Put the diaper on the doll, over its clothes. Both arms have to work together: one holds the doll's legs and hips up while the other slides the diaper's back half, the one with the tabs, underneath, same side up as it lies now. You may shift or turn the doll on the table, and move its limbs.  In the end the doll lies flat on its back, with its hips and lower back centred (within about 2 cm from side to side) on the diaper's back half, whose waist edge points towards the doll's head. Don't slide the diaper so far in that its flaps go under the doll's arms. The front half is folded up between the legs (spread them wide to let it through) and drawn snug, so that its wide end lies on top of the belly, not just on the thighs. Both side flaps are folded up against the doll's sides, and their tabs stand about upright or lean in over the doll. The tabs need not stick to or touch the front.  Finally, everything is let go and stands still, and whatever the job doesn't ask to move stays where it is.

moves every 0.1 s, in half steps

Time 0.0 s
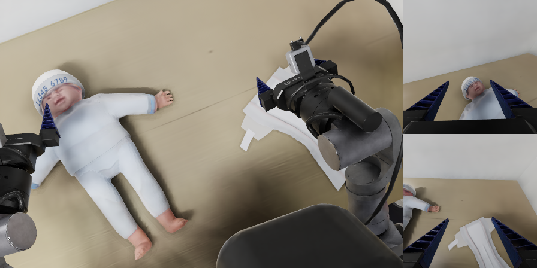C575 R542722348464558573589498545104e584718252 L405721325494526596600499507104e436709198

R518524491490492492477
R536548483478486484477
R532534492485492488487e560484527
R527532490487490489500e569478528
R536552481479484482500
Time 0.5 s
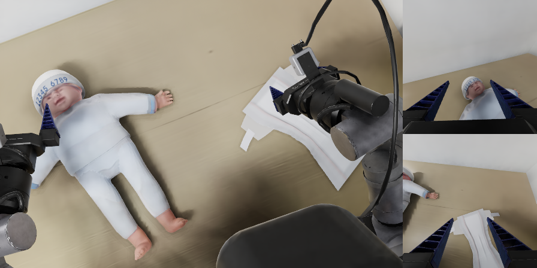C575 R548731345463571560583496555081e596714257 L405721325494526596600499507104e436709198

R530538487484492486500
R529532491485492488500
R536548483480484485500e546474526
R530534491485492488500e546476520
R529536489486492487500
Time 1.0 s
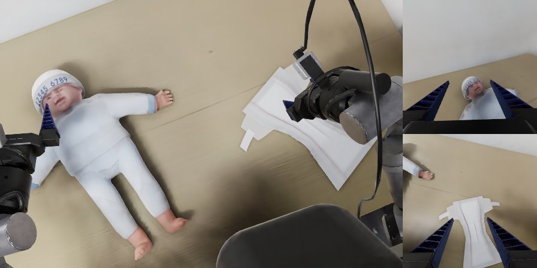C575 R555740341467583545577495563081e605709263 L405721325494526596600499507104e436709198

R534548480478484484500
R527536488485490488500
R524528491489492490500e531474519
R525534488485490488500e538466526
R532536488483490488500
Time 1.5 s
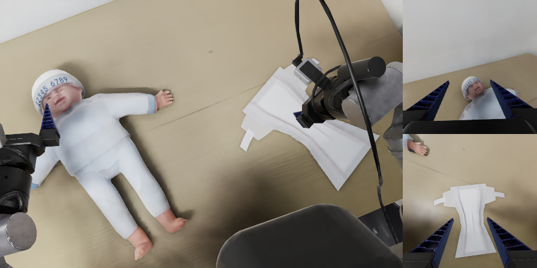C575 R562750338473592530570497572081e611703268 L405721325494526596600499507104e436709198

R515522493490494492500
R515518494494496494500
R515518494492494493500e522476516
R517518493492496493500e525470519
R514514496494496494500
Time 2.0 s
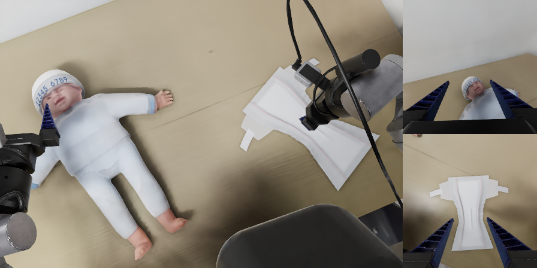C575 R566754336477595522566499575081e614699271 L405721325494526596600499507104e436709198

R508514494493496496500
R510510497495498496500
R510510495495498496500e516482510
R510510495495496496500e517478512
R509510499
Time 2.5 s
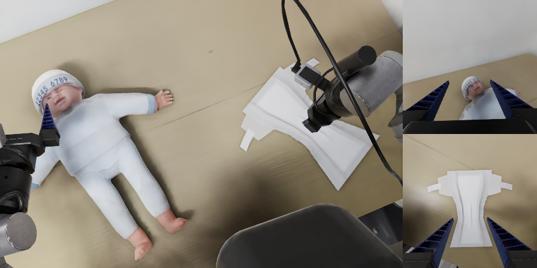C575 R568757335479596517564500577081e616696273 L405721325494526596600499507104e436709198

R503506499
hold
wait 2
R503532499
R504560499
R503550492
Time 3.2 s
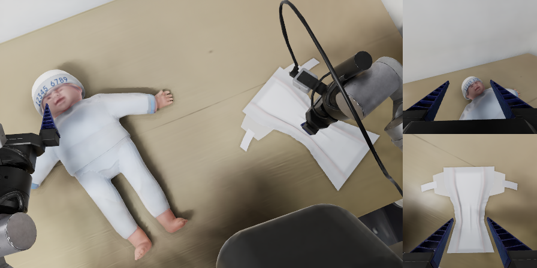C575 R568764335480596517563500577081e615698272 L405721325494526596600499507104e436709198

R501542496
R500544500
R502546494498502499500
R503530497
R501524498
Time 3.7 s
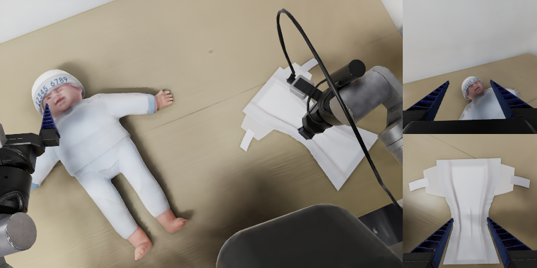C575 R569773335480596517564500577081e614700270 L405721325494526596600499507104e436709198

R501522498
R501522498
R501514498
R501512498
R500512500
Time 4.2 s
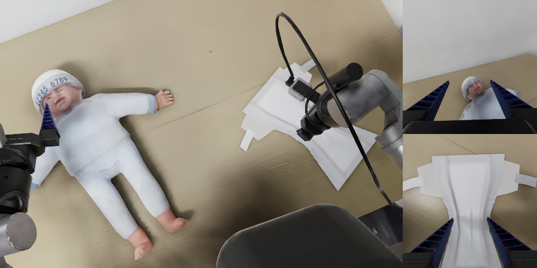C575 R569777335480596517564500577081e613701270 L405721325494526596600499507104e436709198

R501514498
R501514498
R501512498
R501508498
hold
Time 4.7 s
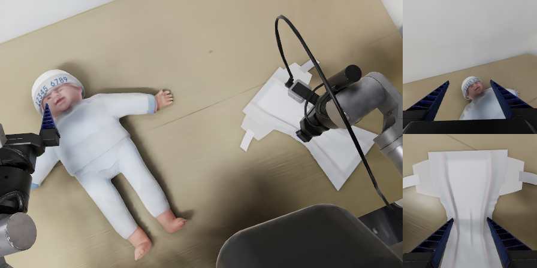C575 R569779335480596517564500577081e612702269 L405721325494526596600499507104e436709198

hold
hold
hold
R500500500500500500460
R500500500500500500460
R500500500500500500460
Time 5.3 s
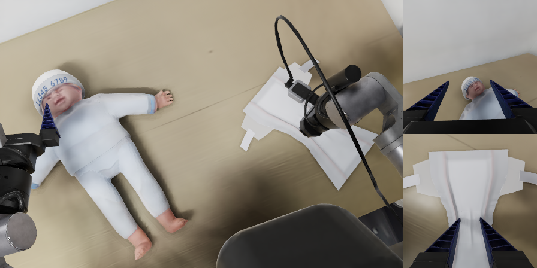C575 R569779335480596517564500577047e612702269 L405721325494526596600499507104e436709198

R500500500500500500460
R500500500500500500460
R500500500500500500460
R500500500500500500460
R498492495500502500490
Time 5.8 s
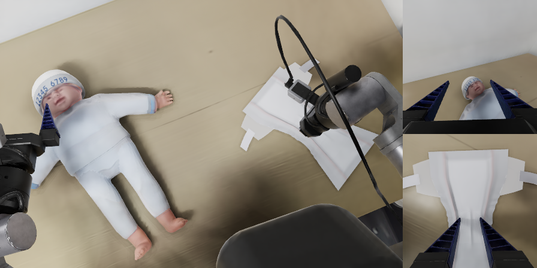C575 R569779335480597517564500576047e612702269 L405721325494526596600499507104e436709198

R496484492500504500490
R483488469500514500490
R473494449500526500490
R473500450499518502490
R474498453500518500490
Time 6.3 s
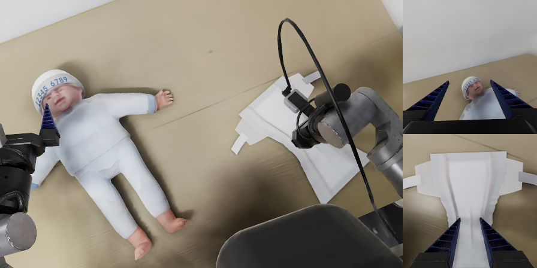C575 R565778326483597520576500565047e612705263 L405721325494526596600499507104e436709198

R474498447500526500490
R472498452499518502490
R479498461500514500490
R480498466500516500490
R480498466499514502490
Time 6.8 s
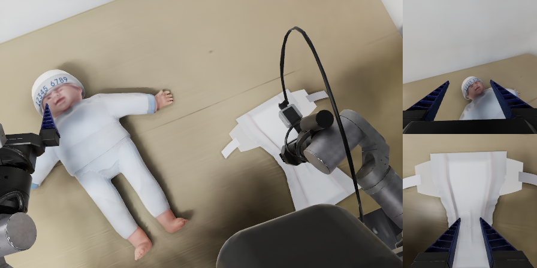C575 R559778316487597522586500552047e609709256 L405721325494526596600499507104e436709198

R486498474499510502490
R488498479500508500490
R491498484500506500490
R492500487500504500490
R496504488500506500490
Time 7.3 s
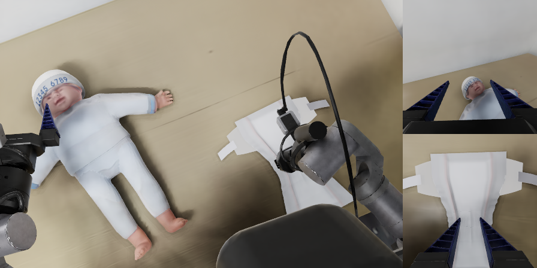C575 R557778311489597523590500545047e607711252 L405721325494526596600499507104e436709198

R494506487
R493506489500504500490
R492504491500504500490
R496500494e506496502
Re509496503
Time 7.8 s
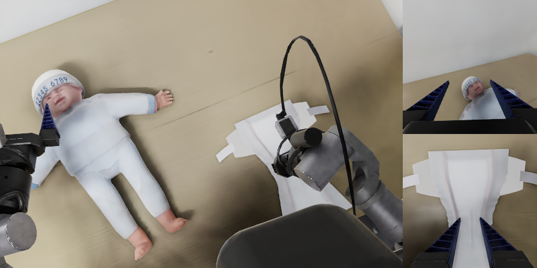C575 R556779309490597523591500542047e606712250 L405721325494526596600499507104e436709198

hold
hold
hold
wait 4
R500500500500500500514 L527520469480490495482
R500500500500502500512 L556540441463480490482
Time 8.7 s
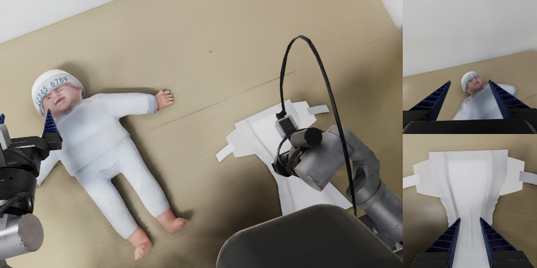C575 R556779309489597523591500542048e607711251 L406723323491533594599498510097e438710197

R510462508499504502510 L574536432460478488489
R519426517497508501500 L572534432460478488500
R526438536492534504500 L574534432460478488500
R524468540484558509500e488494542 L574536432460478488500
R530486542480566510500e491490545 L575534435460478488500
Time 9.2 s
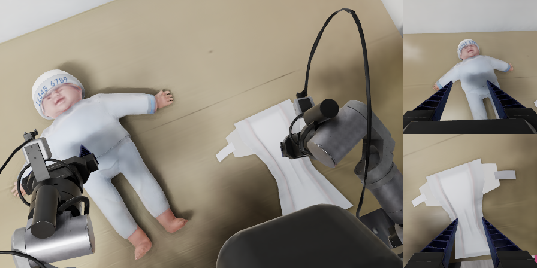C575 R559768313490598518598507519058e606710257 L424735303477568570594496534086e450716200

R538488549480566508500 L575538435459478490500e499500540
R538490549480566508500 L573540434466482488500e494498517
R534492548480566510500 L564544431474484491500
R532492547480566510500e506474551 L561548426480482491500
R533492545480566510500e516466552 L564550425484484490500e521506458
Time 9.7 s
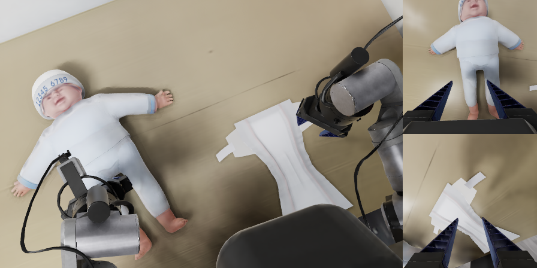C575 R569765327488599505587513452058e603706270 L443748283474587541584499554086e455718202

R539490547480564508500 L560552423486484491500e512500451
R534492548478564509500 L556552422486484493500
R534490548477566511500 L537530454491492495500
R533490545479566512500e510462544 L516508484
R534490543480566510500e517456542
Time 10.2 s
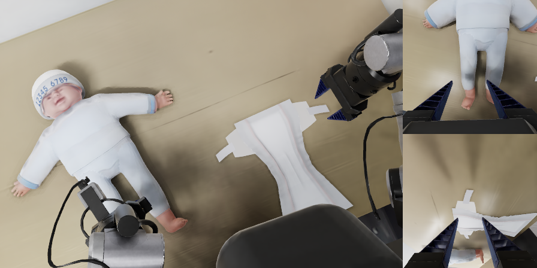C575 R577762340479598497543506410058e603699281 L451756271475591532579500561086e459718194

R538492545478564507500
R519496525487538506500
R506500506497510503500
R501504498
R501504496
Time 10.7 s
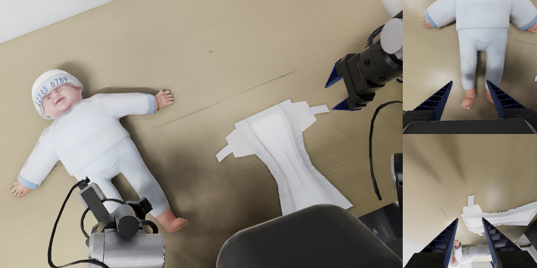C575 R581761344475597495522501403058e604694286 L451756271475591532579500561086e459718194

R501502496
hold
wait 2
R503530499498500499490 L496524501
R506560500498500499490 L491548501500502500500
R506554496498500499495 L491546497
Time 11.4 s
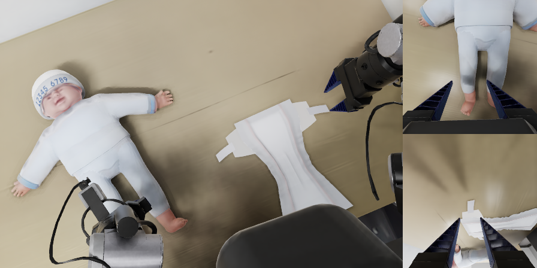C575 R581768344475597494522500403049e602695286 L450761272475591533579500561086e459718191

R505548498 L493542496
R504550501 L496542499e475492487
R503538497 L496534494e472492490
R501524498 L497530497
R500520500 L500530500
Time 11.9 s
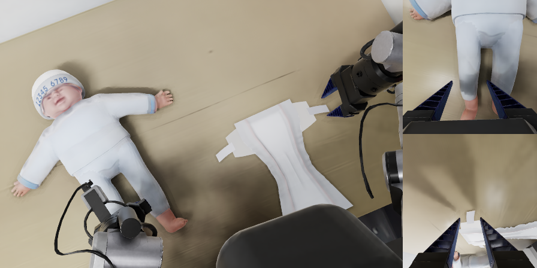C575 R582777344475597494522500402049e600695287 L450769272475591533580500561086e456716188

R500520500 L499532496
R502512501 L499518497
R500506500 L499516497e483496500
R500504500 L498516499e483496500
R500504500 L498516499
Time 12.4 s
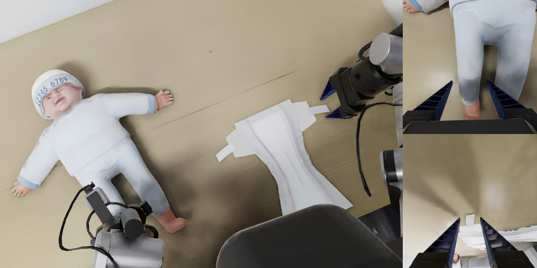C575 R582780344475597494522500402049e599695288 L450774271475591533579500561086e455716187

R499504502 L500514500
R499506502 L501514498
R502506501 L501514498
R502504501 L501512498
R503504499 L501508498
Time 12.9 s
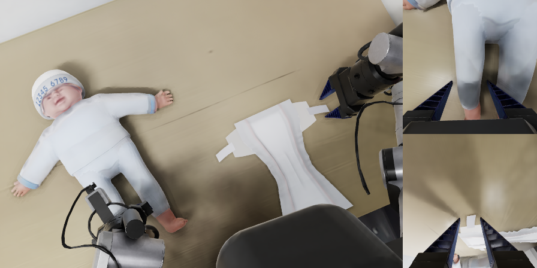C575 R582780344474597494522500403049e599694288 L450777271475591533580500560086e455716187

R503504499 L501504498
R503504499
R503504499
R503504497
R503504497
R503504497
R503504497
R503504497
R503504499
R503504499
R503504497
R503504497
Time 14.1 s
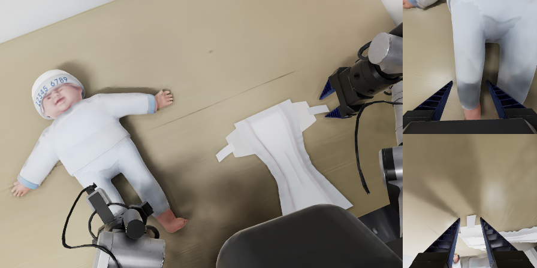C575 R582780344474596494522500403049e599694289 L450777271475591533580500561086e455716187

R503504497
R503502497500500500460 L500500500500502500460
R503500497500500500460 L500500500500502500460
R503496499500500500466 L500500500500500500460
R500496500500500500481 L500500500500500500460
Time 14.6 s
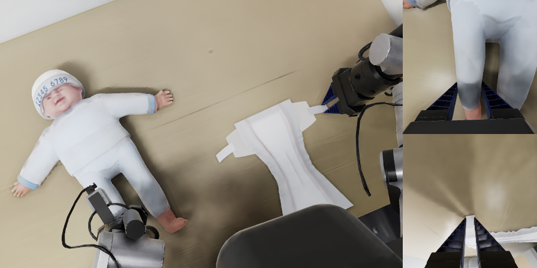C575 R582780344475597494522500402020e599695288 L450777271475591533580500560052e455716187

R500496500500500500481 L500500500500500500460
R499496502500500500481 L500500500500500500460
L500500500500500500460
R499496502
R499496502
R499498504
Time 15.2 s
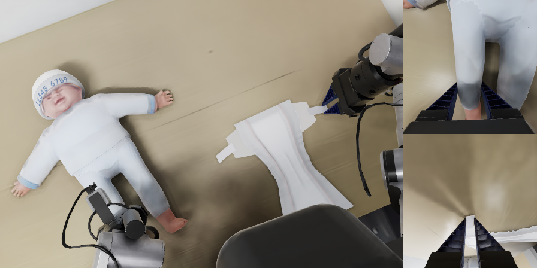C575 R582780343474597494522500402020e599695288 L450777271475591533580500560052e455716187

hold
hold
hold
hold
L503482499488506492490
L506466496476512483490
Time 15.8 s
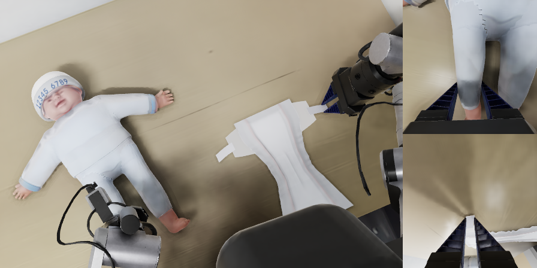C575 R582780344474597494522500402020e599695288 L451776270481595526582501557052e452715191

L500450506476514483490
L501446511478514484490
L499448515479518488490
L497450514478522490490e367426585
L491450514477526492490
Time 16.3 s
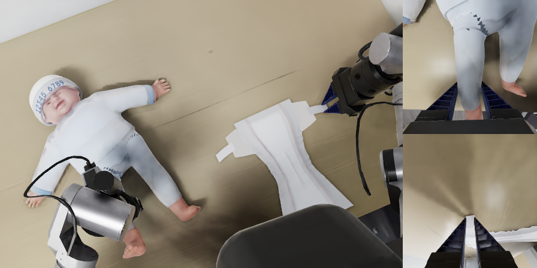C575 R582780344474597494522500402020e599695288 L453765270497600508589500545052e435708208

L494450517480526491490
L497450522480524491490
L496448524477524492490e456420584
L496446530480524491490e471418585
L495446534480526491490
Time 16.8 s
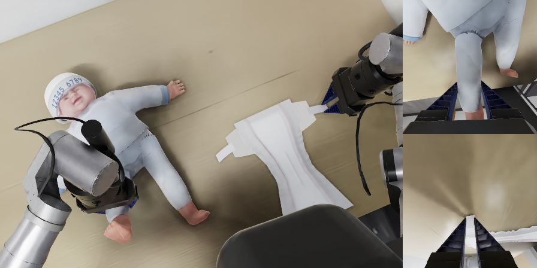C575 R582780344474597494522500402020e599695288 L453752274506599486597497523052e422689229

L495448534479524493490
L498446535477524492490
L497442539478524490490
L497438546480522489490
L498434550479520488490
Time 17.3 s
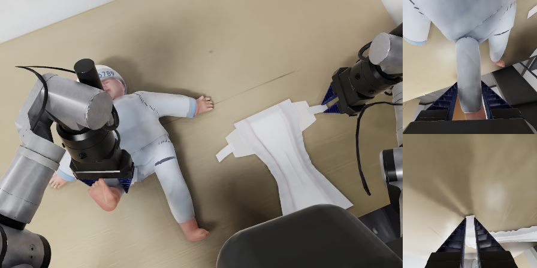C575 R582780344474597494522500402020e599695288 L453737283511592461599487499052e427669251

L496432554479520488490
L494458536489510496490
L490484518
L496498501
L503496503
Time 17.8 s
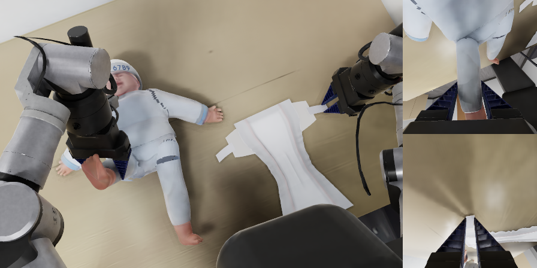C575 R582780344474597494522500402020e599695288 L452730289511588454598484493052e437659262

L503496503
L501496503
hold
hold
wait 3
R489494496
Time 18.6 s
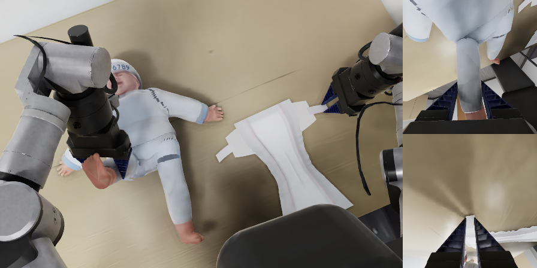C575 R582780344474597494522500402020e599695288 L453730289512588454598484493052e437658262

R475486493
R450492487
R434498484500502500490
R443500482
R445498481
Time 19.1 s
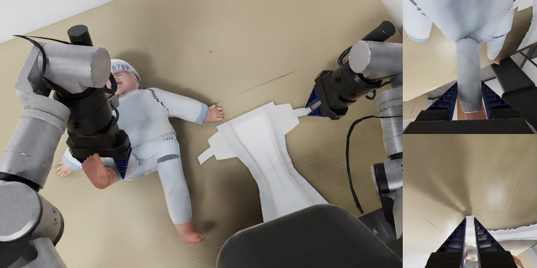C575 R570778341475597494520500402020e596700283 L453730289512588454598484493052e437658262

R439500475
R433500473
R436500472
R434500471
R433500468
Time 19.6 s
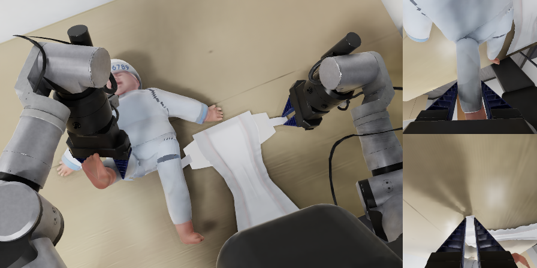C575 R553778334475597494520500402020e591706278 L453730289512588454598484493052e437658262

R433500468e488514481
R433500468e489512483
R433500468
R433500468
R431500468
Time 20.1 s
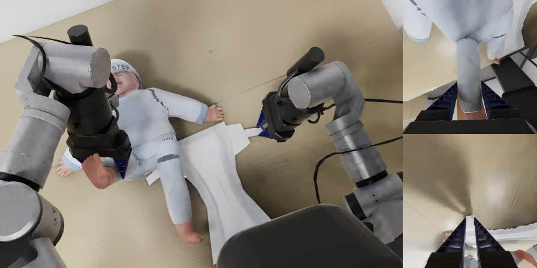C575 R538778327475597495520500402020e586709274 L453730289512588454598484493052e437658262

R433498468
R433498468e487504495
R432498470e489500501
R436498472
R429498480
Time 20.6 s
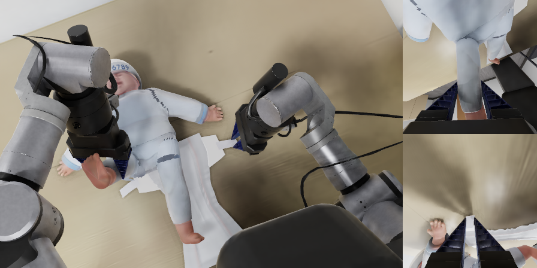C575 R519778319475597494520500402020e580710273 L453730289512588454598484493052e437658262

R425498491
R454498497e487488521
R470500509e497484528
R474504521
R465500528
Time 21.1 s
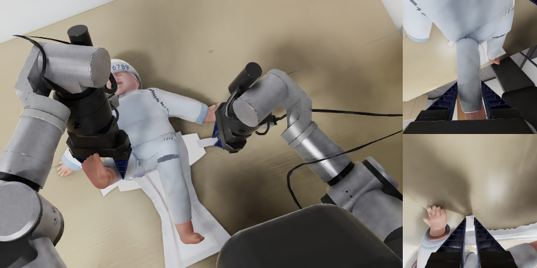C575 R509778321475597495521500402020e574708278 L453730289512588454598484493052e437658262

R473502529
R482502528
R489500513e499482523
R490500509e504484520
R495502513
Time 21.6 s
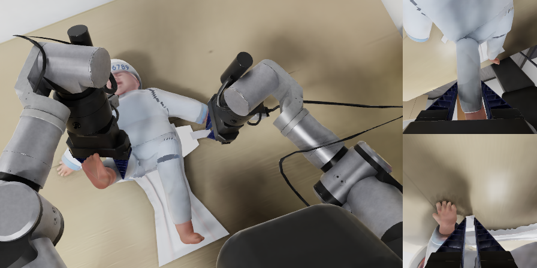C575 R504779327475597494521500402020e569702285 L453730289512588454598484493052e437658262

R491500514
R492500512
R490500509
R492500510
R490500509e497484516
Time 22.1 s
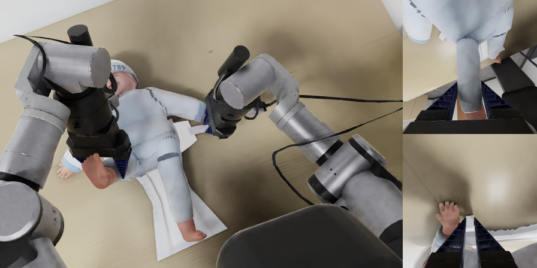C575 R503779330475597494521500402020e567700287 L453730289512588454598484493052e437658262

R493500508e501486515
R500500506
hold
hold
hold
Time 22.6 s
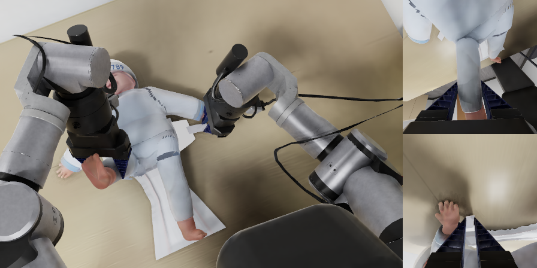C575 R502779330475597494521499402020e566698289 L453730289512588454598484493052e437658262

L506528489510500508490
L512556479518502515490
L514558473516506514490
L512556472521504507490e455490464
L507558473528500503490e445486451
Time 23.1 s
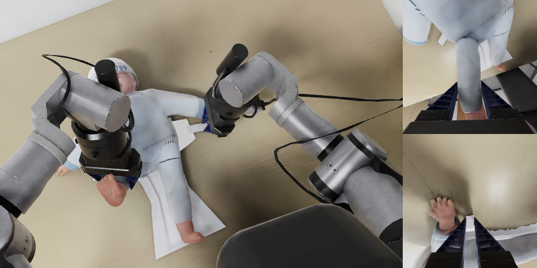C575 R502779331475597494521500402020e567698289 L455742285503595470600494492052e426659253

L500560468530502506490
L505564468530502504490
L503566467532502500490
L507562468535502497490
L509560474535502495490
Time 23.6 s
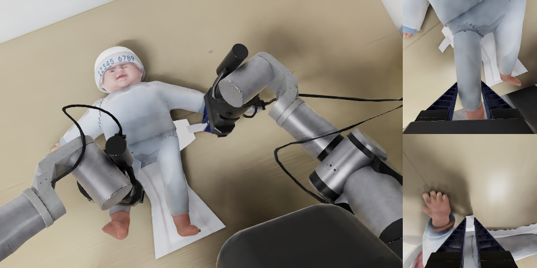C575 R502779331475597494521500402020e567698289 L454758279500600501600500491052e414660238

L509558474534502495490
L510536482518502496490
L512532485516502495490
L508536494522500497490
L509538486520500496490
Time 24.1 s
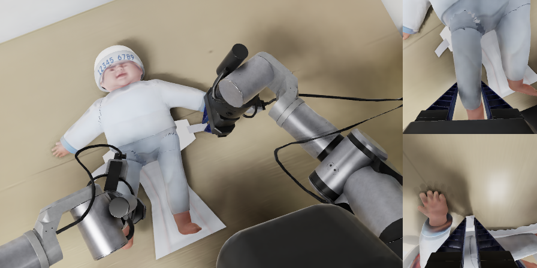C575 R502779331475597494521500402020e567698289 L454768277501597524600501491052e410665228

L508524488510502497490e495524471
L508518490508502496490
L507518498512500496490
L506520496511500498490
L506518496509500499490
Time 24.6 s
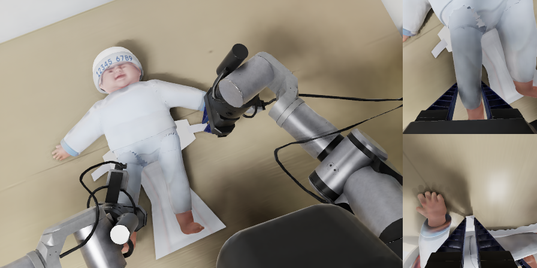C575 R502779331475597494521500402020e567698289 L454772277503594534600501491052e409670221

L506516496508500496490
L506516494508500496490
L504518495507500498490
L504514493
L504508493
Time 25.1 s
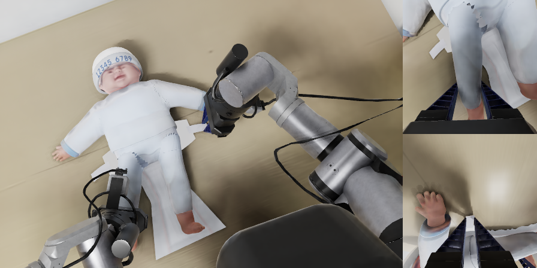C575 R502779331475597494521500402020e567698289 L455775277504592540600500490052e409672218

L504504495
L504504495
L504504495
L504504495
L504502495
L503502497
L503502497
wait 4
R498486499498502493490 L500500500502500501517
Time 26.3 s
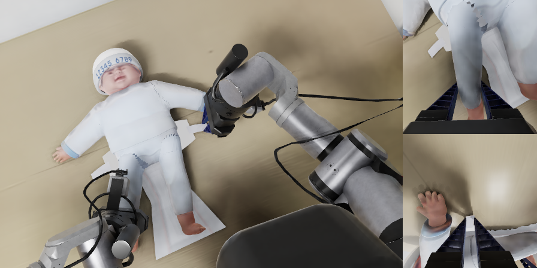C575 R502778330475597494520499402020e566697289 L455776276504592539600500491053e409673218

R494470498494502487490 L500500500502500501517
R488462498492502487490 L499500502500500500515
R486466497492504487490 L498498506
R486472497496504488490 L498466506
R487478495498504489490 L501438504
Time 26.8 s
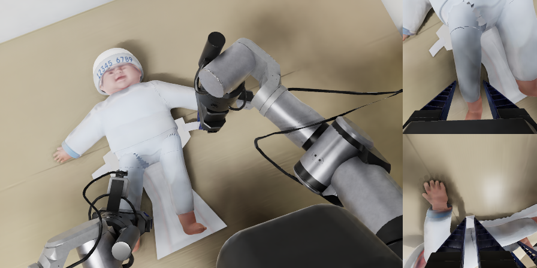C575 R499771330485598489516492402020e558691292 L455774275504592539600499491068e409672218

R487480495498504489490 L502424507
R492488497498502493490e483474511 L516444503504490499500
R500496500e501484511 L525460500508478501500
R508502503 L538480494506470500500
R504500501 L540492495506466500500
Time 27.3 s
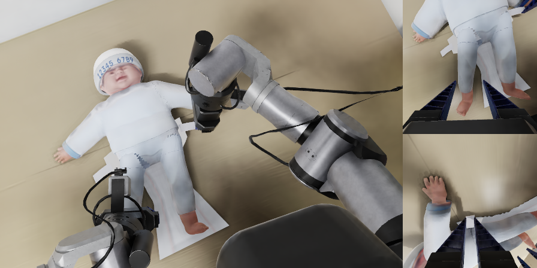C575 R497769329489599488514490402020e555687294 L460761275495590543600501509068e410673220

L544498496508466501500e538582517
L544502494508464501500e547588516
L541508493506464500500
L532512494506464500500
L523530493504476501500
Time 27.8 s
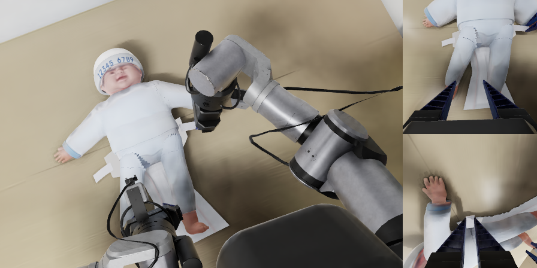C575 R497769329489599488514490402020e555687294 L470763275481587546592500540068e422692225

L522548493502490501500
Re506490508 L514558496
Re507490511 L511560499
L529538514
L553514525
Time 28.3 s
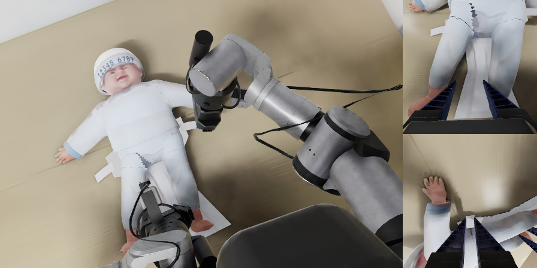C575 R498768330490599489514491401020e556686295 L476774276478587545590500543068e430700226

L540500520
R498502495 L539500522
L550502528
L543498523
L536498523
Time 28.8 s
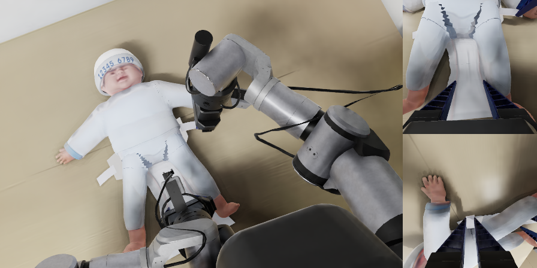C575 R498769329490599488514490402020e556685296 L488775281479587545591500543068e440704232

L548500527
L541498523
L499498497
Re506492508 L474498478
Re506492508 L469498473
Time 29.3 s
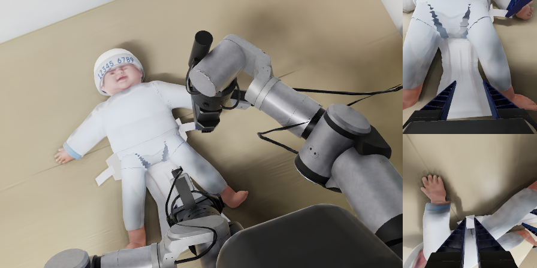C575 R497769329489599488514489402020e556685296 L491774281479586546591500542068e444705234

R503500503 L474498476
L479498482
L482500485
L485500488
L487500489
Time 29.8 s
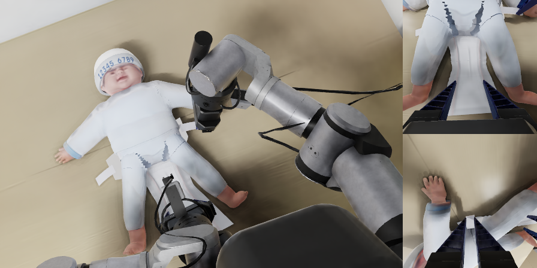C575 R498769329490599488514490402020e556684296 L487774278479586545591500543068e439704231

L489500490
L489500490
L488500492
L490500492
L495500496
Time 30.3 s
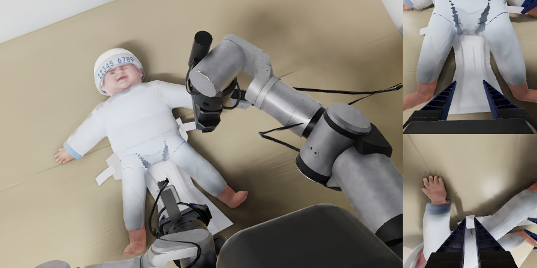C575 R498769329490599488514490402020e556684296 L485773276479587545591500543068e437704229

hold
hold
hold
R500498500500500500517 L498500499500502500536
R500498500500500500517 L498500499500502500536
R502500501500500500514 L498500499500500500522
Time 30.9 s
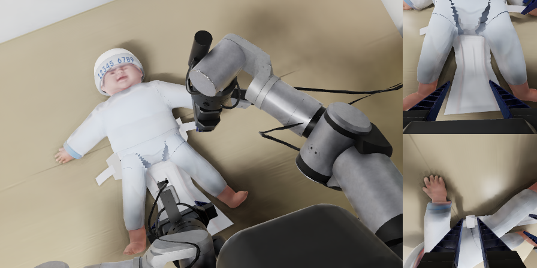C575 R497768329490599489514490402035e557684297 L484773275479587546591500542101e436703229

L500500500500500500505
hold
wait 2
R531468502
R561436506
R561440502504476501500 L506508500500498500500
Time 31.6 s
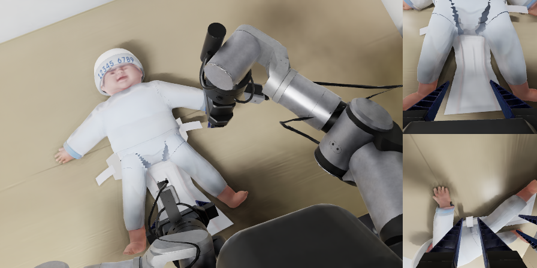C575 R506761330490599488517490402036e566684299 L484774275479586546591500542103e437704229

R544454490506454502500 L513514500500494500500
R532470486509436499500 L518518498498492499500
R528478486513424498500 L517520500499492502500
R523480482513420500500 L511518499
R527482484513420500500 L505516498
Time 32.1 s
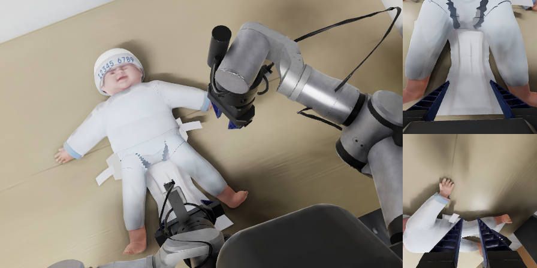C575 R514754327496600493568497426036e574682301 L488777276476586545588500547103e442707230

R525482481513418498500 L503514499
R525482481513418498500 L503514499
R524482481513420498500 L501508498
R524484481513420498500
R520486479513418500500
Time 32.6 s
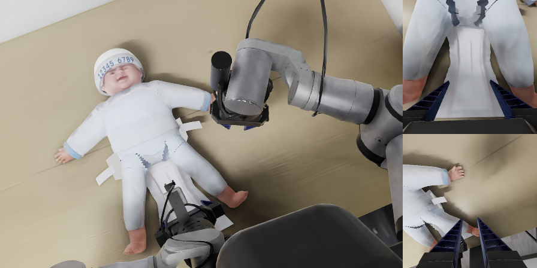C575 R521749322498600504600501501036e584678303 L488780275476586544588500547103e442707229

R519488481513418500500e533470509
R515492480521426512500e570476499
R513490481531432526500
R512496472533432534500
R509498469532432536500
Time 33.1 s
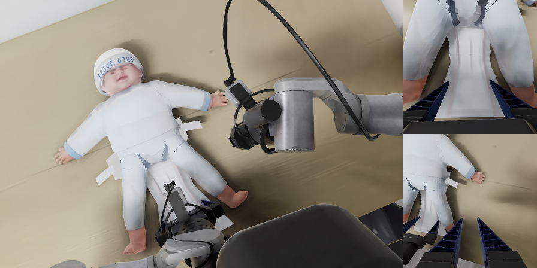C575 R524747318471593522576508565036e605673298 L488780275476586544588500547103e442707229

R509498469532434536500 Le499494510
R506498470532434536500 Le499494510
R508500471531436534500e589468433
R512502472531438534500e567460447
R509502486516468520500
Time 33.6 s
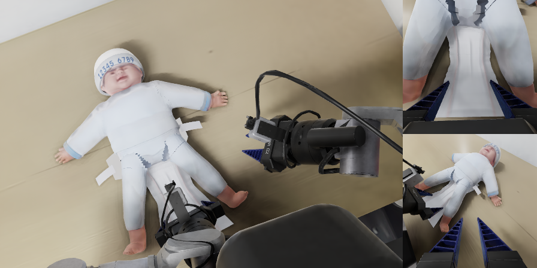C575 R525746312432571517525501597036e628665284 L488780275476586544588500547103e442707230

R512508502
hold
hold
R496500505e499500502
R492498512502500505500e496498505
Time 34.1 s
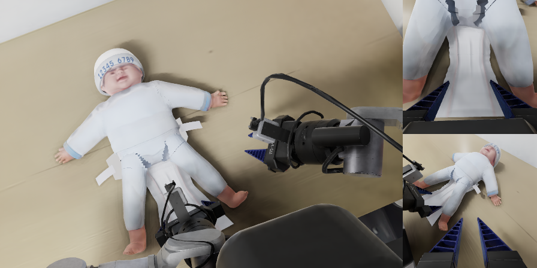C575 R526746312431571517524500597036e629664283 L488780275476586544588500547103e442706230

R486496523505500510500e495496509
R483496532507500515500e492494512
R479494535509500518500e488494515
R479494529509496518500e488492517
R480492521508492520500e485490518
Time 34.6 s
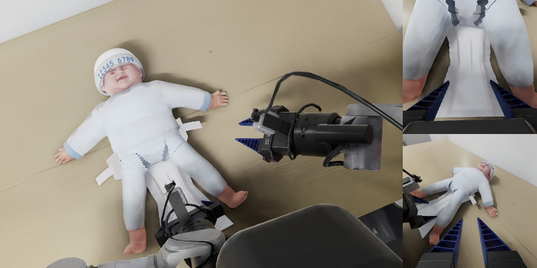C575 R520744319420557520522497597036e626663287 L488780275476586544588500547103e442706230

R485490512508488520500e485488518
R492494499507482517500e485486518
R499496491503478516500e483484519
R506498481500478513500e485486518
R515500474497478508500e487486513
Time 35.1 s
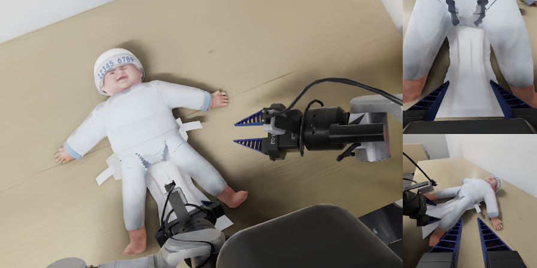C575 R518741316410543506505497600036e623659291 L488780275476586544588500547103e442706230

R519502469496478505500e490488511
R522504474497480503500e490490509
R521504482496484501500e493492508
R514502490497492501500e494494506
R505502498e497498503
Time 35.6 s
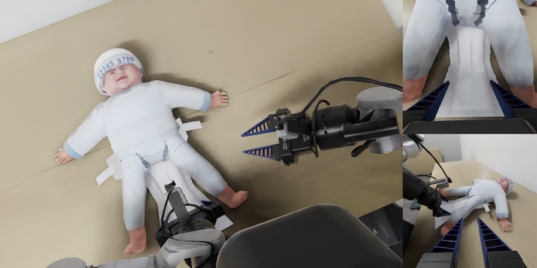C575 R523742310409540492492500600036e621657293 L488780275476586544588500547103e442706230

hold
hold
hold
hold
R496506501499496502464 L500500500500500500460
R492514499498494506464 L500500500500500500460
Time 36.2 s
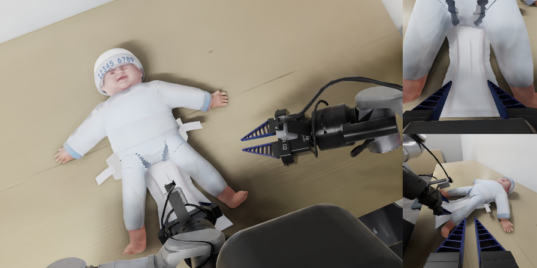C575 R522742310409540491490500600022e620658294 L488780275476586544588500547090e442706230

R493520502499494508479 L500500500500500500460
R495522502499494508500 L500500500500500500460
R494520504499494508500 L500500500500500500460
R492520504499494508500 L500500500500500500460
R493520502498494506500 L499486504486500491490
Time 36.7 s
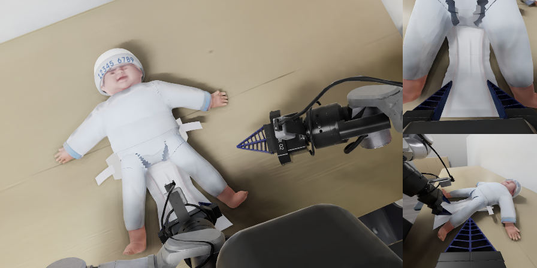C575 R520747310406531484483501599000e615667296 L488779275477588542588500547088e442706231

R493520502498494506500 L497472508472500484490
R495520502499494508500 L494460517470498483490
R495522502499494508500 L493456521472498484490
R494522504500496506500 L492458525474498483490
R492520504500496506500 L491460526472498482490e477452541
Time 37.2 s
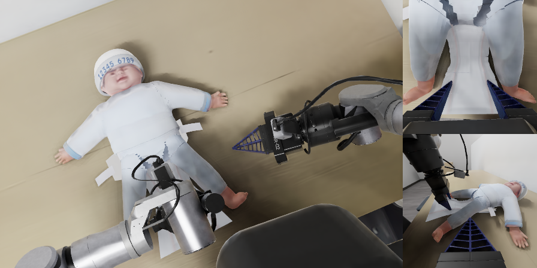C575 R517752310405524478478500598000e608676296 L487771276492599514589500547087e436698237

R493520502497494508500 L488460530472498484490e483448545
R495520502497494508500 L484458535474498485490
R497522503500494506500 L483462537472498484490
R495522502500494506500 L483464538470498483490
R468520493 L480468546471498486490e517454550
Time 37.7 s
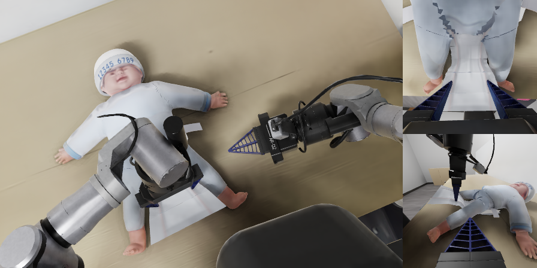C575 R515757309406518473472500596000e599686295 L483761283508599485589500546087e435687248

R446520486 L476470551473498486490e525452555
R453510484 L482480540484498492490
R453504484 L481486542491496495490
R444508485 L474486550491498495490
R438502479 L477492549e530466536
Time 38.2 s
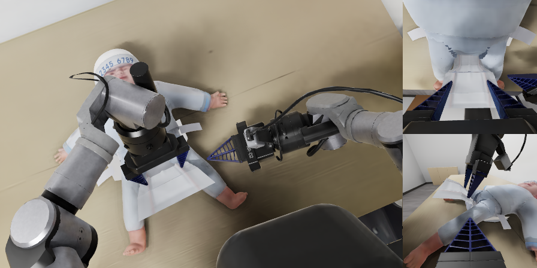C575 R501761305406518473472500596000e592689295 L477756295515595473588500547087e442679258

R446498486 L485502533500498500490e519474524
R451496488 L487508525
R457496489 L491506520503500503490
R467498491 L492506516
R480498495 L495504509
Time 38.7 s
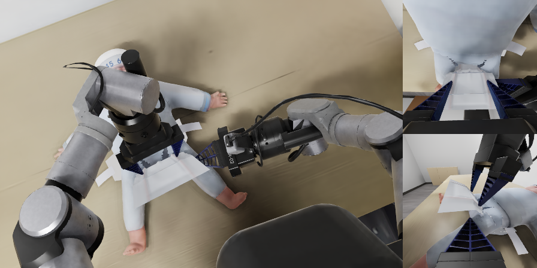C575 R491761302406518472472500596000e588690295 L475757301514596474588500547087e446676262

R484496497 L497504501
R482496498
R480496495 L500504500
R484498497 Le499490504
R486498497 Le499488504
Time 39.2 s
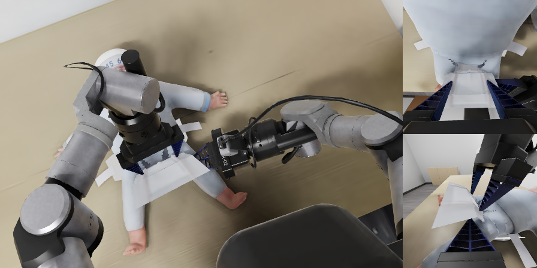C575 R488761301406518472472500596000e586691295 L475757301514595474588500547087e446675262

R486498497
R485498499
R488498498
R494498500
hold
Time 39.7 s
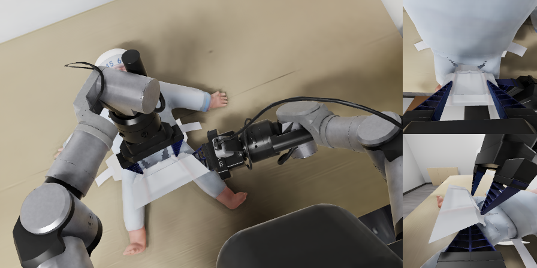C575 R486760300406518472472500596000e585691295 L475758301514596474588500547087e446675262

hold
hold
hold
hold
hold
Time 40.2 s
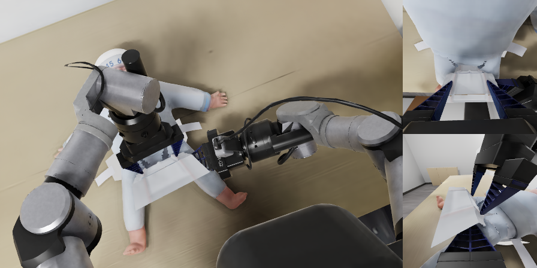C575 R485760301405518473472500596000e585691295 L475758301514596474588500547087e446674262

hold
hold
hold
hold
hold
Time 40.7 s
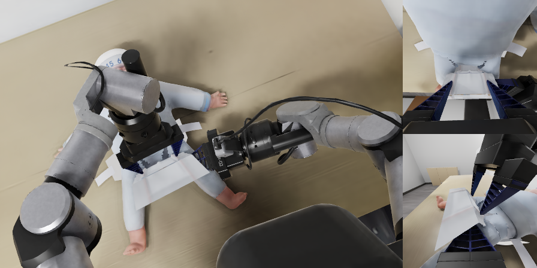C575 R485760301405518473472500596000e585691295 L475758301514596474588500547087e446674262

hold
hold
hold
hold
L500500500500500500514
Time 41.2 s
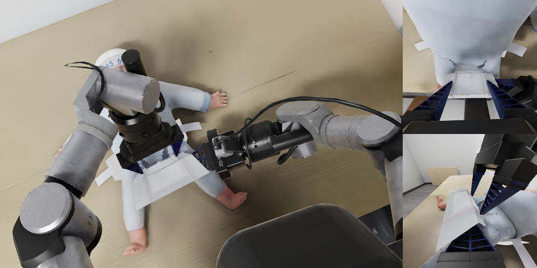C575 R485760301405518473472500596000e585691295 L475758301514596474588500547087e446674262

L500500500500500500514
L500500500500500500513
hold
hold
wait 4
L497470503
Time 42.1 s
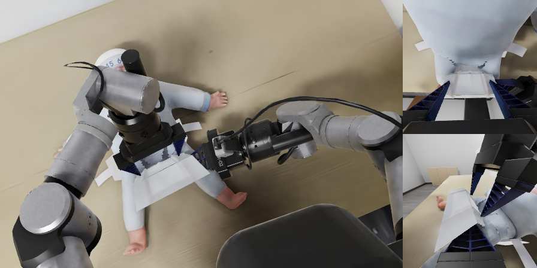C575 R485760301405518473472500596000e585691295 L474757301513596474588500547100e445674262

L491442508
L488428515
L470442500500490500500
L451454488502478501500
L458474486502482501500
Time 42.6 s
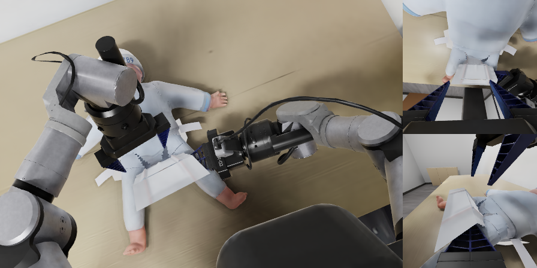C575 R485760301405518473472500596000e585691295 L467743301515596476583501556100e436667259

L463484479500484500500e449476470
L450486472500476500500e438474460
L437488474501476503500
L447490471502478501500
L445488470502474501500
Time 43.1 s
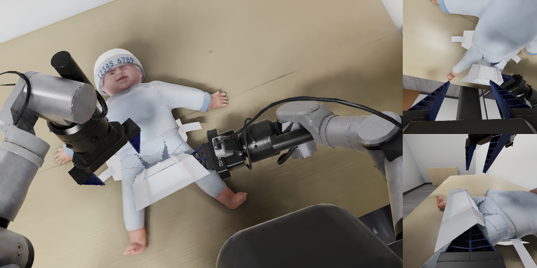C575 R485760301405518473472500596000e585691295 L453739295519596481569501572100e423662249

L446488473502476501500
R491490514500506500500 L448494474502474501500
R483480530500514500500 L441500474502468501500
R490482524499510502500 L458502481500478500500
R491484520500504500500 L481508494500478500500
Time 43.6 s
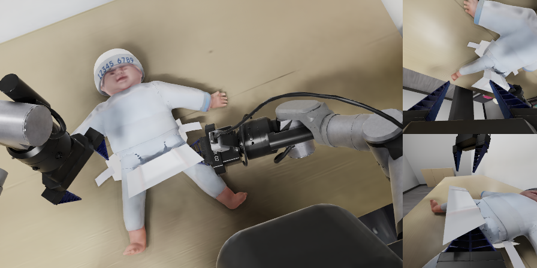C575 R483757305404517479478500598000e586690296 L441738289522597487551500586100e414660237

R488482528501506498500 L491512501500468500500
R483476538501508496500 L488518498500464500500
R483478538502510494500 L493520502501464498500
R481480544503512492500 L495524502500464500500
R480484546501512490500 L494528504500464500500
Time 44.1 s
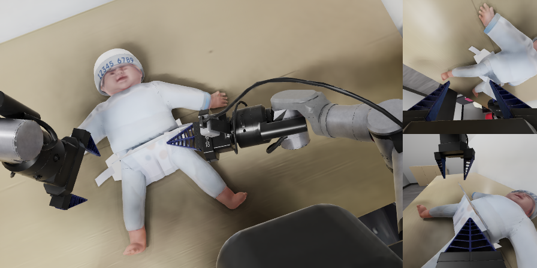C575 R478753315404523488487501599000e586685299 L439743291525597495519500598100e411661232

R481492544502512488500 L496528505500464500500
R481498542502512488500 L494528504500462500500
R485506533501510490500 L496528505500464500500
R486510529501508492500 L494530504498464499500
R492520525500508494500 L494530504498464499500
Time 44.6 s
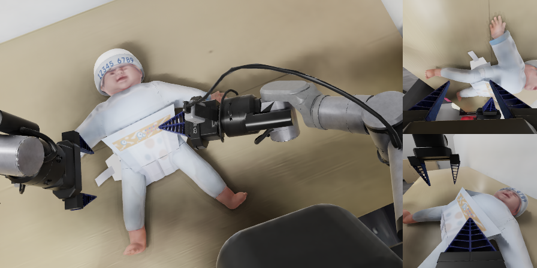C575 R474754324405532497497501600000e583682301 L438750293525597504484500599100e410664228

R494522523502506494500 L492530504500464500500
R498516512 L495530502500464500500
R502506505 L497530503500464500500
R521488505501500498500 L497530503500464500500
R542474508499498496500 L495530502500464500500
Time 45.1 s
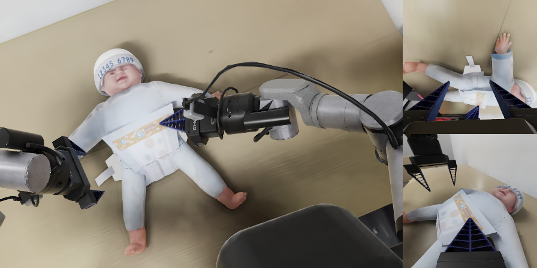C575 R476754327406534499499500600000e583680302 L436757295522597513451500587100e409666225

R557470511500496494500 L495530502500464500500
R563472509501494492500 L497528503498464499500
R568486511501492490500 L500518500498482499500
R570494511502492488500 L503506499
R560500510501494490500
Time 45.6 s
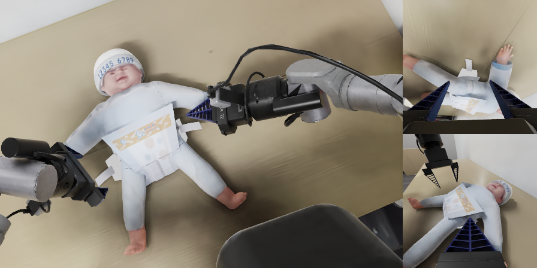C575 R492749330409542494494500600000e592669305 L435762296520597516436500577100e409667223

R554518510502494488500
R551536511501496485500
R549538519501498485500
R537532515502498488500e506512496
R526528511503498491500e506516494
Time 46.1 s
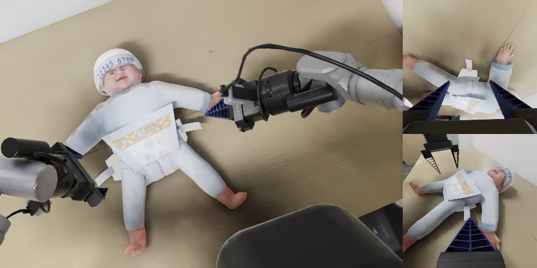C575 R502757332415552491490500599000e592668305 L435762296520597516436500577100e409667223

R521524512502500494500
R518520508500498494500
R516520503500498494500
R513514505
R511512504501500496500e508512494
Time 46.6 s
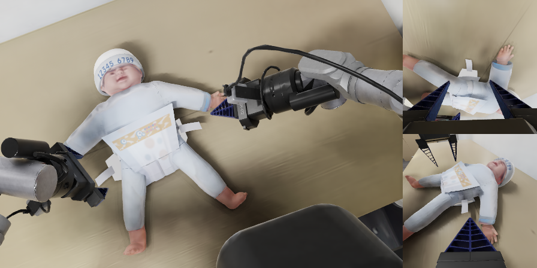C575 R505760334417555491489500599000e592669305 L435762296520597516436500577100e409667223

R514514503e508514494
R510510508501500498500
R513512506
R508508503499500496500
R506506500
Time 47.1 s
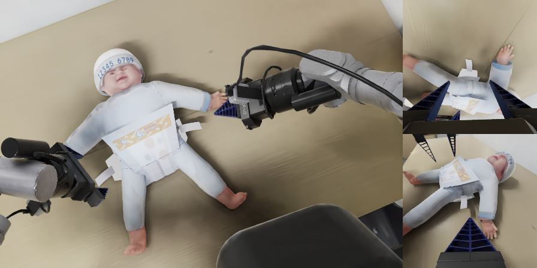C575 R507763335418557491489501599000e592671304 L435762296520597516436500577100e409667223

Re508506496
R504502499e508508494
hold
hold
hold
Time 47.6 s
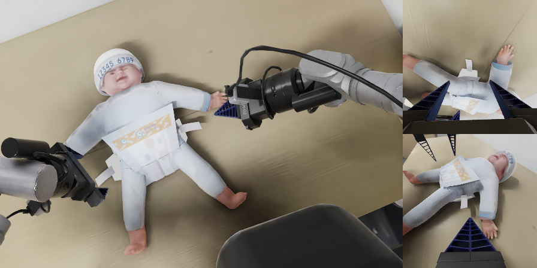C575 R508763335419558491489500599000e593672304 L435762296520597516436500577100e409667223

hold
hold
hold
hold
L499530497500498500460
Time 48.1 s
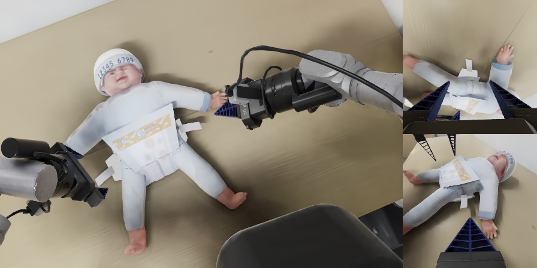C575 R508763335419558491489500599000e593672304 L435763296520597517436500577094e409668224

L496556494500498500460
L496554488498498499460
L494542494500498500478
L497536497500500500490
L498534495
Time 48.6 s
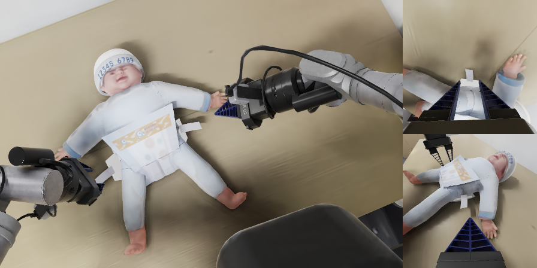C575 R508763335419558491489500599000e593672304 L435773295520597517435500576047e411674224

L497526497
L497522497
L499518497
L499516497
L498514499
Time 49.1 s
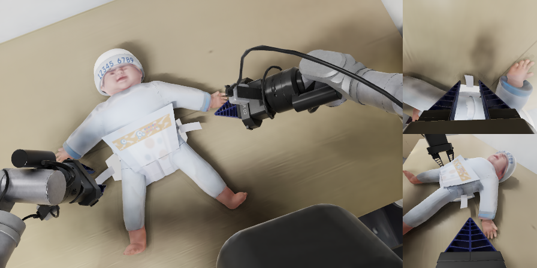C575 R508763335419558491489500599000e593672304 L434779295520597517435500576046e413677225

L499516497
L499516497
L499510497
hold
L499504497
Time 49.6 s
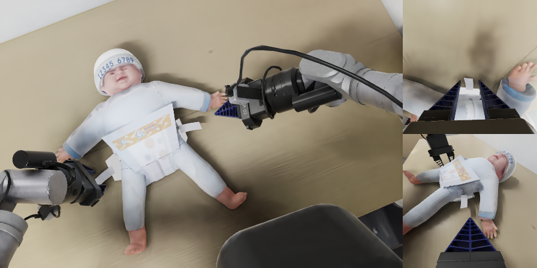C575 R508763335419558491489500599000e593672304 L434780295520596517435500576046e414678226

L499504496
L499504496
L499504496
L499504496
L499502496
L499502496
L499504496
L499504496
L499502496
L499502496
L499502496499500502460
L499500496499500502460
L499500496500500500469
L497500497500500500481
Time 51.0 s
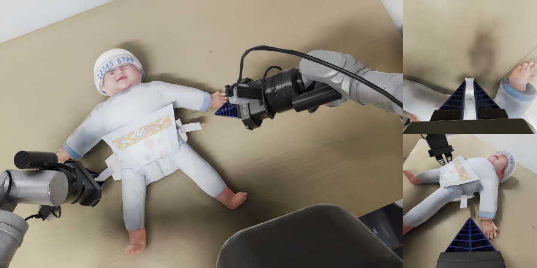C575 R508763335419558491489500599000e593672304 L435780295520596517435500576020e414678226

L499500497500500500481
L499500497500500500481
hold
L500486500490500509490
L502474501479500518490
L511464512478500520490
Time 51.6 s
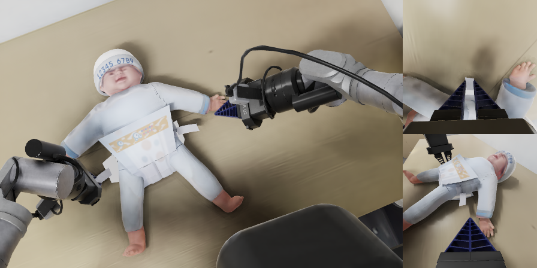C575 R508763335419558491489500599000e593672304 L433778293511599507434502575020e415676231

L517462518481500519490
L519464519481500519490
L521466520481500519490
L522468522481498519490
L524468523483498519490
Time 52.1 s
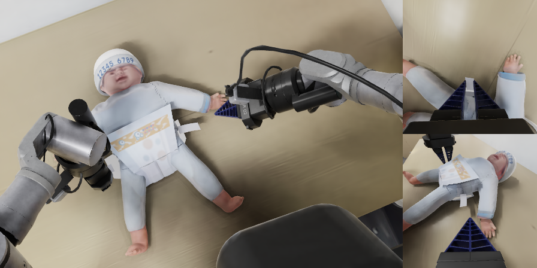C575 R508763335419558491489500599000e593672304 L437770296492599486432505573020e423673245

L517480518492500510490
L509492511
L502498505
L502498505
L502498505
L502498505
L502498505
L502498505
L503498503
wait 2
L501500503500500500515
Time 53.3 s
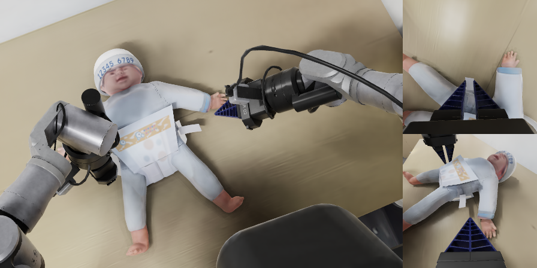C575 R508763335419558491489500599000e593672304 L438768297489598484432504573021e426672249

L501500503500500500515
L502500501500500500513
hold
hold
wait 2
L490500492509502492500
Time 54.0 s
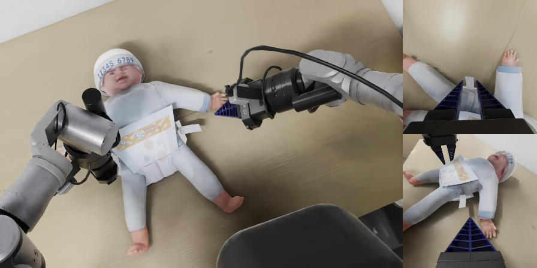C575 R508763335419558491489500599000e593672304 L438768298491599486432504574034e425672248

L481500487518504483500
L475500481520504479500
L483500482520504477500
L482500483520504479500
L482500483516502484500
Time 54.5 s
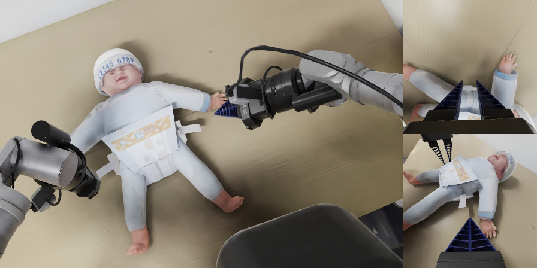C575 R508763335419558491489500599000e593672304 L433768294508600504436502576034e413670232

L487500489513502487500
L494500494506502494500
L494500494506500494500
L494498494510502489500
L483502488510502489500
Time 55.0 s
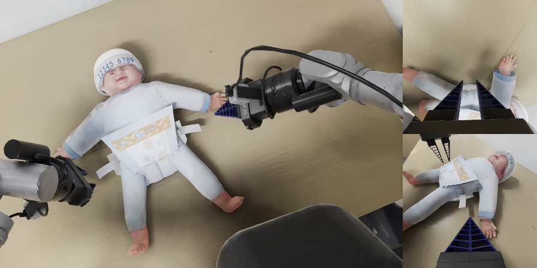C575 R508763335419558491489500599000e593672304 L431768293516598512437501578034e410669225

L486502491510500491500
L489500494506500496500
L494500498
hold
hold
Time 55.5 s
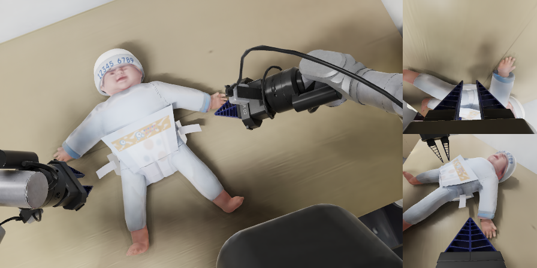C575 R508763335419558491489500599000e593672304 L430768292520597516438500578034e409670221

hold
R495512496 L501510504508504490466
R491526495 L502520507513512479466
R490532492 L501526504514512477480
R493530496 L501522509514510477500
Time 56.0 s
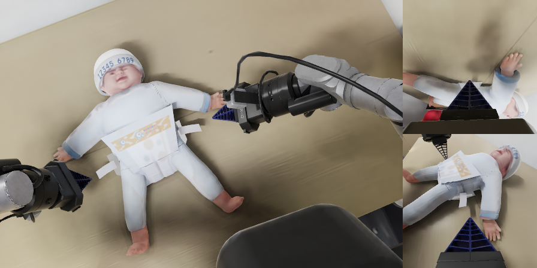C575 R506768333419558490489501599000e590676303 L431771293535591523446500584000e410675220

R489526494 L509518511510506482500
R487524495 L516516514508504488500
R474518491 L534508518504502493500
R465516486 L542502521
R455506483 L543494521
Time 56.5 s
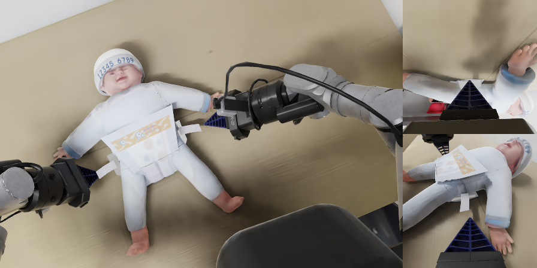C575 R501773331419558490488500599000e586680302 L436773297542587526447500585000e413681221

R451498483 L542490521
R453488484 L535490516
R457486483 L535488516
R467484486 L527484514
R467480486 L523478512
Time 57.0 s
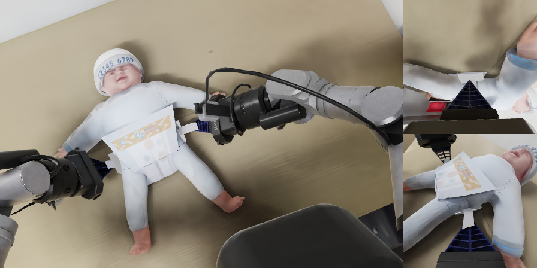C575 R491771327419558491489501599000e582678303 L445770301543587526447500585000e414679224

R475472493 L515472512
R482466498e508480507 L511468510
R484462499e512478508 L510466508
R484458499 L509468505
R492474499 L503482503
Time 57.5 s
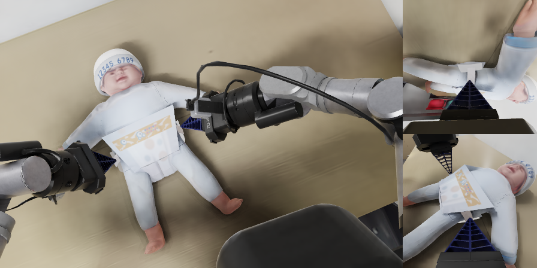C575 R487763327419558491489501599000e584673305 L447763304543586526447500585000e412675224

R498492499 L502494501
hold
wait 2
R528492505 L476490483
R555482513 L452480467
R542486512 L460486474
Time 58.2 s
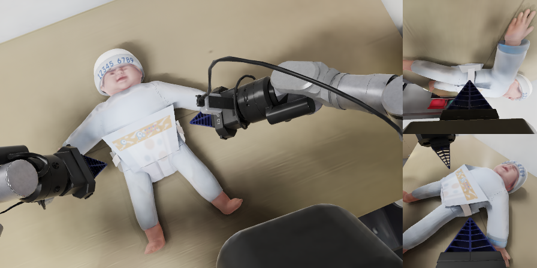C575 R493760329419558491489500599000e589670305 L441760300542587526448500585000e410672220

R537476504 L469478473
R552462503 L462464464
R561444506 L451448458
R556436496 L462438455
R551428492 L466430457
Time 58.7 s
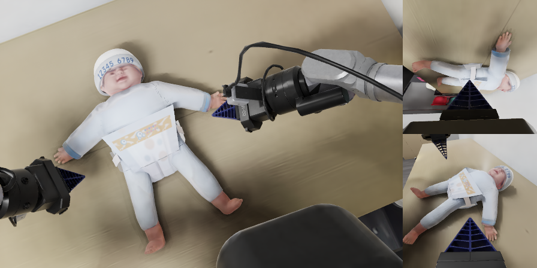C575 R508748330419558491489500599000e601660304 L431748290543587526447500585000e406663211

R553428493 L465430454
R529458495 L481460475
R507488498 L496490492
R498500495 L505502498
R497500497
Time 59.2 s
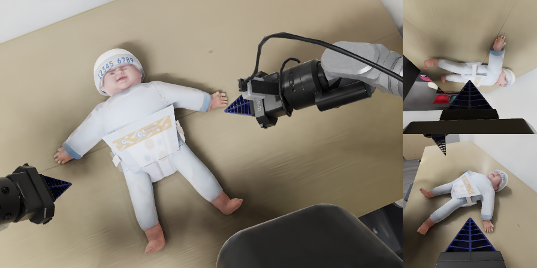C575 R513741329419558491489500599000e607653302 L428741286542587526448500585000e404656206

hold
hold
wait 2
R500500500500500500540 L502500501500502500540
R500500500500500500540 L502500501500502500540
R500500500500500500540 L499500502500500500540
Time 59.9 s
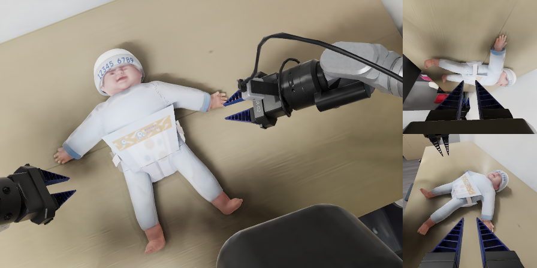C575 R513741329419558491489500599038e607653303 L428741286543587526448500586037e404657206

R500500500500500500540 L497500501500500500540
R500500500500500500540 L497500501500500500540
R500500500500500500540 L500500500500500500540
R500500500500500500524 L500500500500500500526
R500500500500500500510 L500500500500500500512
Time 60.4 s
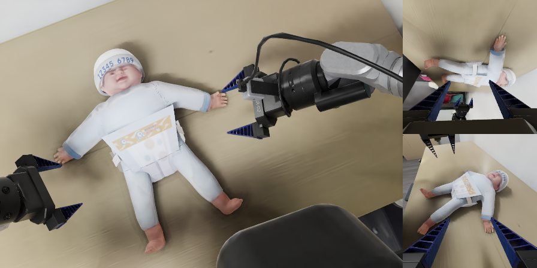C575 R513741329419558491489500599099e607653303 L428741286543587526448500586098e404657206

hold
hold
hold
hold
hold
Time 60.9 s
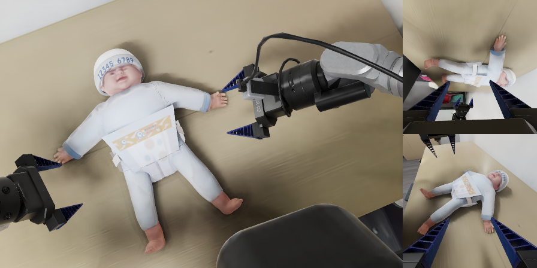C575 R513741329419558491489500599100e607653303 L428741286543587526448500586100e404657206

hold
hold
hold
hold
hold
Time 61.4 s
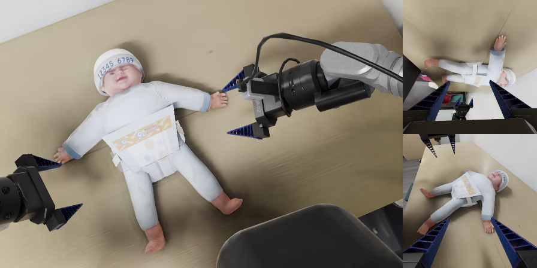C575 R513741329419558491489500599100e607653303 L428741286543587526448500586100e404657206

hold
hold
hold
hold
hold
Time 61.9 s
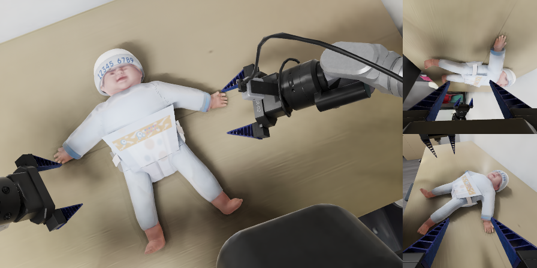C575 R513741329419558491489500599100e607653303 L428741286543587526448500586100e404657206

done
